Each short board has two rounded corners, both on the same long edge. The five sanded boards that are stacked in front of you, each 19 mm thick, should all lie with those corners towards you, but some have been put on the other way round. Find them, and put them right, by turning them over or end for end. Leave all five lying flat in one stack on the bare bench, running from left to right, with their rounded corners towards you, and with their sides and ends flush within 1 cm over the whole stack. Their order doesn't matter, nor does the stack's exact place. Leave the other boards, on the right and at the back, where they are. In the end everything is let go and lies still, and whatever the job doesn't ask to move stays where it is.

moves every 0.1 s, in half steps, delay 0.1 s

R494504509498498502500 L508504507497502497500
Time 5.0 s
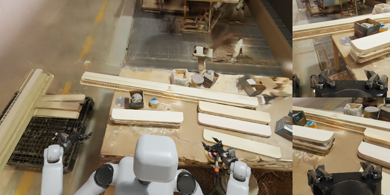C557 R613780342473556579595499533088e601749201 L392780362537558573589500455088e384743220

R485506517497496507500 L515508513497504495500
R482508522495496507500e536458515 L518510517494504493500e474460520
R485510524495496507500e538444514 L518510517494504491500e474448520
R487512517495496505500 L515512511495504495500
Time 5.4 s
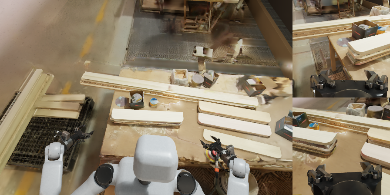C557 R609781347468556576593505535088e605745204 L396781365542558570588494452088e381739223

R489510517497496505500 L513512512495502497500
R486510519497498505500e528462518 L515512515495502495500e480464521
R485510524497498505500e531452520 L518512517497502495500e478456523
R484514520495496505500 L515514513495502497500
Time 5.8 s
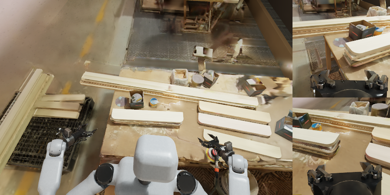C557 R607783350465557575593508537088e610740207 L399783368545557568587490451088e377734227

R484512522497496505500 L517512515495502497500
R484512522497498505500 L518512517497504495500
R484510522497498505500e526464525 L517512515497504495500e482472528
R487508517e523456522 L513508514e487468523
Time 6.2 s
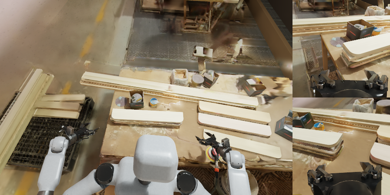C557 R603784355461556573591512539088e615736212 L403785371549557566585486449088e374731232

R489512515497498503500 L513512512496502499500
R486510519 L515512513497502497500
R485512524497498503500 L515512515497502495500
R484510522497498505500e523478530 L518512517497502495500
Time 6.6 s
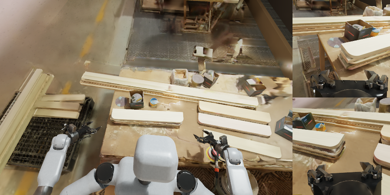C557 R600787359460557571591514540088e619731216 L406787374551558564584483448088e371728236

R488508519e520474526 L515508515
R489512517498498502500 L515510513497500497500
R486510521498496502500 L515510515497502497500e487492527
R485512524497498505500 L518512517497502497500e486492530
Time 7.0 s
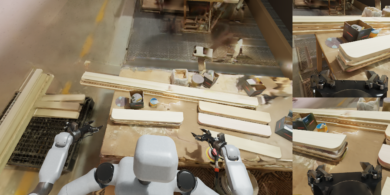C557 R597788363457557570589517541088e623729222 L409789377553557563583480448088e369728241

R485510524 L516512517495502497500
R488510519498498502500 L515510513
R485508517498496502500 L513512514497502497500
R486508521497498505500 L515512515
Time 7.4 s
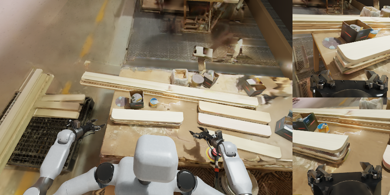C557 R594790368454557568588520543088e627729228 L413791380555557561582477447088e366727247

R485510524 L518512519497502497500
R487512523498498502500 L518510519497502497500
R486508519499498504500 L514508516497502497500
R488508521499498504500 L513508514
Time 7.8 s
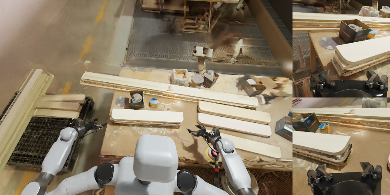C557 R591792371452556567587523543088e630729233 L416792383557557559581475446088e365728252

R486510521497498503500 L515510515497502497500
R485510524497498503500 L518510517497502495500
R485508524499498504500 L516510519
R488508521 L514510516499502496500
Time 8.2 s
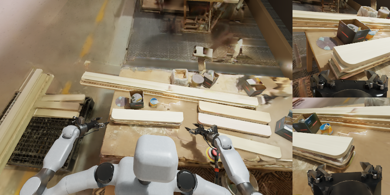C557 R588794376449556565586526544088e632729240 L419794387559557558579472446088e363728257

R490510521498498502500 L515508515497502497500
R486510521497496505500 L514510517497502495500
R486508521497496505500 L518510517497504495500
R488508521497498505500 L514512516497502497500
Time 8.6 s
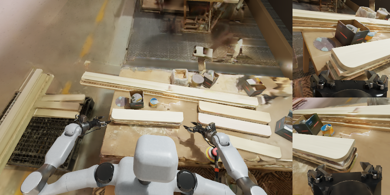C557 R584796381446556563584529546088e634729247 L423796390563555555577468445088e362728263

R488508519497498505500 L513508514497502497500
R489510517 L511508512497502497500
R491508516498498502500 L511508512497502497500
R491508514497498505500 L510508510
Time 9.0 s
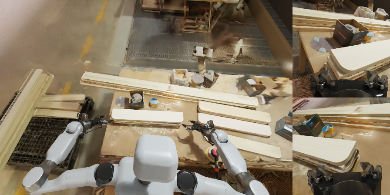C557 R582797384444555562583531547088e635729251 L426797392564555553576466444088e361728268

R492506512 L508508509497502497500
R497506507 L503506505
R497506507 L503506505
R495506507 L505506505
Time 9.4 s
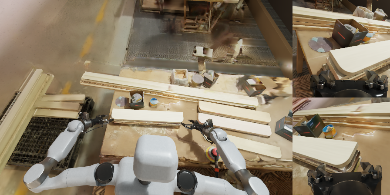C557 R581798385443555561582533547088e636728255 L427798394566554552575464444088e361728271

R493506508 L507506505
R493506508 L505506505
R495506507 L505506505
R495504507 L505506505
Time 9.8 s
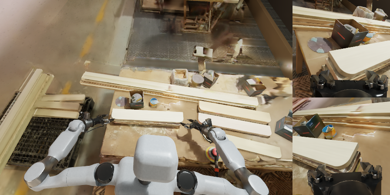C557 R580799387443555561582533547088e636728257 L428799395566554552574464444088e361728272

R495504507 L505506505
R495504507 L505506505
R495506507 L503506505
R495506507 L503506505
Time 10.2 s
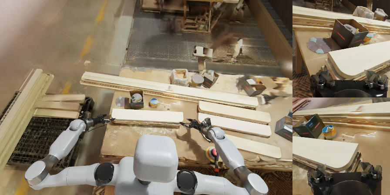C557 R579799388443555561582533547088e637728259 L430799396566554552574464444088e361728274

R495506507 L503506505
R495506507498500502500 L505506503
R495504507 L505506503
R497504505 L505506503
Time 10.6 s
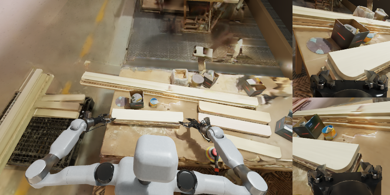C557 R578800390443555561582534547088e637728260 L430800397566554552575464444088e361728275

R498502502 L502504502
hold
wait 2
R488502502 L510502500
R476502503 L520502500
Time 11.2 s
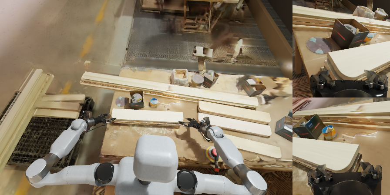C557 R578800391443555561582534546088e637728261 L431801398565555553575464444088e361728276

R476500501 L522500497
R481500498 L520500496
R483500497 L518500498
R477498497 L523498495
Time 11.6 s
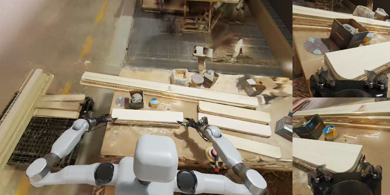C557 R573800391443555561582534546088e637728263 L435801397565555553575464444088e361728277

R474496495 L523496493
R474496493 L525496491
R469494490 L528494488
R465494489 L532494487
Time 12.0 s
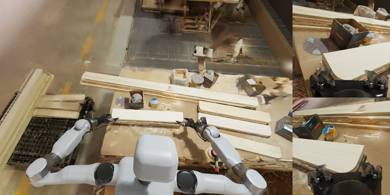C557 R573801391445556562583532544088e637728262 L436801398563555554576465446090e361728277

R461492488501494504500 L536492484499506496500
R463482488501492504500 L536482484499506494500
R462472486499492504500 L533474483499506494500
R462468477499492504500 L533470474499508496500
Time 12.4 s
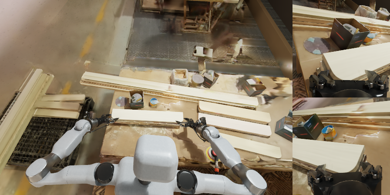C557 R573800390446557562584532544088e637728261 L436801397563556554577465447091e361728275

R464466473503492505500 L536466468501508496500
R466472475503492505500 L537470470503508495500
R465478471503492505500 L536476468501508494500
R464480465501492506500 L533480464501508494500
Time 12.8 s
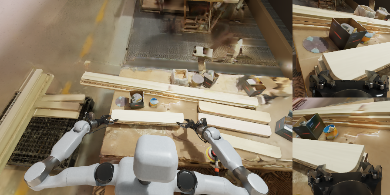C557 R573798387446557562584532544088e636728257 L436798393563557554577465447091e361728271

R463482461501492506500 L534480460501508496500
R464484465501492506500 L535482462501508496500
R464484465501492506500 L535484462501508494500
R463484463501492506500 L534486460501508494500
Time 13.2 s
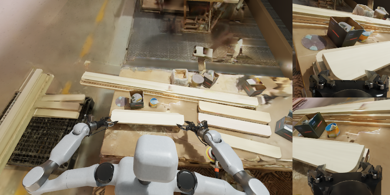C557 R573797381446557562584532544088e635728251 L436798388563557554577465447091e362728266

R463484461501492504500 L536486458501508496500
R465486460501492504500 L536486456501508496500
R463486463503492505500 L536486458501508494500
R463486463503492505500 L536486458501508494500
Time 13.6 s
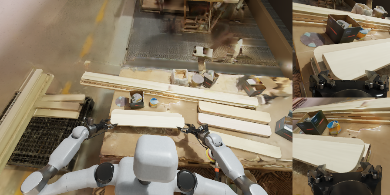C557 R573797375446557563584532544088e634728244 L436798381562557554577465447091e363727259

R463486461501492506500 L536486458501508494500
R463486461501492506500 L536486456501508494500
R465486460501492506500 L536486456501508494500
R465486462501492506500 L536488458501508494500
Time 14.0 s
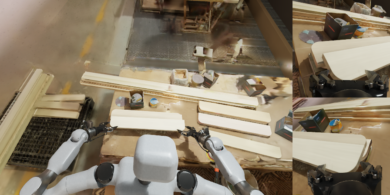C557 R573797369446557563584532544088e632728239 L436797376562556554577465447091e364727253

R463486463501492506500 L536488458501508494500
R463486461501492506500 L536488458501508494500
R463488461501492506500 L536488458501508494500
R463488463501492506500 L536490456501508494500
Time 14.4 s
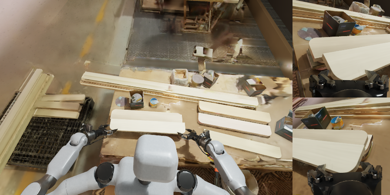C557 R573798363446557562584532544088e629728232 L436798370562556554577465447091e367726247

R463488463501492506500 L536490458501508494500e512508469
R465498469501492506500 L535498464501508494500e510510478
R464506475501492506500 L537504472501508494500
R464512475501492506500 L537510472501508494500
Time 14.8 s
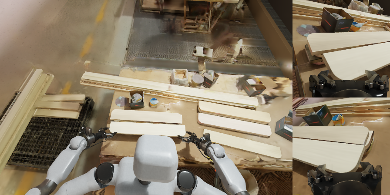C557 R572800359446557562584532544088e627727228 L436800366562556554577465447091e368727243

R464512475501492506500 L537512470501508494500
R464508477501492506500e496512491 L535508472499508494500
R464508483501492506500e497516497 L536508478501508494500
R465506489502492508500 L537510484501508494500e498516502
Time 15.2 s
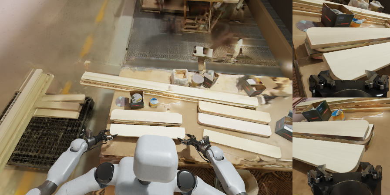C557 R572805356446557562584531544088e627727228 L436804363562556554578466447091e369727242

R465508491502492508500 L537512482498508492500e497518505
R465506491501492506500 L536506488500508492500
R463506489501492506500 L536504488501508494500
R465504489501492506500 L536500488501508494500
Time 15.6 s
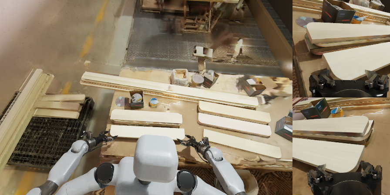C557 R572809356446557562584531544088e627728229 L436810362562557554578465447091e368728243

R465502491501492506500 L536498486501508494500
R465500491501492506500 L536500486501508494500
R465500491501494506500e503510503 L534500489501508494500
R466498493501494506500e501510504 L534498489501508494500
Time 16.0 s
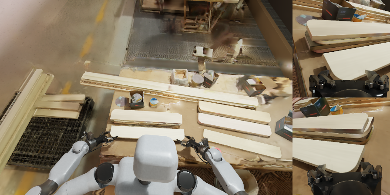C557 R572812355446557562584532544088e628728230 L435812362562557554578465447091e368728244

R468494493501492506500 L534496489501508494500e498510502
R468494495501492506500 L536496486501508494500e498510502
R466494495501492506500 L534494489501508494500
R466494493501492506500 L532492489501508494500
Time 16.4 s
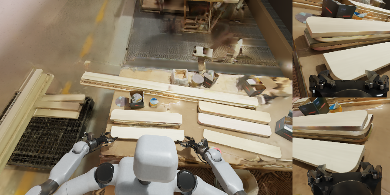C557 R572814355446557562584532544088e628729230 L436815362562557554577465447091e367729244

R468492493503492505500 L533490491503508493500
R468492495503494505500 L533490491503508493500
R470494494501494506500 L532492489501508494500
R470496494501492506500 L533494491501508494500
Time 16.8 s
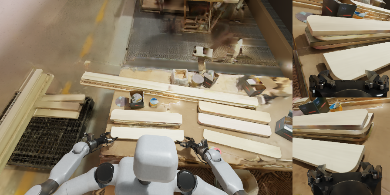C557 R572815355446557562584532544088e628729231 L435816362562557554577465447091e367729245

R472496494501492506500 L531494491501508494500
R472496492501494506500 L530494489501506494500
R472496494501494506500 L529494492501506494500
R472494494501494506500 L529492492501506494500
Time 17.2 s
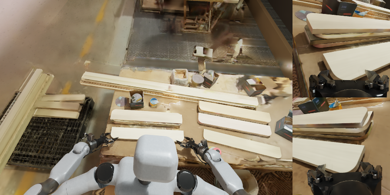C557 R572817355446556562584532544088e629729232 L436818361563557554577465447091e367729246

R472490496501494504500 L529488494501506494500
R472488496501494504500 L529486494503506495500
R472486496501494506500 L529486494503506495500
R471486496503494505500 L527486494501506496500
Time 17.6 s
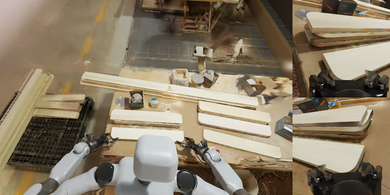C557 R572817355446557562584532544088e629729232 L436818361563556554577465447091e367729246

R471486496503494505500 L527484494501506494500
R472488494501492504500 L529484494501508494500
R472488496501492504500 L529484494501508494500
R472486496501494506500 L529484494503506495500
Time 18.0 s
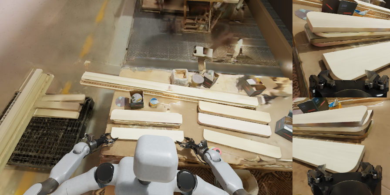C557 R572818355446557562584532544088e629729232 L436818361563556553577465447091e367729246

R472486496501494506500 L529484494503506495500
R472486496501494506500 L529484492501506496500
R472486496503494505500 L529484492501506494500
R472486496503494503500 L529484494501506494500
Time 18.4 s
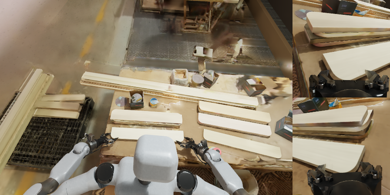C557 R572817355445556562584532544088e629729233 L435818361563557553577465447091e367729246

R472486494501494504500 L529484494501506494500
R472486494501494504500 L529484492501506496500
R472486496501494506500 L529484492501506496500
R472486496501494506500 L529484494503506495500
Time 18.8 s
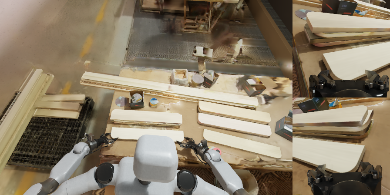C557 R572818355446557562584532544088e629729232 L436818361563557553577465447091e367729246

R472486496501494506500 L529486494503506495500
R472486496503494505500 L529486492501506494500
R471486496503494505500 L529486492501506494500
R472486494501494504500 L529486492501506494500
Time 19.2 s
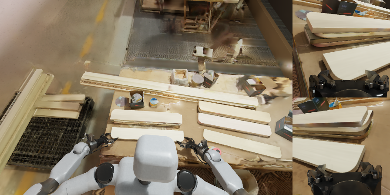C557 R572817355445556562584532544088e629729232 L436818361563556554577465447091e367729246

R472486494501494504500 L529484492501508496500
R471486496501494506500 L529484494501508496500
R471486496501494506500 L529484494501506496500
R472486496501494506500 L529486492501506494500
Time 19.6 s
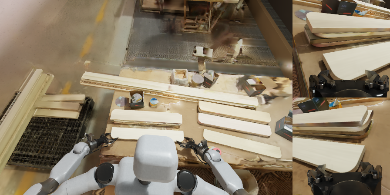C557 R572818355445557562584532544088e629729232 L436818361563557553577465447091e367729246

R472486496503494505500 L529486492501506494500
R472486496503494503500 L529486492501506494500
R472486496501494504500 L529484494501506494500
R472486496501494504500 L529484494501506494500
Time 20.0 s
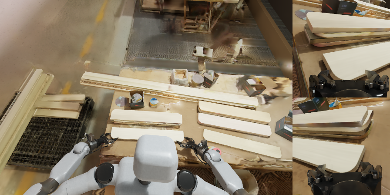C557 R573818355446557562584532544088e629729232 L436818361563556553577465447091e367729246

R471486496501494506500 L529486492501506496500
R471486496501494506500 L529486492503506495500
R472492496503494505500 L529490494503506495500
R475496497503494505500 L532494495501506494500
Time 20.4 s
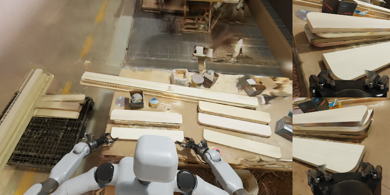C557 R573818355445556562584532544088e629729233 L436819361563556554577465447091e366729247

R474502493501494504500 L531498493501508494500
R472502494501494504500 L529498492501508494500
R472500494501494504500 L529496490501506496500
R472496494501494506500 L529494490501506496500
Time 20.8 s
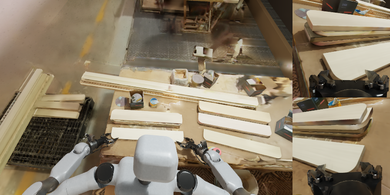C557 R573820355446556562584532544088e630729234 L436820362563556554577465446091e366729248

R478494494501494504500 L523494491499506496500
R486494493499494504500 L515494493499506494500
R491496496499494504500 L507496494499506496500
R498500498499494504500 L501500496499506496500
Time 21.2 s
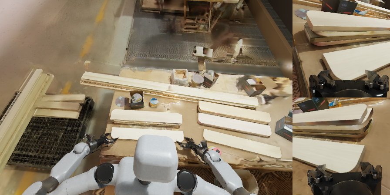C557 R573820355444555562583533546088e630729235 L436820362564555553576464446091e366729248

R504500499 L496500499
R510500498 L490500500
R516498501 L484498501
R523496501 L476496503
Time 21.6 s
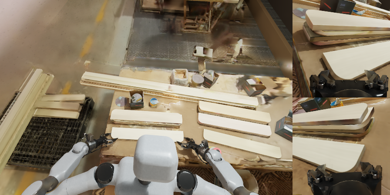C557 R574820355442555560581535547088e630729235 L434820361567554551574463444089e366729249

R516496509510494490500 L482496512512506510500
R506496517521488481500 L488496519522514516500
R499490523521486483500 L495492524521516514500
R495490524516488486500 L492492528519512512500
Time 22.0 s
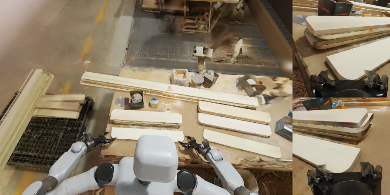C557 R576819357443554562580521556088e631729236 L431819364566554552572475435089e365729250

R500490527516488486500 L493488532517512513500
R500492518510492492500 L494492522512508508500
R502492518509494492500 L495490524509506506500
R499490523510494492500 L495492524509506506500
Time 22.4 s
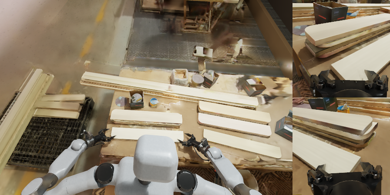C557 R576817361443553563578511562088e632729239 L430818369566553553569486429089e364730253

R498486529512492491500 L494486530512508508500
R500488527510492490500 L494488530512508508500
R503490522509494492500 L495488526512508508500
R501490522509494492500 L495490526512508508500
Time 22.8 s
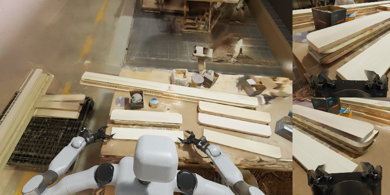C557 R575815367443552563575501567088e633729243 L429816375566552554565496424089e363730257

R501490524510494492500 L494488528512508508500
R500488527510494492500 L494488528509506506500
R501490524509494492500 L493488526509506506500
R501490522509494494500 L495490524509506506500
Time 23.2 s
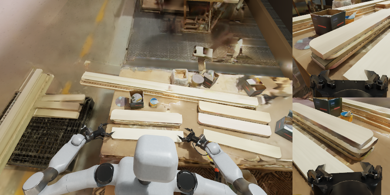C557 R575813371443551564571493570088e634729246 L428814380566552554561504421089e362730260

R501492516507496494500 L496492519507506505500
R503496514507496494500 L496494517507506505500
R501494516507494494500 L494494518509506506500
R501496516507496492500 L496494517509504506500
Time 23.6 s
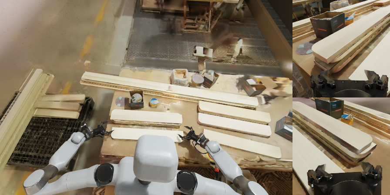C557 R575812374443550565569487571088e635729249 L427813383567551554558510419089e362730263

R501496514507496492500 L496494517507504505500
R498494511507496494500 L497494515507504505500
R501494512507496496500 L497496513507504505500
R502496512505496497500 L498496511505504503500
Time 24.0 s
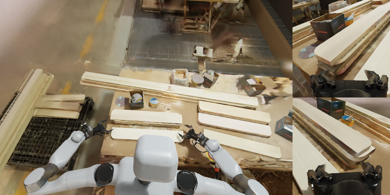C557 R575811377442549565566481572088e635729251 L427812385567551555555515418089e362730265

R502498510503496495500 L496496511505504503500
R502498508503498495500 L496496511505504503500
R500496508 L498498511
R500496508 L500498510
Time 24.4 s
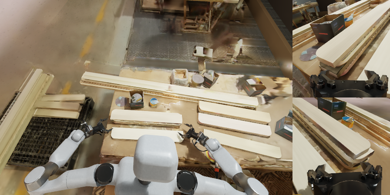C557 R575811378443549565565479573088e636729252 L426812387567550554554518417089e361730267

R498496511502498500500 L500496510
R500496510 L498496511502500502500
R500496510 L498496511
R500496510 L498496511
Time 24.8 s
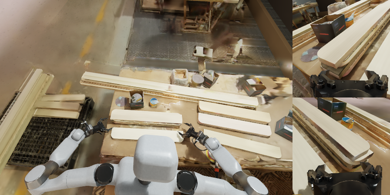C557 R575811379442549565564478573088e636729254 L426812389567550555553519418089e361730268

R500496510 L499496513
R502496508 L498496511
R501498506 L499496506
L498496502
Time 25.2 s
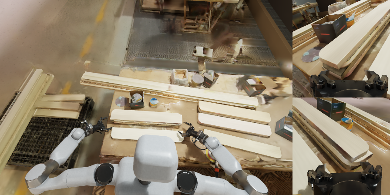C557 R575811381442549565564478573088e636729255 L426812390567550555553519418089e361730269

L500496502
L500496502
hold
hold
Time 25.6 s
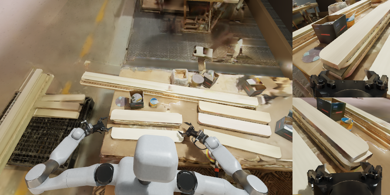C557 R575811381442549565564478573088e636729255 L426811390567550555553519418089e361730270

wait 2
R495498503 L509498502
R489496506 L517498503
R482496504 L521498502
R480498500 L520498500
R477498497 L522498495
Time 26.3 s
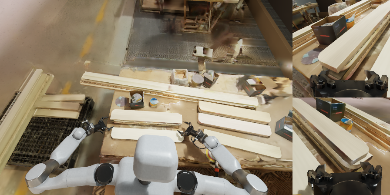C557 R573810382443549566565478573088e636729256 L429811391567550555554519418089e361730270

R476500493 L523498493
R476500491 L521500492
R471498488 L526498488
R466498487 L530498486
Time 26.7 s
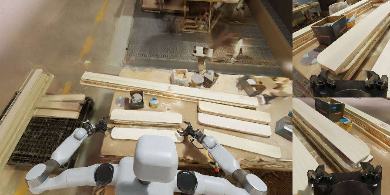C557 R572810383445549567566477571088e636729256 L430811391565551557555520419089e361730269

R464498485500494500500 L534496485500506498500
R460486486493498508500 L536486486492502493500
R456474487487502515500 L540474487485498487500
R455468489485502517500 L543466489485496485500
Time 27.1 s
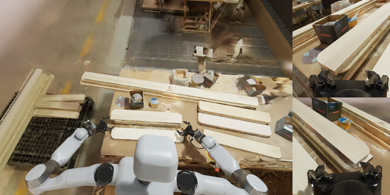C557 R571809383447552567571484568088e636729256 L430809391563553557561512421090e361730268

R456462493484504520500 L543460491482494483500
R456458493483506524500 L543458493479494480500
R458464493488500519500 L541464491486500484500
R458466493487500517500 L540466494486498484500
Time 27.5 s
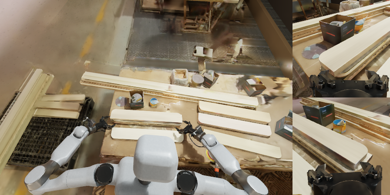C557 R571805383447553566578499563088e636729255 L431805391563554556568498426091e361731268

R458462497484504522500 L541462493481494479500
R458466497489502517500 L541468493486498484500
R459466499489502517500 L540468496486498484500
R459462501484506522500 L540464498482496481500
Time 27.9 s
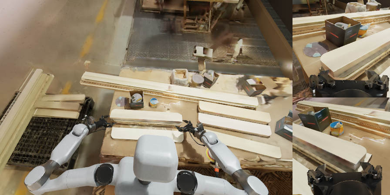C557 R570801385447555565583516553088e636729255 L432801392563555555574480436091e361731268

R459466499487502517500 L540468496486500484500
R459466501487502517500 L539468500486498484500
R460462502484504522500 L539464502479494480500
R461466500490500519500 L539468500485498485500
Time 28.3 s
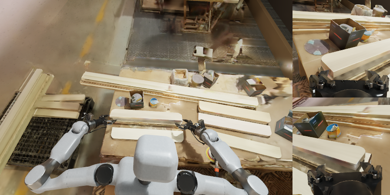C557 R570797387447557563585530544088e636729257 L433797394563556554577467445091e361731270

R462468502498496511500 L539470500496504491500
R462468506499492506500 L541468501501508494500
R463462510501492506500 L540464506501508494500
R464460512504492507500 L540462508501510494500
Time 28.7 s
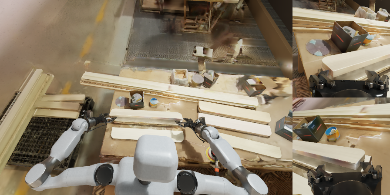C557 R570793390447557563585532542088e637729260 L433794397562557554577466447091e361731273

R463466508501492506500 L540466506501510494500
R463468510501490506500 L540466508501508494500
R464468514501492506500 L539466508500508492500
R464466514501492506500 L537466512501510494500
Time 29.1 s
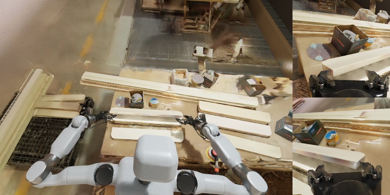C557 R570790394447557563585532542088e637728263 L433790402562557554577465447091e361731276

R465470509501492506500 L538470506501510494500
R468466503501492506500 L538464498501508494500
R468460495501492506500 L537458490501508494500
R468452495503492505500 L535452491503508493500
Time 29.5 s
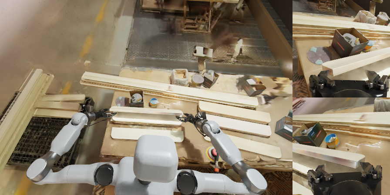C557 R570786396447557563585532542088e637728264 L433787403563557553577465447091e360730278

R468460493503492505500 L537460490501508494500
R469472478501492506500 L534472476501508494500
R468480466501492506500 L533480464501508494500
R467482460501492506500 L532484456501508496500
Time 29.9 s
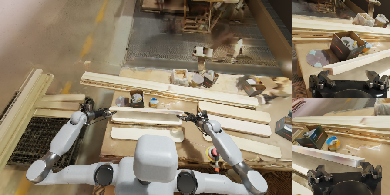C557 R571783393447557563585532543088e637729261 L434783400563556553577464446091e361731275

R469482462501492506500 L531482461501508496500
R470484463503492505500 L531484461501508496500e501492475
R472486463503492505500 L531486461501508496500e503488475
R471486461501492504500 L528490457501506496500
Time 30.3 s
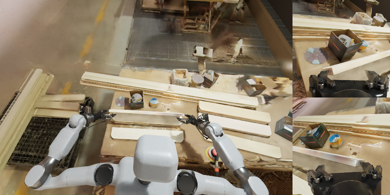C557 R571782387446556563584532543088e636731255 L434782395563556553576465446091e361731269

R472488463501494504500 L528490459501506494500
R472486463503494503500 L529490461501506496500
R474488463501494504500 L529490461501508496500
R473488461501492504500 L528492459499508496500
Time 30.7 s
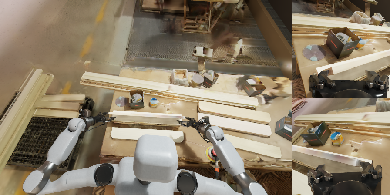C557 R571782382446557563584532543088e635732249 L434782390564556553576465446091e362731264

R474488463503492505500 L526492460499506496500e505484474
R474488465501494506500 L526490460499506494500e504478472
R474488465499496506500e492490473 L528492459499504494500
R474488463499496506500e492486471 L526492460499504494500
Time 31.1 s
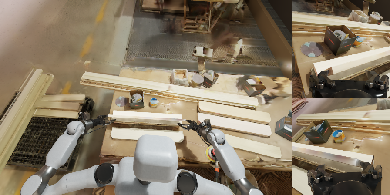C557 R571782377446556563584533543088e633734243 L434782384564556553576464446091e363729258

R474490463499496506500 L527490462499504494500
R472490463497496507500 L527490462496502493500
R474488463498498509500 L527490462496502493500e509480474
R474488463498498509500 L527490462496502493500e509476474
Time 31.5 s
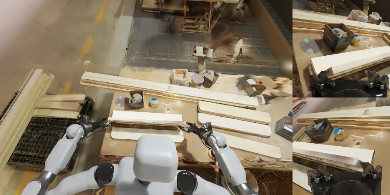C557 R571782370446556563584536540088e631731236 L435782377564556553577461449091e365728251

R472488465496496509500e491476475 L527492464496502493500
R472488465496496509500e491468477 L527492462494502491500
R474490463498498509500 L527490462494502491500
R471490461498498509500 L527490462496502493500
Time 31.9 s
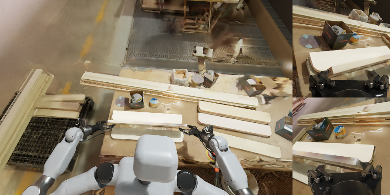C557 R572781365446556562584539537088e628729231 L435781372564556553577458452091e367726246

R473488467498498509500 L527490464496502493500
R473488467496498509500e487478476 L527490462496502491500
R472488463496498509500e484472475 L527490462496500491500e515480472
R473488461498498509500 L526490460494500491500e517478472
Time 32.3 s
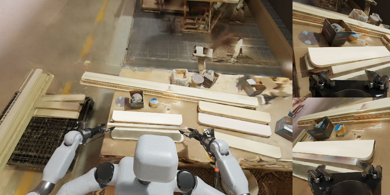C557 R572781359446557562584543533088e625727224 L435781366564555554577454456091e370724239

R473488467498496509500 L527492464494502493500
R471488467498496509500 L525492466496502493500
R472488465496498509500 L527490464496502493500
R474490465496498509500 L529492461496502491500
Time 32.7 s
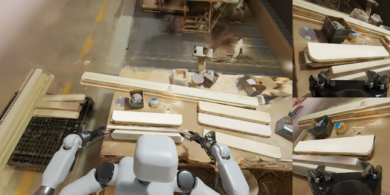C557 R572781354446557562584546531088e621725219 L435781361563556554578452459091e373722234

R474490467498498509500e480480476 L527490464496502491500
R473496471498498509500e484478481 L526496468496502491500
R472500475498498509500 L527502472494502491500e512482487
R473500477498498511500 L527504474496502491500e510482490
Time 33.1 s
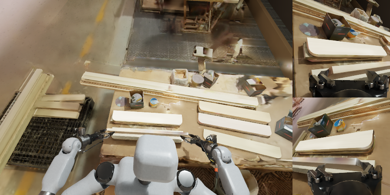C557 R572781349446557562583549527088e618722215 L435781356563556554577448463091e377720229

R473500477498496511500 L526504476496502493500
R473500479498496509500 L526502476496502493500
R472498485499496506500 L527500482497504495500
R471498490499496506500 L526500486498504492500
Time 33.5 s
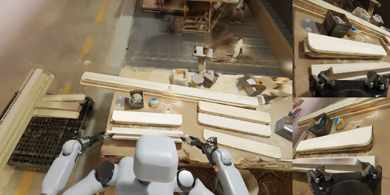C557 R572783347446557562582551525088e616721213 L435783354563556554577447465091e378719227

R472502492497496507500 L526502488498502492500
R472502492498496509500 L526504488496502493500
R472502492498496509500 L527504490496502493500
R474500493500498508500 L529502490498504492500
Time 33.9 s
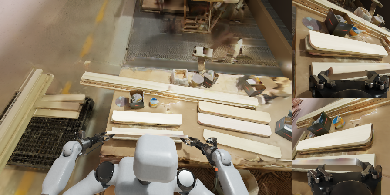C557 R572785347446557562582552524088e616721213 L435785353563556554577445467091e378718227

R474500493500498508500 L528502488498504492500
R474500491498496509500 L526502488496504493500
R474498491499496506500 L527498490496504493500
R472498494500496508500 L527500492498504492500
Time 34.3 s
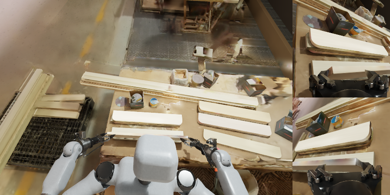C557 R572787346446557562582553522088e616720213 L435786353563556554577444469091e378718227

R472500494498498509500 L525502491496502491500
R472500494496498509500 L525502491496502491500
R472500494498496509500 L525502491496502491500e497510503
R472500492498496509500 L525502491496502493500e497510503
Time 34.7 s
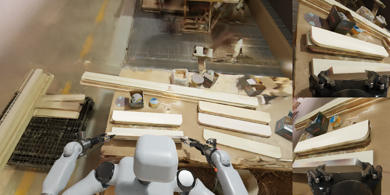C557 R572788346446557562581555520088e617720213 L435789353563556554576442472091e378718227

R474498493498496509500 L527498492498502492500
R474494495500496508500e500510500 L527494492498504492500
R474494495501496506500e500510498 L527492492498504492500
R474490493501496506500 L527490494501506494500
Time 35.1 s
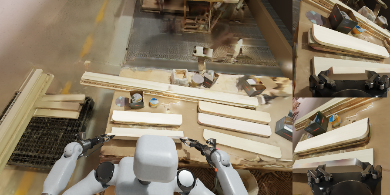C557 R572789346446557562580557518088e617721214 L435790352563556554576441473091e378719227

R472490494501496504500 L527490494501506494500
R472490494501494504500 L527490492501506494500
R472488494501494506500 L525490493501504494500
R472488494501494506500 L525490493501504494500
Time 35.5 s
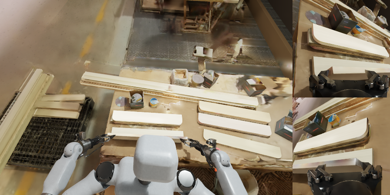C557 R572789346446557562581556518088e617721213 L435790352563556554576441473091e378719227

R472490496501494506500 L527490492501504494500
R472490496501494506500 L527490494501506494500
R472490496501494506500 L527490494501506494500
R472490496501496506500 L527490492501506494500
R472490494501496506500 L527490492501506494500
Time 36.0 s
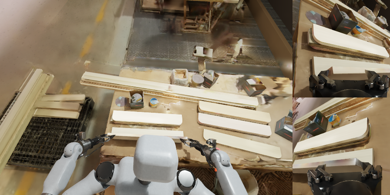C557 R572790346446557562581556518088e617721213 L435790353563556554576441473091e378719227

R472488494501494506500 L527490492501504494500
R472488494501494506500 L525490493499504494500
R472488496501494506500 L525490493499504494500
R472490496501494506500 L527490494501506496500
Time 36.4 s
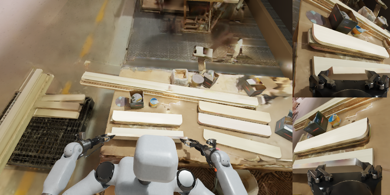C557 R572790346446557562581556518088e617721213 L435790352563556554576440474091e378719227

R472490496501494506500 L527490494501506496500
R472488496501494506500 L527490492501506496500
R474488495501494506500 L527490492501506494500
R474488495501494506500 L527490492501506494500
R474490495501496506500 L527490492501506494500
R472490494501494506500 L527490492501504494500
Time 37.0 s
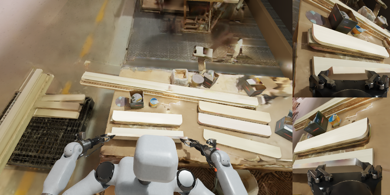C557 R572789346446557562580556518088e617721214 L435790352563556554576441473091e378719227

R472490494501494506500 L527490494501504494500
R472490494501494506500 L527490494501504494500
R472490496501496506500 L527490492501506494500
R472490496501496506500 L527490492499506494500
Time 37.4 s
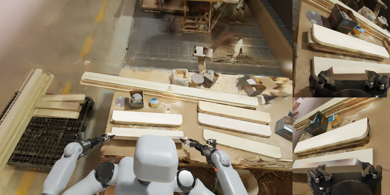C557 R572790346446557562580557518088e617721214 L435790352563556554576441473091e378719227

R474500491501494506500 L527500490499506494500
R471510490501494506500 L527512490501504494500
R473512498499494506500 L526514499501504494500
R473510510499494506500 L528510506499506494500
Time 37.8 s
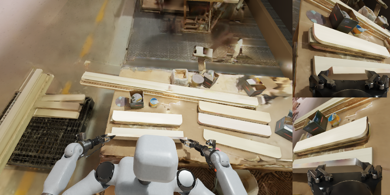C557 R572793346446557562580556519088e618722215 L435793353563556554576441473091e376720229

R473500518501496506500 L528502517499506494500
R474494522501496506500e520518524 L529494520501506494500e478522529
R474490522501494506500 L528492518501506494500e482522528
R472492522501492504500 L530496518499506496500
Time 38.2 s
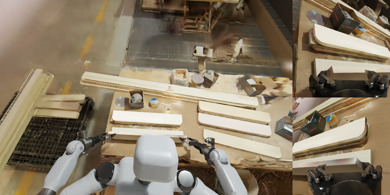C557 R572794351446557562581556518088e622723220 L436794358563556554576441473091e373722234

R470494523499492504500 L531498520497508497500
R470496521499490504500 L532500518497510497500
R469500519498488502500 L532504514498512498500
R469504517496486499500 L533506511496514501500
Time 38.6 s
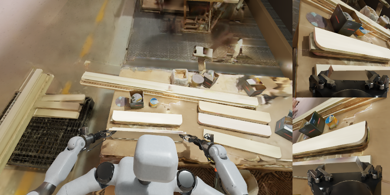C557 R573795357446558560581555520088e626725227 L436795364563557553577442471091e369724242

R468506515496484499500 L533508511494516501500
R468508513496484501500 L533510509496516501500
R470510511496484501500 L532512507496516501500
R469510507496486501500 L534512505496514501500
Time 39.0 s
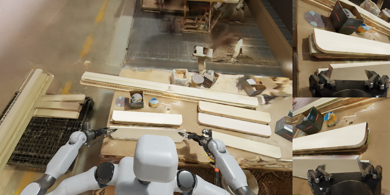C557 R573798363445563555583551525088e631726236 L436798369563562547578446467091e365725251

R467504501497488503500 L533506499496512499500
R469506496497488503500 L532506495495512497500
R469508496497488503500 L532508495497512497500
R469510498497488503500 L532510495497512497500
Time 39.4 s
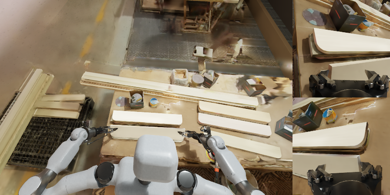C557 R573801365445565552583549527088e633727242 L436801372563564544578448465091e363725258

R469510496497488503500 L533510493495512497500
R468508495497488503500 L533508493495512497500
R467508491497490505500 L532506489497510497500
R469506488497490505500 L530506486497510497500
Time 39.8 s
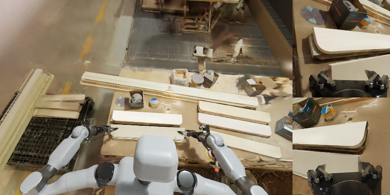C557 R573804366445567549583547529088e634727246 L436804373562567541578450463091e362726261

R468506486497490505500 L529506484497510497500
R468506486497490505500 L530504486497510495500
R468504486497492505500 L530504486497508495500
R470504486497492505500 L530504486497508495500
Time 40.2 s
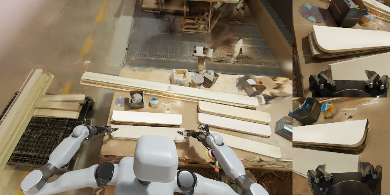C557 R573806366445568547583546530088e634727247 L436806373562568539578451461091e362726263

R471504488497492505500 L530504486497508497500
R471502488497492505500 L530502486497508497500
R470502486499492504500 L530500486497508495500
R470502486499492504500 L528502486497508495500
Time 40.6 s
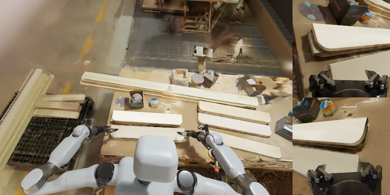C557 R573807366445569546583545531088e635727249 L436807372562569538578451460091e362726264

R470504486497492505500 L527502484497508497500e499510506
R470504486497492505500 L525502484497508497500e499510506
R471502488499492504500 L526502486499508496500
R473502487499492504500 L526500488499508494500
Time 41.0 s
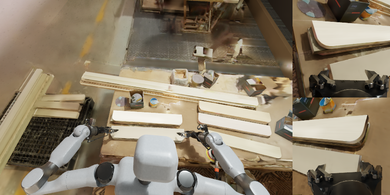C557 R573809365445571545583544533088e635727249 L436809371562570536578452459091e362727265

R473498487497492507500 L526496488499506494500
R471496490497494507500 L527494490499506494500
R471494490499494506500 L527494490499506494500
R471494490499494506500 L527492490499504494500
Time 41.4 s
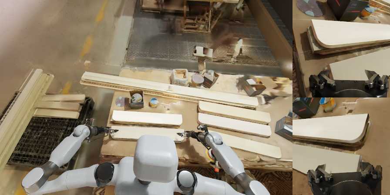C557 R573810365444571544583545533088e635727250 L436810372562570535577452459091e362727265

R471494490499494506500 L526492488499504494500
R471494490499496506500 L526492488499504494500
R471494490499496506500 L526492488499506494500
R471494490499494506500 L526492488499506494500
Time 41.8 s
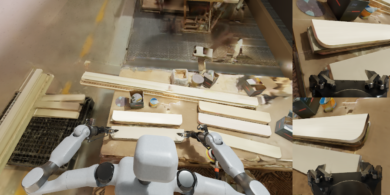C557 R573810365444571544583545533088e635727250 L436810371562570535577452459091e361727266

R471492490499494506500 L527492490499504494500
R471492490499494506500 L527492490499504494500
R471492490499496506500 L527492490499504494500
R471492490499496506500 L527492490499506494500
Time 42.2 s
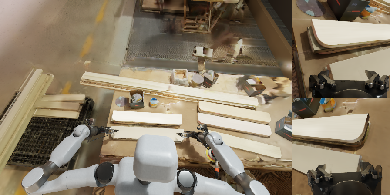C557 R573810365444571544583545533088e635727250 L436810371562570535577452459091e361727266

R471492490499494506500 L527492490499506494500
R473498487499494506500 L526498488501504494500
R472502485499494506500 L528502488501504494500
R472504483499496506500 L528504486499506494500
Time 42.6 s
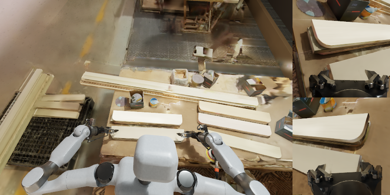C557 R573810365444570544583545533088e635727250 L436811372562569536577452459091e361727266

R472504483499496506500 L528504488499506494500
R472504485499494506500 L528506488499504494500
R472506485497494505500 L528506486499504494500
R470504486497494507500 L526502486499506494500
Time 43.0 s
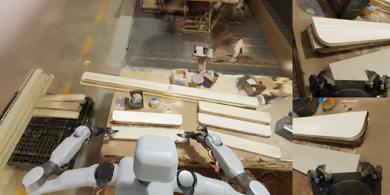C557 R573812364444571544583545533088e635727250 L436813371562570536577452459091e361727266

R471500490499496506500 L526498488499506494500
R478496490499496506500e500510500 L521496492497506495500
R486494493499496504500e500510500 L513496495497504495500
R491494496499494504500 L507496496499504496500
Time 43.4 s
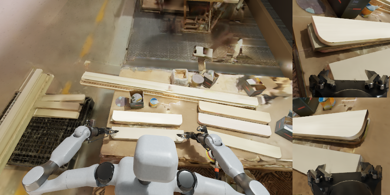C557 R573813364443570543582545534088e635728250 L436813371563569535576451458091e361727267

R498496498499496504500 L500496498
R504496499 L494498501
R510496500 L488498502
R516496501 L482500502
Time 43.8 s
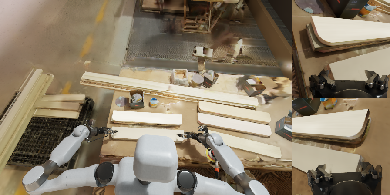C557 R574812364441569542581547535088e635728250 L435812371565568534575450457089e361727267

R522498499 L478500501
R515498511508500500500 L483500514506500499500
R507498523514500499500 L491498526514500499500
R501502514510500500500 L496504519510500500500
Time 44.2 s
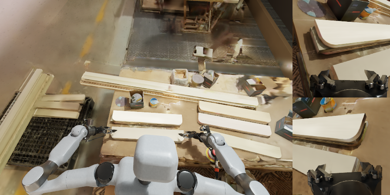C557 R577811367442566547581545538088e635728250 L433811375565565538575452454089e361727267

R499502515506500499500 L499504516506500501500
R498502521508502498500 L499502523508500500500
R497500525510500500500 L498500527510500500500
R497500523508500500500 L496502528508500500500
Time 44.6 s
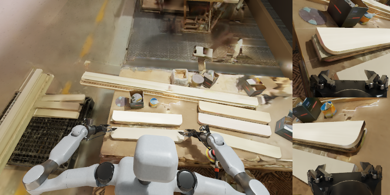C557 R576811371442564551581542540088e635728251 L432811379566563541575455451089e361727269

R501500522508500498500 L496500529508502500500
R499500525506500501500 L498500529508502500500
R499500525506500501500 L496500529506500499500
R501500524506500499500 L498500527506500499500
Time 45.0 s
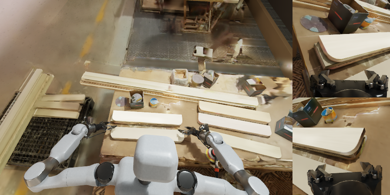C557 R576810376442561554581540542088e636728255 L432811384566561544574457448089e361727272

R500502520506502499500 L498498527
R500502518 L499500523504500501500
R499502515504500501500 L498500521506500501500
R499500516506500499500 L498500519506500501500
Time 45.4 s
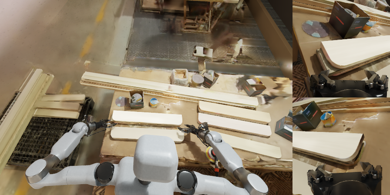C557 R576809381443559557582538543088e636728258 L432810389566559547574459446089e361727275

R501502512504500499500 L497502517506500499500
R498502511504500499500 L497502515
R500504510504500499500 L497504513504500501500
R500504508504500499500 L499504513
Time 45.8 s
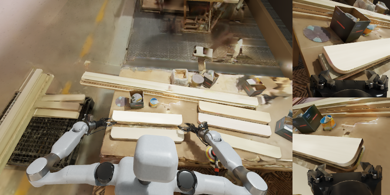C557 R576809384443557559582536544088e637728259 L432809393567556549574461445089e361727277

R500502508 L500504508502500500500
R499502506502500500500 L498504509502500500500
R500502508504500501500 L498504509
R501504504 L499504504502500500500
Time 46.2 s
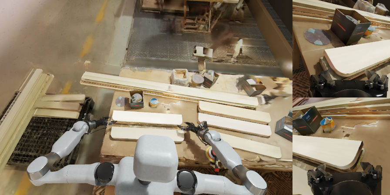C557 R576809386443555561582535545088e637728261 L432809395567555550574462444089e361728279

R500504502 L499502504
R499502504 L499504504
R499500506 L500504508
R499500506 L500502508502500500500
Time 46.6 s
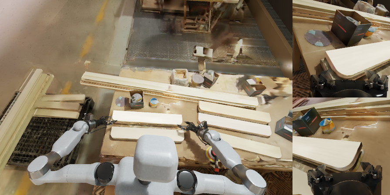C557 R576809387443555561582535545088e637728262 L432809396567555550573462444089e361728280

R497498507502500500500 L498502509
R498498509 L498504509
R498498509 L500504508
R500498508 L500502508
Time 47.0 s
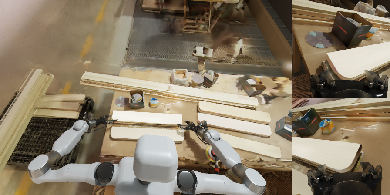C557 R576809388443555561582534545088e637728263 L432809398567554551573463443089e361728281

R501498504 L499502504
hold
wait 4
R492502502 L508502498
R484502503 L515502495
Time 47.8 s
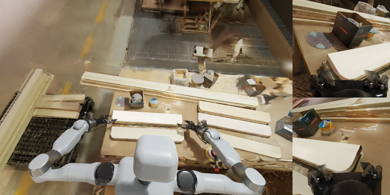C557 R575809389444555562583534545088e637728264 L432809399567554551574463443089e361728282

R478502501 L521502493
R477502497 L522502495
R476502495 L521500493
R476500495 L521500492
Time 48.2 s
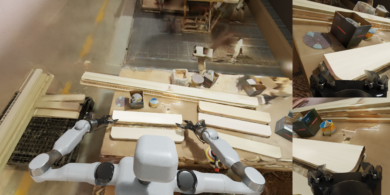C557 R573809390444555562583533545088e637728265 L435809398566555551574463444089e361728282

R474498493 L520498490
R469498490 L526498488
R465496489 L530496486
R460496486501494504500 L534496485
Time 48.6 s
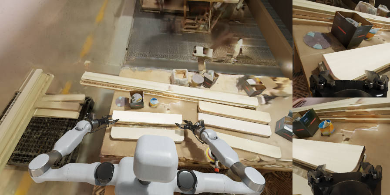C557 R572809390447556563585532543088e637728265 L435810398565555553575464445090e361728282

R462486486501492504500 L533486483500506498500
R462476486499492504500 L531476483500506498500
R464472477499492506500 L531472475501508496500
R466468473503494505500 L535468470503508493500
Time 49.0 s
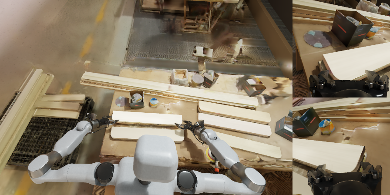C557 R572808389447557563585532542088e637728263 L435809397563557553576465446091e361728280

R466476475503494505500 L535474470501508494500
R466480475501492506500 L534480468501506496500
R467484470501492504500 L535482464501508496500
R466484464501492504500 L534484460501508496500
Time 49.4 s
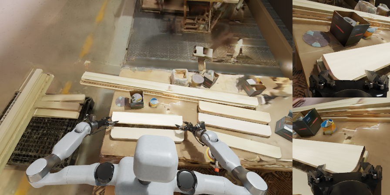C557 R572807384447557563585532542088e637728258 L435807392563557553576465446091e361728275

R465486469503492505500 L533486464501506494500e502508473
R467486470503492505500 L535486462501506494500e502510471
R466488464501492506500 L534486460501506494500
R465488462499492506500 L534486458501508496500
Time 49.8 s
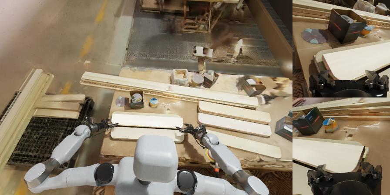C557 R572806380447556563585531543088e636728253 L435807387563556553576465446091e361728269

R465490460499492506500 L534488458501508496500
R464490465501492506500 L534488460501506494500
R464490465501492506500 L534488460501506494500
R463488463501492506500e492510471 L534488458501508494500
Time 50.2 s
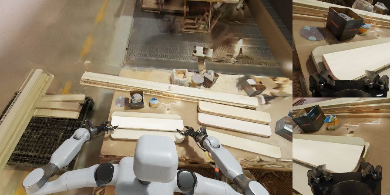C557 R572807373447557563585532543088e634728246 L435807381563556553577465446091e362728262

R465488460501492506500e491510467 L534488458501508494500
R464486465501492506500 L534488458501506494500
R464486467501492506500 L534486460501506496500
R464488467501492506500 L534488460501506496500
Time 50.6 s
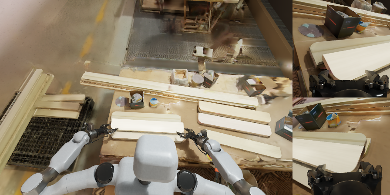C557 R572807369447557563585532543088e633729241 L436807376563556553577465446091e363728257

R464488467501492506500 L533488462501508494500
R465488469501492506500 L533488464501508494500
R465488471501492506500 L534486466501506494500
R466488473501492506500 L534486468501506494500
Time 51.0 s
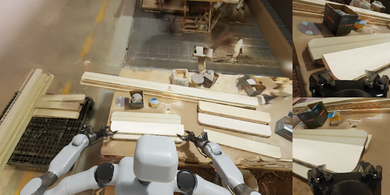C557 R572807364447557563584532543088e631728236 L436807371563556554577465446091e365728252

R464486475501492506500 L535488470501508496500
R465486481501492506500 L534488476501508496500e505510487
R466486483501492506500 L534486478501506494500e505512487
R467488480501492506500 L534484478501506494500
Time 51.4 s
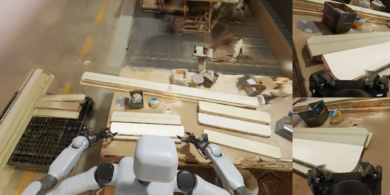C557 R572807362447557563584532543088e630728234 L435808368563556554577465447091e366728249

R467488478501492506500 L534486476501508494500
R467486480501492506500e493508485 L532486477501508494500
R466486483501492506500e493510487 L532486477501506494500
R466486485501494506500 L532488479501506494500
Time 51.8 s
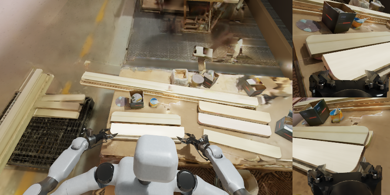C557 R572807359446557562584532544088e628729231 L436807366563556554577465447091e367728246

R468488482501494506500 L532488479501508494500
R468488482501492506500 L532488479501508496500
R468488484501492506500 L531486481501506496500
R468488486501492506500 L531486483501506494500
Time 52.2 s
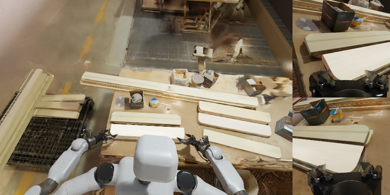C557 R573807358446557562584532544088e628729229 L436808364563556554577465447091e367728244

R470488484503492505500 L529486482501506494500
R470488484503492505500 L528488480501506494500
R472488482501494506500 L528488480501506496500
R472488483501494506500 L527488482501506496500e505510487
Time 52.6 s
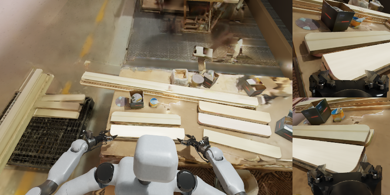C557 R572807356446556562584532544088e627729228 L436808362563556554577465447091e368728242

R472490485501494506500 L527488484501506496500e506510489
R473488489501494506500 L526486488501506494500
R474490491501494504500 L527488490501506494500
R472490492501494504500 L527488490501506496500
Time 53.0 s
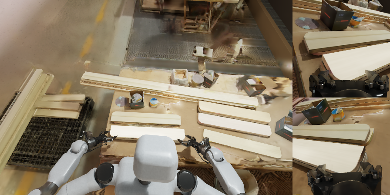C557 R573807355446556562584532544088e626729227 L436808362563556553577464446091e369729241

R472490494501494504500 L525488493501506496500
R472488494501494506500 L525488493501506496500
R472488494501494506500 L527488492501506496500
R472488494501494506500 L527486492501506496500
R472488494501494506500 L527486492501506496500
R472488494501494504500 L527488492501506496500
R472488494501494504500 L527488492501506496500
R472488494501494506500 L527488492501506496500
R472490494501494506500 L527488492501506496500
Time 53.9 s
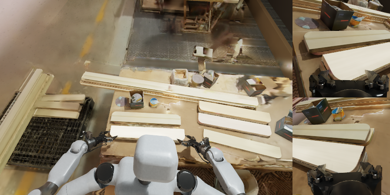C557 R573807355445556562584532544088e626729227 L436808362563556553577465447091e369729241

R472490494501494506500 L527488492501506496500
R472490494501494506500 L527488492501506496500
R472490494501494506500 L527488492501506496500
R472494496501494506500 L527490494501506496500
R475498497501494504500 L527492494501506496500
R475498497501494504500 L527492494501506496500
R475498497501494504500 L529492494501506494500
R474502493501494506500 L527496492503506493500
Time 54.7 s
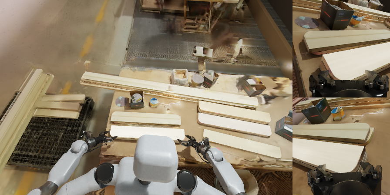C557 R573809356446556562584532544088e627729228 L436809362563556553577465446091e369729242

R474506491501494506500 L527502490501506496500
R474504491501494504500 L528500488501506496500
R474502491499494504500 L529496490501506496500
R479500490499494504500 L521494492499506494500
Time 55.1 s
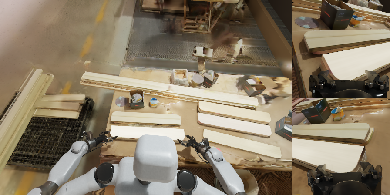C557 R573809356445555563584532545088e627729229 L436810362563556554577465446091e368729242

R486498491499494504500 L513494493499506494500
R492500493499494504500 L507496494499504496500
R497500497498494502500 L502498498
R503500497 L496498499
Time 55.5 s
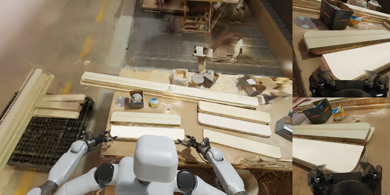C557 R573809356443555561582533547088e627729229 L435809362565555553575463445090e368729242

R509502496 L490500500
R518500498 L482498502
R522498499 L476498503
R515500511 L481498514
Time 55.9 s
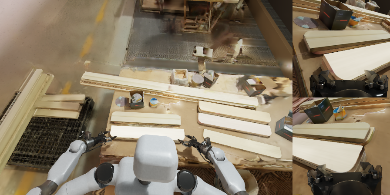C557 R576809356442555560581534547088e628729231 L433809362566554552574463444089e368729244

R505502522498500500500 L489500523498500500500
R497500525 L496498528
R499500525 L494500530
R498500527 L494500530
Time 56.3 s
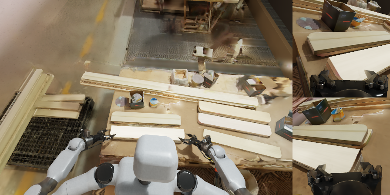C557 R575809361442555560581534547088e630729235 L432809367566554551574462444089e366729248

R498502529 L494500530
R498502527498500500500 L494500530498502500500
R499502525 L494502528
R499502525 L494502530
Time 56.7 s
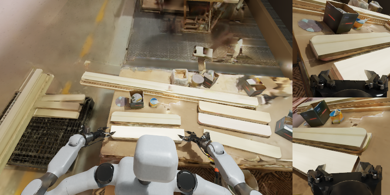C557 R575809366442555560581535547088e632729241 L431809373567555550574462444089e364730254

R498504527 L494502530
R498506527498500500500 L494504530
R498506529 L494504530
R500506529 L494504530
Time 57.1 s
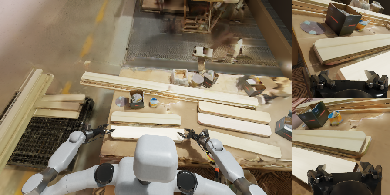C557 R574809372442556559581535547088e634729247 L430810379567555550574462444089e362730260

R500504527 L494504530498500500500
R500504518 L494504522
R499506516 L496506519
R499508516498500500500 L496506519
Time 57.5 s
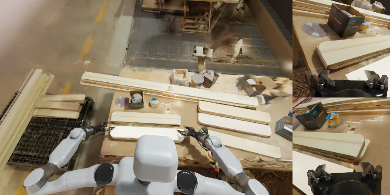C557 R574810376442556559581535547088e636729252 L429810382567556550573461444089e362730265

R500508518 L496506519
R499508516 L496506517
R499508515 L497506515
R499506513 L497506515
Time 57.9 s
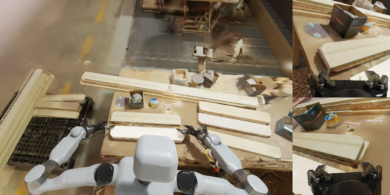C557 R573811379441556559581536547088e636729257 L429811386567556549573461444089e361729269

R500506510 L497506513
R500506510498498500500 L497506513
R500508508 L498504511
R501506506 L498502509
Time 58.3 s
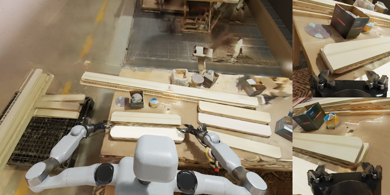C557 R573812382441556558581536547088e637728260 L429812388567556549573461444089e361729272

R501506504 L497504507500500498500
R499506504 L498504509
R497508505 L498506509
R499508506 L499506506
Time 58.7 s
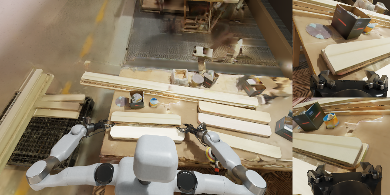C557 R573812383441556558580536547088e637728262 L428813390567555549573461444089e361729274

R499508506 L499506506
R499508506 L497506507
R499508506 L497506507
R501508506 L497508507
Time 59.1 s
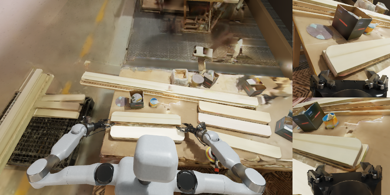C557 R573813384441556558580536547088e637728264 L428814391567555550573461444089e361729276

R501508506 L499508506
R501506504 L499506504
R500504502
hold
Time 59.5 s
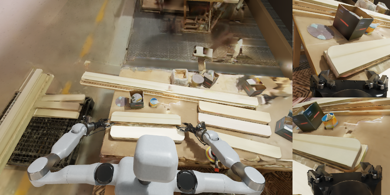C557 R573814385441556558580536547088e637728265 L428814392567555549573461444089e360729278

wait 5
R494502499 L506502499
R489504498 L514502497
R481502496 L520500496
R479500496 L522498495
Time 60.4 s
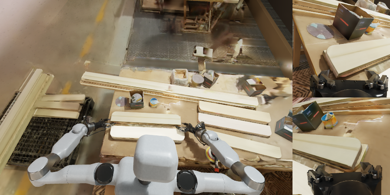C557 R571815385441556558581536547088e637728266 L430815392567555550573461445089e360729278

R477498497 L521498493
R476496495 L521498493
R476496493 L523498491
R472494492 L526496488
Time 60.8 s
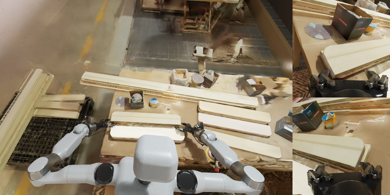C557 R570815385443557559582535545088e637728266 L432815392566556551575462446090e360729278

R467494491 L530496487
R465492487499496504500 L534494485
R461482490491496508500 L536484488489504496500
R460470492484498510500 L539472490480502494500
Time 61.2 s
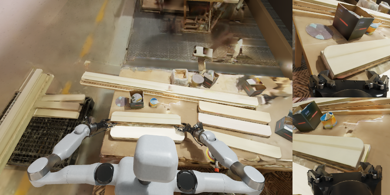C557 R570815386444558559583536542088e637728266 L432815392564558551576461449091e360729278

R460470494487496507500 L539470492487504495500
R461466498490494508500 L538466496488504492500
R461462500484496512500 L538462496484504491500
R462458504482498512500 L539458500481504490500
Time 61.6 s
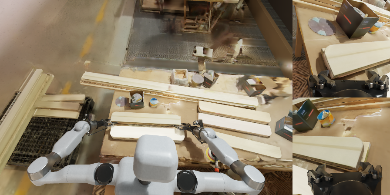C557 R569812386445565552583544533088e637728268 L432812392563564544577453458091e361729280

R462456506482498512500 L540458504479502490500
R463454508490496510500 L540456506488504492500
R463454510500494508500 L540454506498508492500
R463454508502492508500 L540452506502508491500
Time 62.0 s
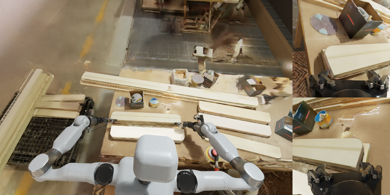C557 R569807388444568548583548529088e637727271 L432807394563567540578449463091e361728283

R463454508502492508500 L540452506502506491500
R463456510504494507500 L540456504502506491500
R463460510502494508500 L538458506501508494500
R464460512502492508500 L539458510501508494500
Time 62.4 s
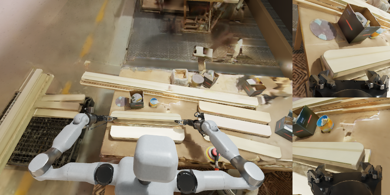C557 R570804390444568548583548529088e637726273 L432804397563567540578449463091e361728284

R465456518502492508500 L538454516502508491500
R464460512502492508500 L537462509500508492500
R466460511504494507500 L536464507500506492500
R466460511502494508500 L537460509499506494500
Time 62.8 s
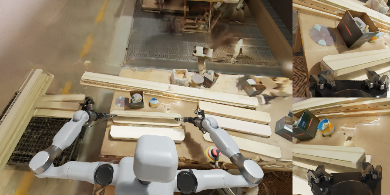C557 R570800394444567549583548529088e637725276 L432800401563566541577449462091e361727288

R466458515502492508500e497478525 L535458511499508494500
R467456517502492508500e496474528 L534456513499508494500
R465462509502494508500 L532458505501508494500
R465460499502494508500 L530458498501506494500
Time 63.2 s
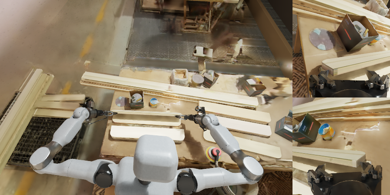C557 R570796398444567549583548529088e637723278 L433796405563567540578450462091e362722291

R468458493501494506500 L530456489500506492500
R468448495502494508500 L529446492502506491500
R470448494502494508500 L529448492501506494500
R470456484501492506500 L529454482501506494500
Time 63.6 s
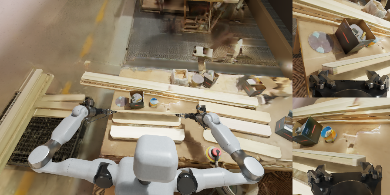C557 R570790398444567548582548529088e636720277 L433790404563567540577449462091e362717291

R472462473503492505500 L529460471503506493500
R473466467503494505500 L527466466503506493500
R473468467501494506500 L527466466501506494500e503468477
R473472477501494506500 L526474476501504494500e510452492
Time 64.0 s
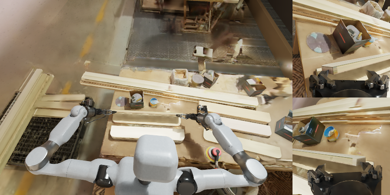C557 R571787394443567548582548530088e636716273 L433787400563566540577449462091e363710288

R473472477501496506500 L527474474501504494500
R473472469502496508500e497480478 L527478466498504492500
R474470467502496508500 L529472463500504492500e522430487
R473470467502496508500 L527472464500502492500e530414489
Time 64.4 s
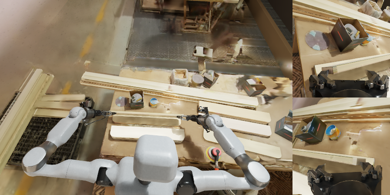C557 R571785390443567548582549529088e636713270 L433784397564565540577448462091e365703286

R472474475501496506500e495472485 L526482468499504494500
R473474477500500508500e496478482 L528484469498502492500
R473470471498502511500 L528474469498500490500e529440492
R474472467499502513500 L527472466498498488500e537428492
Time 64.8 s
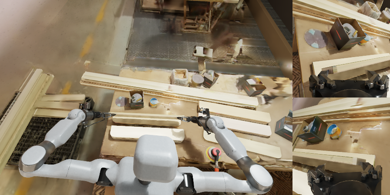C557 R571783385444566549582551526088e634707265 L433781392564565542577446465091e371690283

R473468469501500512500e483440477 L527478462496498491500
R473472467500502510500e472406485 L528484457494498489500
R474478463498502511500 L529478463498498488500
R473482459497502513500 L527480464498498488500e528458486
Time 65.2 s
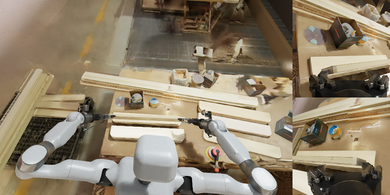C557 R571780380444565551581554522088e631698261 L433780387564564542577443470091e375681281

R474478465499502513500e467426491 L529480463498498488500e532454489
R472480465498500511500e463422498 L526486460496498491500
R473490461496500509500 L528488459496498489500
R473490461496502511500 L529486461498498488500
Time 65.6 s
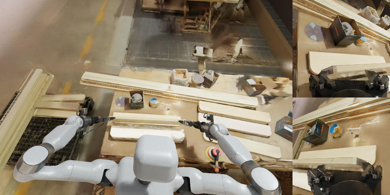C557 R571779373444564552580558516088e624685258 L434779380564563544576440476091e381674277

R474486467499502513500e473460489 L527488464498498488500
R474486467499502513500e470456492 L527486464498498488500e519478484
R474490463498502511500 L527486464498496488500e521476483
R474488463499502513500 L526490460496496489500
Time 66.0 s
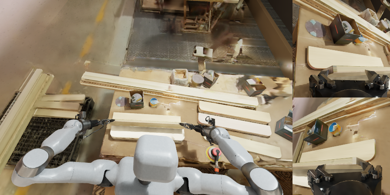C557 R572778368444563554579561511088e619678255 L434778374564561547575436481091e384670273

R473486467499502513500 L527490462496498489500
R474486467499502513500e475472489 L527488466498498488500
R474486465499502513500e473470489 L527486466498498488500
R474490465496502511500 L529488463496498489500
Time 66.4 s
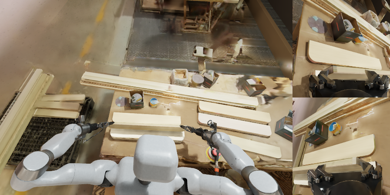C557 R572778362444561556576564506088e615673252 L434778369564560548573433486091e387667270

R473490467498502511500 L527488466498498490500
R473488477500500510500 L527488474498500490500
R473490479498500511500 L528490476498500490500
R473488479498500511500 L527490474498500490500
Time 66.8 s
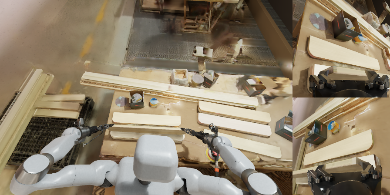C557 R573778359444561557575566503088e612671250 L434778365564560549572432489091e389666267

R472488475498500511500 L527490474498498490500
R473488477500500510500 L526490476498498490500
R473490479500500510500 L528490476498500490500
R472490483500500510500 L526490480500502490500
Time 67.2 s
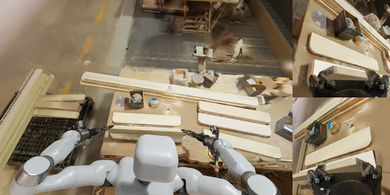C557 R573778355445560558574568500088e610669248 L434778362563559550571430493091e391664265

R472490485500500510500 L527490482500500490500
R472490483500498510500 L527492482498500490500
R472490485500498510500 L529492482498500490500
R472490485500498508500 L527490482498502490500
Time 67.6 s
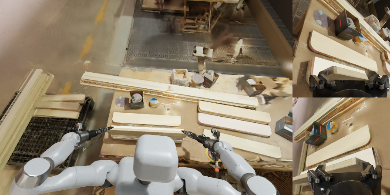C557 R573778353445559559572569497088e608668247 L434778360563558552570428496091e392664263

R472490485500500508500 L527490482498502490500
R472488485500500510500 L527492484498500490500
R472490485500498510500 L527492484498500490500
R471490490500498510500 L528492486500502492500
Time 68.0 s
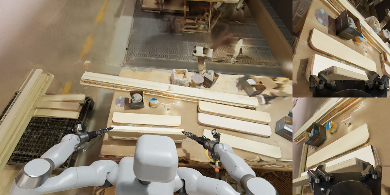C557 R573778351446559560571571495088e607667246 L434778358563557552568427498091e393663263

R471490490500498510500 L528490486500502492500
R473490487500500510500 L527490484498500490500
R473490487498502511500 L527492482498498488500
R473490487498502511500 L527492482498498488500
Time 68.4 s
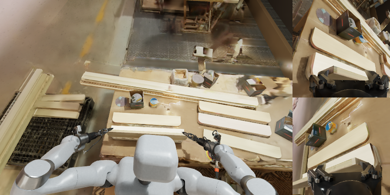C557 R573778350446558561569572492088e606667245 L434778357562557554567426501091e394663262

R472492485498500511500 L527492484498500490500
R473492487500498510500 L528490488498502492500
R472490492500496508500 L529490490500502492500
R472490494502496508500 L529492492500504492500
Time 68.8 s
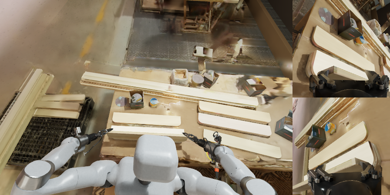C557 R574778348446558561567573489088e605666244 L434778355562556555566425503091e395662261

R471490496501496506500 L529492492500504492500
R471490496501496506500 L527490492501504494500
R471490496501494506500 L527490492501504494500
R471490496502494508500 L529490494501506494500
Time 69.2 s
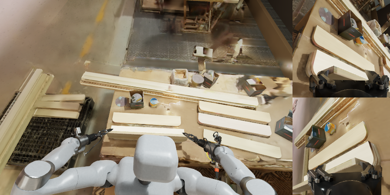C557 R574778348447558561567573489088e605666244 L434778355562556555566425504091e395662261

R471490496502494508500 L529490494500506492500
R471490496502496508500 L529490492500504492500
R471490496502496508500 L529490492501504494500
R471490496501496506500 L529492492501504494500
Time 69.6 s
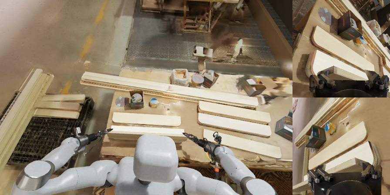C557 R574778349447558562567573489088e605666245 L434778355562556555565424503091e395662261

R471490496501494506500e499496504 L527492494501506494500
R470490494501494506500 L527492492499506494500
R470490494500494508500 L527492492499504494500
R471490496502496508500 L527492492501504494500
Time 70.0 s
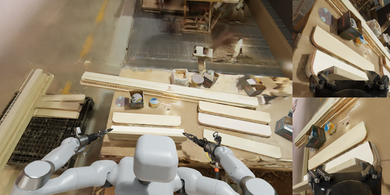C557 R574778348446558561567573489088e605665245 L434778356562556555566425503091e395662261

R472490496502496508500 L529492492501504494500
R472490496502496508500 L529492492500504492500
R471488496502496508500 L529492492500504492500
R471488496501494506500 L529490492501506494500
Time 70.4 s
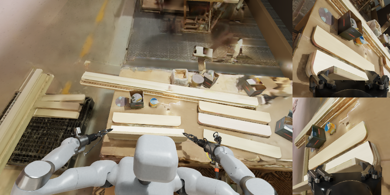C557 R574778348447558562567573489088e605665245 L434778355562556555565424504091e395662261

R471490496501494506500 L529490494501506494500
R471490496501494506500 L527490494501506494500
R471490496500496508500 L529490494500504492500
R472490496500496508500 L529490492500504492500
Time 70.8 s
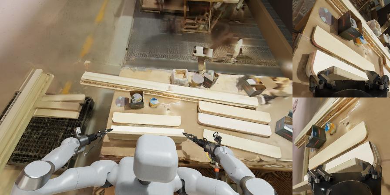C557 R574778349446558562567573489088e605665245 L434778355562556555565425503091e395662261

R472492496501494506500 L529490492500504492500
R472492496501494506500 L529490492501506494500
R472490496501496506500 L529490494501506494500
R473490498502496508500 L529490494501506494500
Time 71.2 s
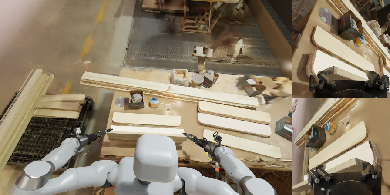C557 R574778348446558561567573489088e605665245 L434778355562556555565424503091e395662261

R472490496502496508500 L529490494501504494500
R471490496502496508500 L529492492498504492500
R471490496501494506500 L529492492499504494500
R471490496501494506500 L529492492501506494500
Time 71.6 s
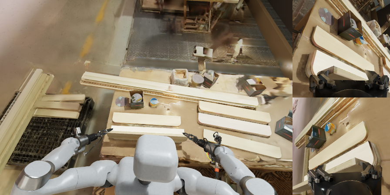C557 R574778349446558562567573489088e605665245 L434778356562556555565424504091e395662261

R471490496501494506500 L529492492501506494500
R472492496499496506500 L529492492500506492500
R472492496499496506500 L529490492500504492500
R472492494502496508500 L529490492500504492500
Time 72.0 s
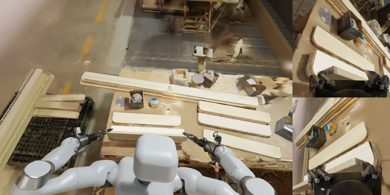C557 R574778349447558562567573489088e605665245 L434778355562556555565424503091e395662261

R472492494502494508500 L529490492501504494500
R471490496501494506500 L527490494501504494500
R471488496501494506500 L527492494499504494500
R471490496501496506500 L529492492499506494500
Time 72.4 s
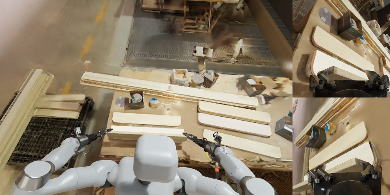C557 R574778349446558561567573490088e605665245 L434778356562556555565424504091e395662261

R471492496500496508500 L529492492501506494500
R470492494500496508500 L527492492501504494500
R470492494502494508500 L527492492500504492500
R472490496501494506500 L529492492500504492500
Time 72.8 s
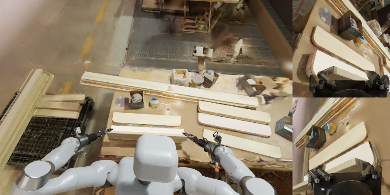C557 R574778348446558561567573489088e605665245 L434778355562556555566425504091e395662261

R472490496501496506500 L529490492501506494500
R472488496501496506500 L529490494501506494500
R471490496502496508500 L529490494501506494500
R471492496500496508500 L527490492500504492500
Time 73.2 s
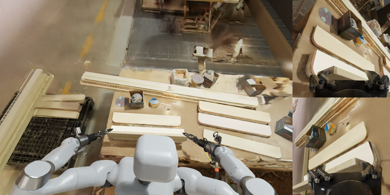C557 R574778349447558562567573489088e605665245 L434778355562556555566425503091e395662261

R471492496500496508500 L527490492500504492500
R471492496501494506500 L529490492501504494500
R472490496501494506500 L529490494501506494500
R472490496501494506500 L529490494501506494500
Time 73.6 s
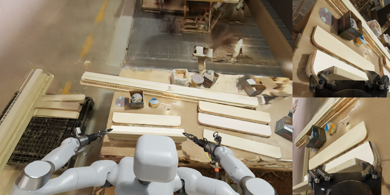C557 R574778348446558561567573489088e605665245 L434778355562556555566425503091e395662261

R472490496501496506500 L529492494500506492500
R471490496501496506500 L529492492498504492500
R471490496502496508500 L527492492499504494500
R470492494502494508500 L527492492501504494500
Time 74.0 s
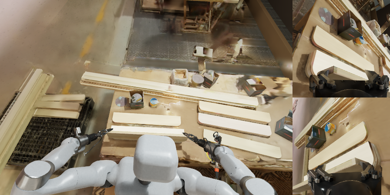C557 R574778348447558561567573489088e605665245 L434778356562556555565424504091e395662261

R471492496502494508500 L529492492501506494500
R473490498501496506500 L529492490499506494500
R473488498501496506500 L531492491499506494500
R472490496501496506500 L529492492501504494500
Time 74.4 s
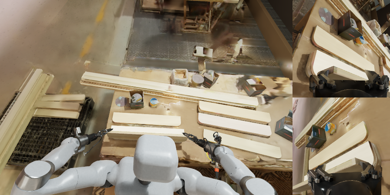C557 R574778349447558562567573489088e605666245 L434778356562556554566425503091e395662261

R471490496500494508500 L527492492501504494500
R471490496500494508500 L527492492500504492500
R471490496501496506500 L529492492500504492500
R471490496501496506500 L529492492501504494500
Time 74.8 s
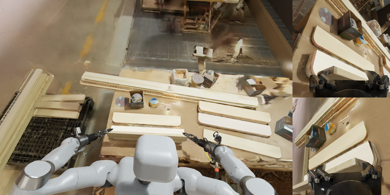C557 R574778349446558561567573489088e605665245 L434778355562556555565424504091e395662261

R470492494501496506500 L529490492501506494500
R472492494502496508500 L529490492499506494500
R472492494502494508500 L529490492499506494500
R471490496502494508500 L527490494501504494500
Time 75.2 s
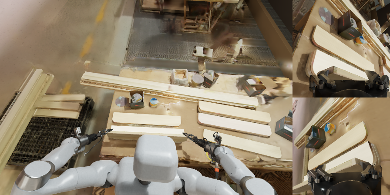C557 R574779348447558562567573489088e605665245 L434778355562556554566425503091e395662261

R469488496502494508500 L527492494500504492500
R469488496501496506500 L527492492500504492500
R471488496501496506500 L527492492501504494500
R471490496500494508500 L527492492501504494500
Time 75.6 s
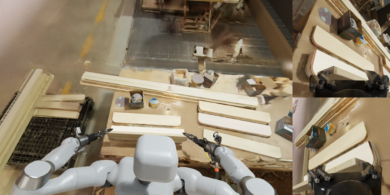C557 R574778348447558562567573489088e605665245 L434778355562556555565424503091e395662261

R471490496500494508500 L527492492501504494500
R471490496502494508500 L529492492501504494500
R471490496501496506500 L529492492501506494500
R471490496501496506500 L529492492499506494500
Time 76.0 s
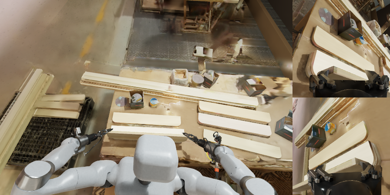C557 R574778348446558561567573489088e605666245 L434778355562556555566425503091e395662261

R472496502501496506500 L529498500498504492500
R471502508502494508500 L530504506501504494500
R469510507508488500500 L531512502508512500500
R470516502516480490500 L534518497516520507500
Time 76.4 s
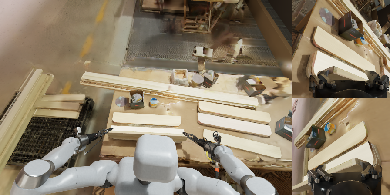C557 R574781350446558562570571495088e608668247 L434781357562556555568427498091e392664263

R469510496511484496500 L532512495513516503500
R469504507510486498500 L531504504511514502500
R468504515513482493500 L535504509513518505500
R468504513511482494500 L535504509511518506500
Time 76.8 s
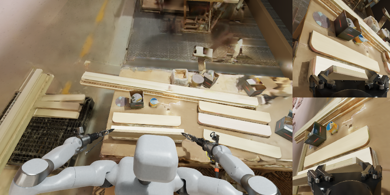C557 R573782354446556563575565506088e612671248 L435783360562555556572432486091e388667265

R468508511509484494500 L534508507509518504500
R466512511510482492500 L537510509511518506500
R466514511511482494500 L537512509511518506500
R467514509503482497500 L536514507505518503500
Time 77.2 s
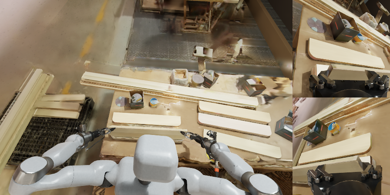C557 R573785359446557563581556518088e617676251 L436786366562556555576441474091e383672268

R467516509498484498500 L536514507498518500500
R467516509494484499500 L536514507496516501500
R467512501494486501500 L535510501496514499500
R467512499497488503500 L534510497496514499500
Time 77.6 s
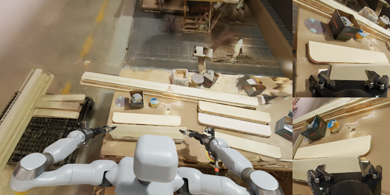C557 R573788363446560558582553522088e621680254 L436789369563559551577444470091e380675272

R467514499497488503500 L534510497496514499500
R467514499497486503500 L534510497498512498500
R467510497497486503500 L536508496497512497500
R469508496497488503500 L536506494497512497500
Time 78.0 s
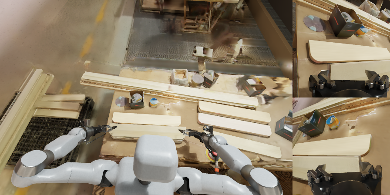C557 R573792365445563554583550525088e624684258 L436793371562563546578447467091e377678276

R468506495497490503500 L535504493497512497500
R468506493497490503500 L535504491497512497500
R467506491497490505500 L532504489499512496500
R467504491499490504500 L532502489499510496500
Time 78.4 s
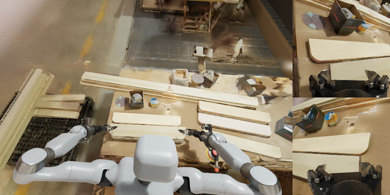C557 R573795366445566551583549527088e626686259 L436795372563565543578448465091e376680278

R469502490499490504500 L532500489497510497500
R469502490499490504500 L532498489499510496500
R470502492499490504500 L533498491499510494500
R470500492497492505500 L533498491499508494500
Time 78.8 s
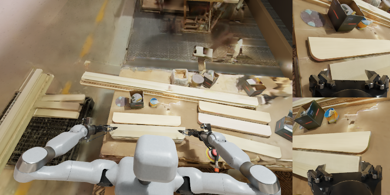C557 R573797366445567549583547529088e627688261 L436797372562567541578449463091e375681280

R469498490497492505500e502502512 L530496489499508496500e499502513
R469500490499490504500 L530498487499510496500e501500512
R471500488499490504500 L530498487499512496500
R471500488499490504500 L530498489499510496500
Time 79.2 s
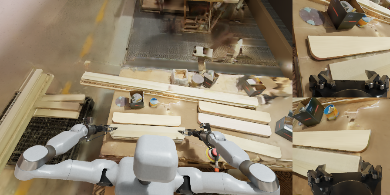C557 R573798365445569547583546531088e627689262 L436799372562568538578451461091e375682282

R471500490497490505500 L530498489499510496500
R471500490497490505500 L529498490497510497500
R471498490499490504500 L528496488497510497500
R471496490499494504500 L529492490501508496500
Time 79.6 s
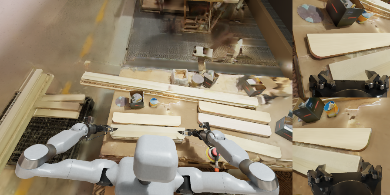C557 R573800365445571544583545533088e628690263 L436801371562570535578452459091e374683283

R471494490499496506500 L529490492501506494500
R471494490499496506500 L529490492500504492500
R471492490499494506500 L529490490498504492500
R471492490499494506500 L529488490501504494500
R471492490499496506500 L529488492501504494500
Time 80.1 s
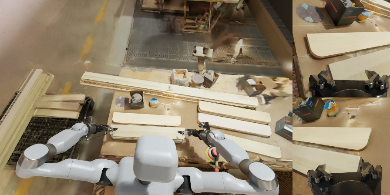C557 R573800365445571544583544533088e628690264 L436801371562570535578452459091e374683283

R471492490500496508500 L529488492501504494500
R471492490500496508500 L529488492501504494500
R471492490499496506500 L529488492501506494500
R472492492499496506500 L529488492500506492500
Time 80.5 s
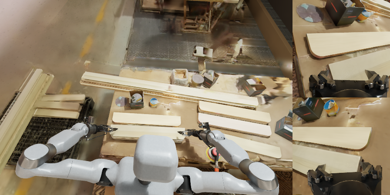C557 R573800365445571544583545533088e628690264 L436801371562570535578453459091e374683283

R472492492499496506500 L529488492500504492500
R472490492499494506500 L529488492499504494500
R472490492499494506500 L529490490499504494500
R472490492500496508500 L529488492501504494500
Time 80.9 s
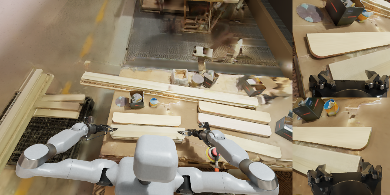C557 R573800365445571543583544533088e628690264 L436801371562570535578452459091e374683283

R472490492500496508500 L529488490501504494500
R472492492500496508500 L529490490501504494500
R472492492500496508500 L529490492500506492500
R472490492499496506500 L529488492500506492500
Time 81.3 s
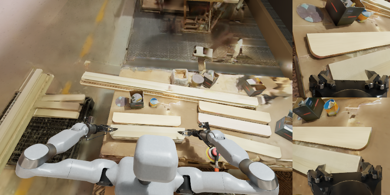C557 R573800365445571543583545533088e628690264 L436801371562570535578452459091e374683283

R472490492499496506500 L529488492501504494500
R472490492501496506500 L529488492501504494500
R472492492501496506500 L529488492501504494500
R472492492499496506500 L529486492500504492500
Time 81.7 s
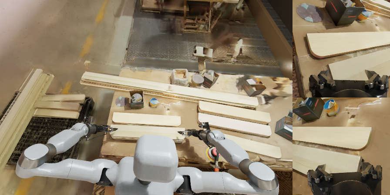C557 R573800365445571544583545533088e628690264 L436801371562570535578452459091e374683283

R472490492499494506500 L529486492500504492500
R472490492500494508500 L529488492501504494500
R472490492502496508500 L529486492501506494500
R472492492501496506500 L531486491501506494500
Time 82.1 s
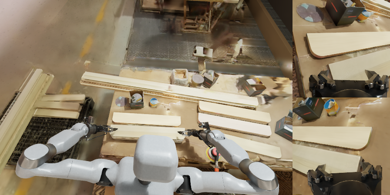C557 R573800365444571543583545533088e628690264 L436801371562570535578452459091e374683283

R472492492499496506500 L531486491500504492500
R472490492499496506500 L529488492500504492500
R472490492499496506500 L529488492500504492500
R472490492499496506500 L531488491501506494500
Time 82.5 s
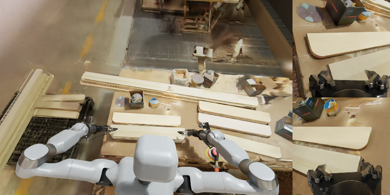C557 R573800365445571543583545533088e628690264 L436801371562570535578452459091e374683283

R472490492499496506500 L531486491501506494500
R474494491501496506500 L531492491501506494500
R473498489501496506500 L531496491500504492500
R473502489499494506500 L531500491500504492500
R471504488500494508500 L529502490499504494500
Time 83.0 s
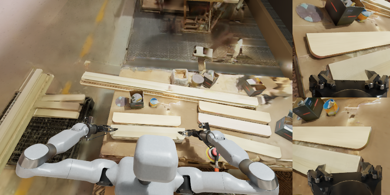C557 R574802365445571543583544533088e628690264 L436802371562570535578452459091e374684284

R471500490500496508500 L529500490499504494500
R471498490500496508500 L529496490501504494500
R478498490499496506500 L521496492500504492500
R484496493499496506500 L512496491498504492500
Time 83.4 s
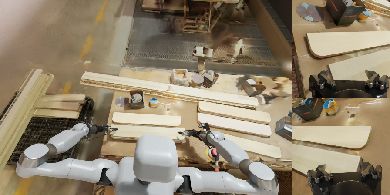C557 R574802365444571544583545534088e629691264 L436803371562570536577452459091e373685284

R491498494499496506500 L505498493499504494500
R497500495499496506500 L499500496
R503500495 L493500497
R509500496 L487502499
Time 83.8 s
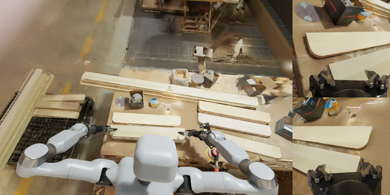C557 R574802364441569542581547535088e629692264 L435803371565568534575450457089e373685284

R516500499 L482500502
R520498500 L478498503
R513498512502502500500 L484498514
R503498524504502499500 L491498526504498499500
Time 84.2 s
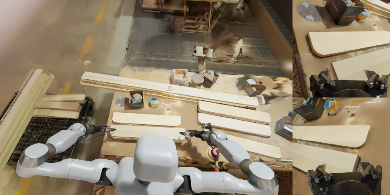C557 R577802365442569543581547535088e629693264 L432802372565568534575450458089e372686284

R494498528504502501500 L498498531506498499500
R496502528 L500502529
R496504529502502502500 L500504531503500497500
R498506531504502501500 L498506531
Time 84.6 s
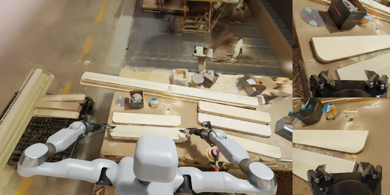C557 R576802371442567546581547535088e632698265 L432803378565566537575450457089e370690286

R496506528 L496506529504498499500
R498506527502502502500 L498504531
R498508527 L500510527
R497516523502500502500e509532512 L500514527502500500500
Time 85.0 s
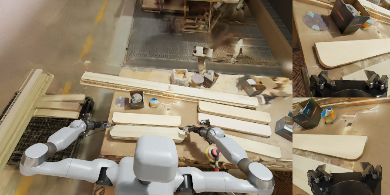C557 R576804376442566547581547534088e634705266 L431804383565565538575450457089e368696287

R497516525504500501500e509530514 L498516527504498499500
R499518523 L497516525
R497518523502502502500 L499516525
R497516523 L500514527502500498500
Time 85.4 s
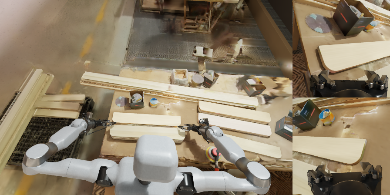C557 R575807381442565549581547535088e635711269 L431808388565565540576451457089e365703288

R498514519e499498525 L499510523
R499514516502502500500e496480531 L497512517504498499500e493528504
R499516513 L499514516e495526503
R500518508 L501516514
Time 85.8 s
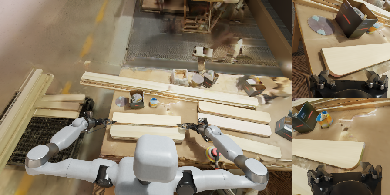C557 R575810384442564551582547534088e636712273 L431811392565563542575451456089e363711289

R500514510502500500500 L499512515
R498512511 L499510513502498498500
R498510509502500502500 L499510513
R498508509 L500510510
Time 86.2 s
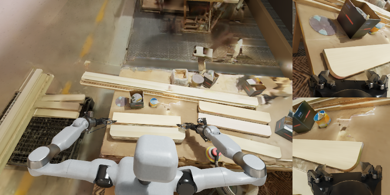C557 R575813387442563552582546535088e635711278 L430814394566563542575450457089e362719288

R497510507 L500506510502500500500
R497506507 L500506510e497524495
R499504504 L499504506e499516496
R499504504 L499506504
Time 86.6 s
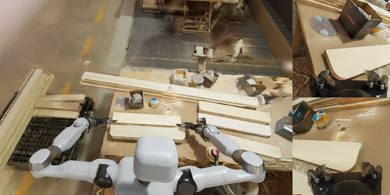C557 R575815388442563552582546535088e635710281 L430815396566562543575451456089e361725287

R497504507502502502500 L499506506502498500500
R497506507 L501500514e499544486
R499506504 L500502510
R499506506 L500504508
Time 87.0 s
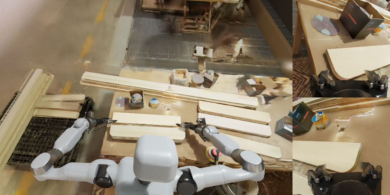C557 R575816389443562553582546534088e634710283 L430816396565562543575451457089e361733284

R497504507 L500502510
R497506505 L500504508
R497506507 L500504508e501506506
R499506506 L500504508e500498508
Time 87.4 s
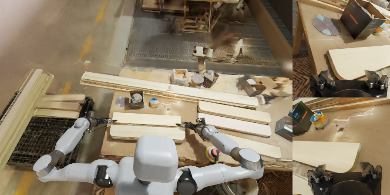C557 R575818390443562553582546534088e634710285 L430818398566562544575451457089e361738283

R499504504 L499504506
L499500504
hold
R498496502
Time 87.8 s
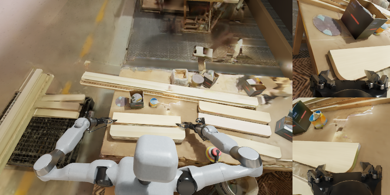C557 R575818391442562553582546534088e634710286 L430818398565562544575451457089e361738284

R498496500
hold
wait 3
R494500501 L509498502
R492498502 L517498504
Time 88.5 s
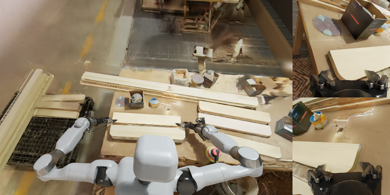C557 R574818391442562553582546535088e633710286 L430818399565562544576451457089e361739284

R486498501 L523496503
R484498501 L522498499
R480496500 L522498495e499486506
R481498498 L521498493e497478507
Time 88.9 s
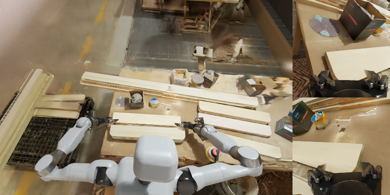C557 R572818391443562553582546534088e633710287 L434818399565562544576451457089e361741285

R479498496 L519496492
R474496495 L525494491
R472494494 L529494490
R467492491 L532494487
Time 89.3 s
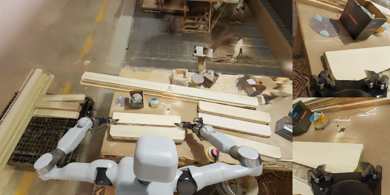C557 R571818391445563554583544533088e633709287 L434818399563563545578453458090e361738285

R469482490 L530482487501504494500
R470472492499494504500 L530472487501504494500
R472462494501496506500 L532462487501506494500
R474454495503496505500e508506470 L534456487500506492500
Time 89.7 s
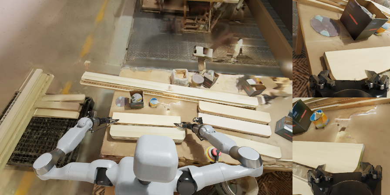C557 R571815390445564553583545532088e634709284 L434815399562564545578454458091e361734285

R472462492501496506500 L532462485500506492500
R472460496503496505500 L532462485500506492500
R472458496503496505500 L534458485500504492500
R474456493501496504500 L536454484500504492500
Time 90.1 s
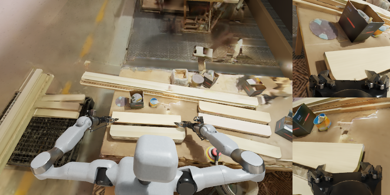C557 R571810390445564554584545532088e635710279 L434810398562564545578453459091e361727286

R474460491501494504500 L533460483501506494500
R472458492503494505500 L531462483501506494500
R471458490503496505500 L533460481500506492500
R472454492501496506500 L533458483500506492500
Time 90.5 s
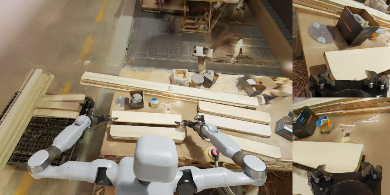C557 R571805389445564553584544532088e635712275 L434805397562564545578453458091e362719286

R472454492501494506500 L533456483501506494500
R474456493503496505500 L535456482501506494500
R474462483503496505500 L536462476500506492500
R472464475501496506500 L534466468500506492500
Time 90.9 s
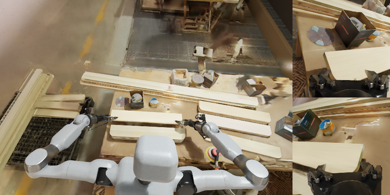C557 R571800387446565553584544532088e636713269 L434799396562564545578454458091e364709285

R472464473501496506500e500500471 L533468464500506492500e518430498
R472462475504494507500e492450490 L533468464500506492500e520434496
R472464475503494505500 L535476464499506494500
R471478471501496506500 L535482462499506494500
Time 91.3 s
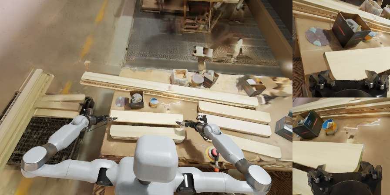C557 R571796384446564554584543533088e635709265 L434796391562564545578454458091e366698284

R471482467501496506500 L534484460500504492500
R472486463502494508500e483442497 L534488456500504492500
R472486463502494508500e483448497 L536488456498506492500
R472490463499496506500 L536488458498506492500
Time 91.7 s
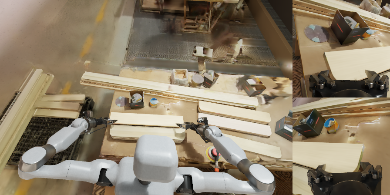C557 R571796379445564554584544533088e632701264 L434796386562564546578454458091e369693282

R472488465499496506500 L534488460500506492500
R472486465502494508500 L534488458500506492500
R472486463502494508500 L536488456500506492500
R472488463501494506500 L536490456501506494500
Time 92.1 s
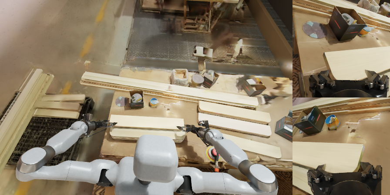C557 R572796372445564554584544533088e629693262 L435796380562564546578454458091e371687280

R470488465501496506500 L534490458499506494500
R470488465501496506500 L534488460498506492500
R471488467502494508500 L535488462500504492500
R471488469502494508500 L535490464500504492500
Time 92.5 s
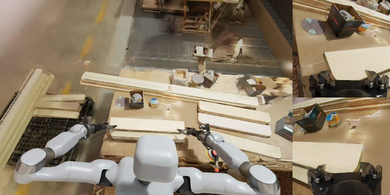C557 R572796367445564554584544533088e627688260 L435796374562564546578454459091e374683278

R469488472501494506500 L536490466500506492500
R468486474501494506500 L534488468500506492500
R468488476501494506500 L534488468501506494500
R470488482499496506500 L534488476501506494500
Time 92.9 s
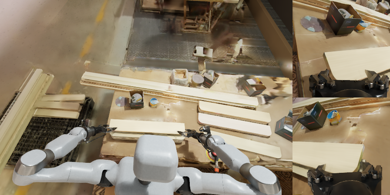C557 R572796364446564554584543533088e625685259 L435796371562564546578454458091e375681276

R470488484500496508500 L534488478498506492500
R472488482502494508500 L534488476500506492500
R472488482502494508500 L533490474500506492500
R472488482501496506500 L533490474500506492500
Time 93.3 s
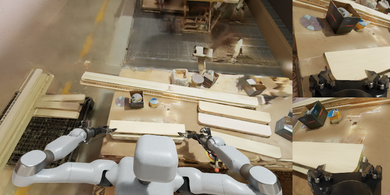C557 R572796361445564553584544533088e624683258 L435796368562564546578454458091e376679275

R472488483501496506500 L532488477500506492500
R472488485501494506500 L532488479501506494500
R472488485501494506500 L532490479501504494500
R472488485501496506500 L532490479499504494500
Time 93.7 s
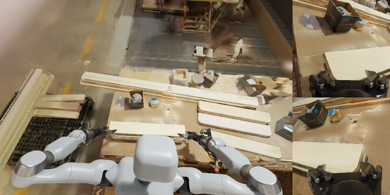C557 R572796359445565553584544533088e623682258 L435796366562564546578454458091e377678274

R470488486502496508500 L531490481498506492500
R471488488502494508500 L529490484500506492500
R473488487501494506500 L529490482501504494500
R475488487501494506500 L531490481501504494500
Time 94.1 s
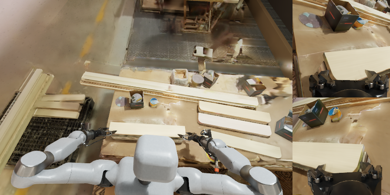C557 R572796358445564553584544533088e622681257 L435796365562564546578453459091e378677274

R476490485501496506500 L530490479501506494500
R474490485501496506500 L526490480501506494500
R475490487501496506500 L527490482501504494500
R476488491503494505500 L528490486501504494500
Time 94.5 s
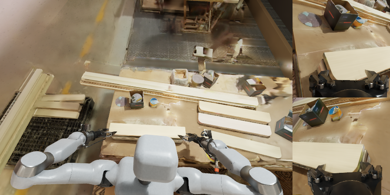C557 R572796356445564553583544533088e621680257 L435796363562564546578453458091e379676273

R476490493503494505500 L528490488499504494500
R476490495501496506500 L527490490501504494500
R477490497501496506500 L529490492501506494500
R477490497501496506500 L529490492501506494500
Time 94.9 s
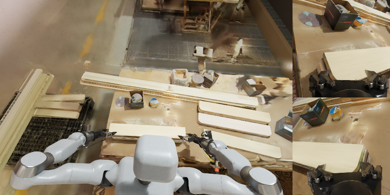C557 R572796356445564553583544533088e621680257 L435796363562564546578453459091e379676273

R477490497501496506500 L527490492501506494500
R476490495501496506500 L527490492501504494500
R476490495501496506500 L527490492501504494500
R477488497501496506500 L527490492501504494500
R475488497501496506500 L527490492501504494500
R475488497501496506500 L527490492501504494500
R475488497501496506500 L527492492501504494500
R477488497501496506500 L527492492501504494500
R477492497501496506500 L529496490499504494500
R479494496501496506500 L530500489499504494500
R479496496501496506500 L530502489501506494500
R481496496503496503500 L532500489501506494500
R476500495503496505500 L528502488501504494500
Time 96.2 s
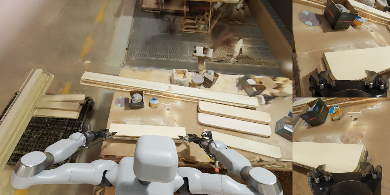C557 R573797356445564553583544533088e622680257 L436798363562564545578453458091e378677274

R476506493501496506500 L528506488501504494500
R476504493499496506500 L528504486498504492500
R476498495501496506500 L528500486498504492500
R483494497501496504500 L520496490499504494500
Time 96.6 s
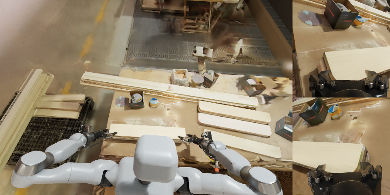C557 R573799355444564553583544534088e622681258 L436799363562563546578454458091e377678274

R487492499501496504500 L515496493499504494500
R494492499501496504500 L507496494499504494500
R498494500 L500496498499504496500
R504496501 L494498499
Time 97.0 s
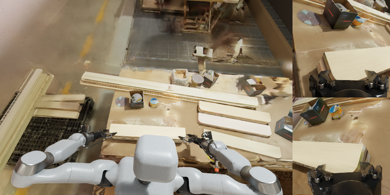C557 R573798355443563552582546535088e622681258 L435798362565562545576452457090e377679275

R510498500 L490498502
R518498500 L484498501
R525498501 L478500501
R526490497 L477492497
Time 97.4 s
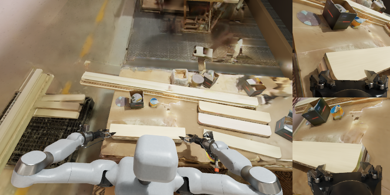C557 R575797355442562552581546536088e622680257 L432798362565561544575451456089e378677274

R523482493 L478484492
R523478491 L480478492
R519482494 L482482494
R519484494 L482484494
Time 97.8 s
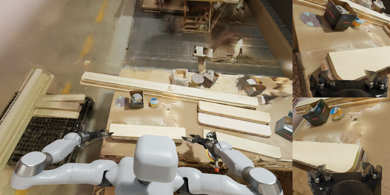C557 R578794353442563552581546536088e619677256 L429794361565562544576451456089e380675272

R519480492 L480482492
R523478491 L478480492
R523478491 L478478492
R523478491 L480478492
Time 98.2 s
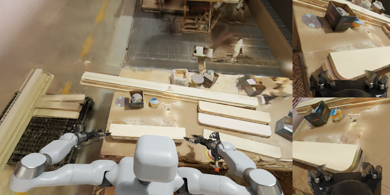C557 R582789350442562552581546536088e616674254 L425790359565561544575451456089e383671270

R521478492 L480478492
R516488497 L487488495
R515488495 L485488497
R517482492 L484482493
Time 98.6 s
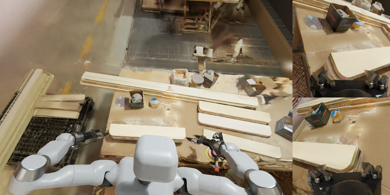C557 R584787349442562552581546536088e613671252 L423787357565561544575451456089e386669268

R523478491 L478478492
R523478491 L480478492
R519484494 L485484495
R510492498 L491492498
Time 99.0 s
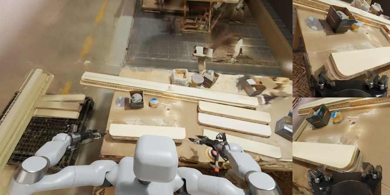C557 R588783347442562552581546536088e611669251 L420783356565562544576451456089e388667266

R504498499
hold
hold
hold
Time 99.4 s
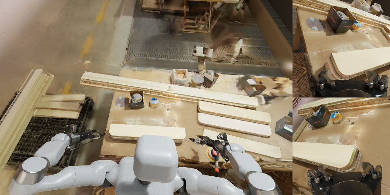C557 R588783347442563552581546535088e610669250 L419783356565562544576451456089e388667265

hold
hold
hold
hold
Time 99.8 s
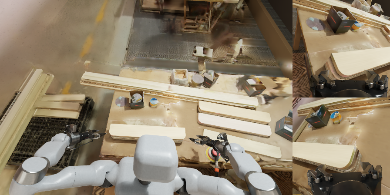C557 R588783347442563552582546535088e610669250 L419783356565562544576451456089e388667265

hold
hold
hold
hold
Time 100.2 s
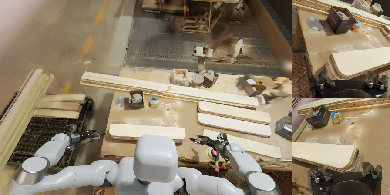C557 R588783347442563552582546535088e610669250 L419783356565562544576451456089e389667265

hold
hold
hold
hold
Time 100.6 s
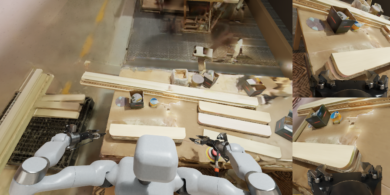C557 R588783347442563552582546535088e610669250 L419783356565562544576451456089e389667265

done
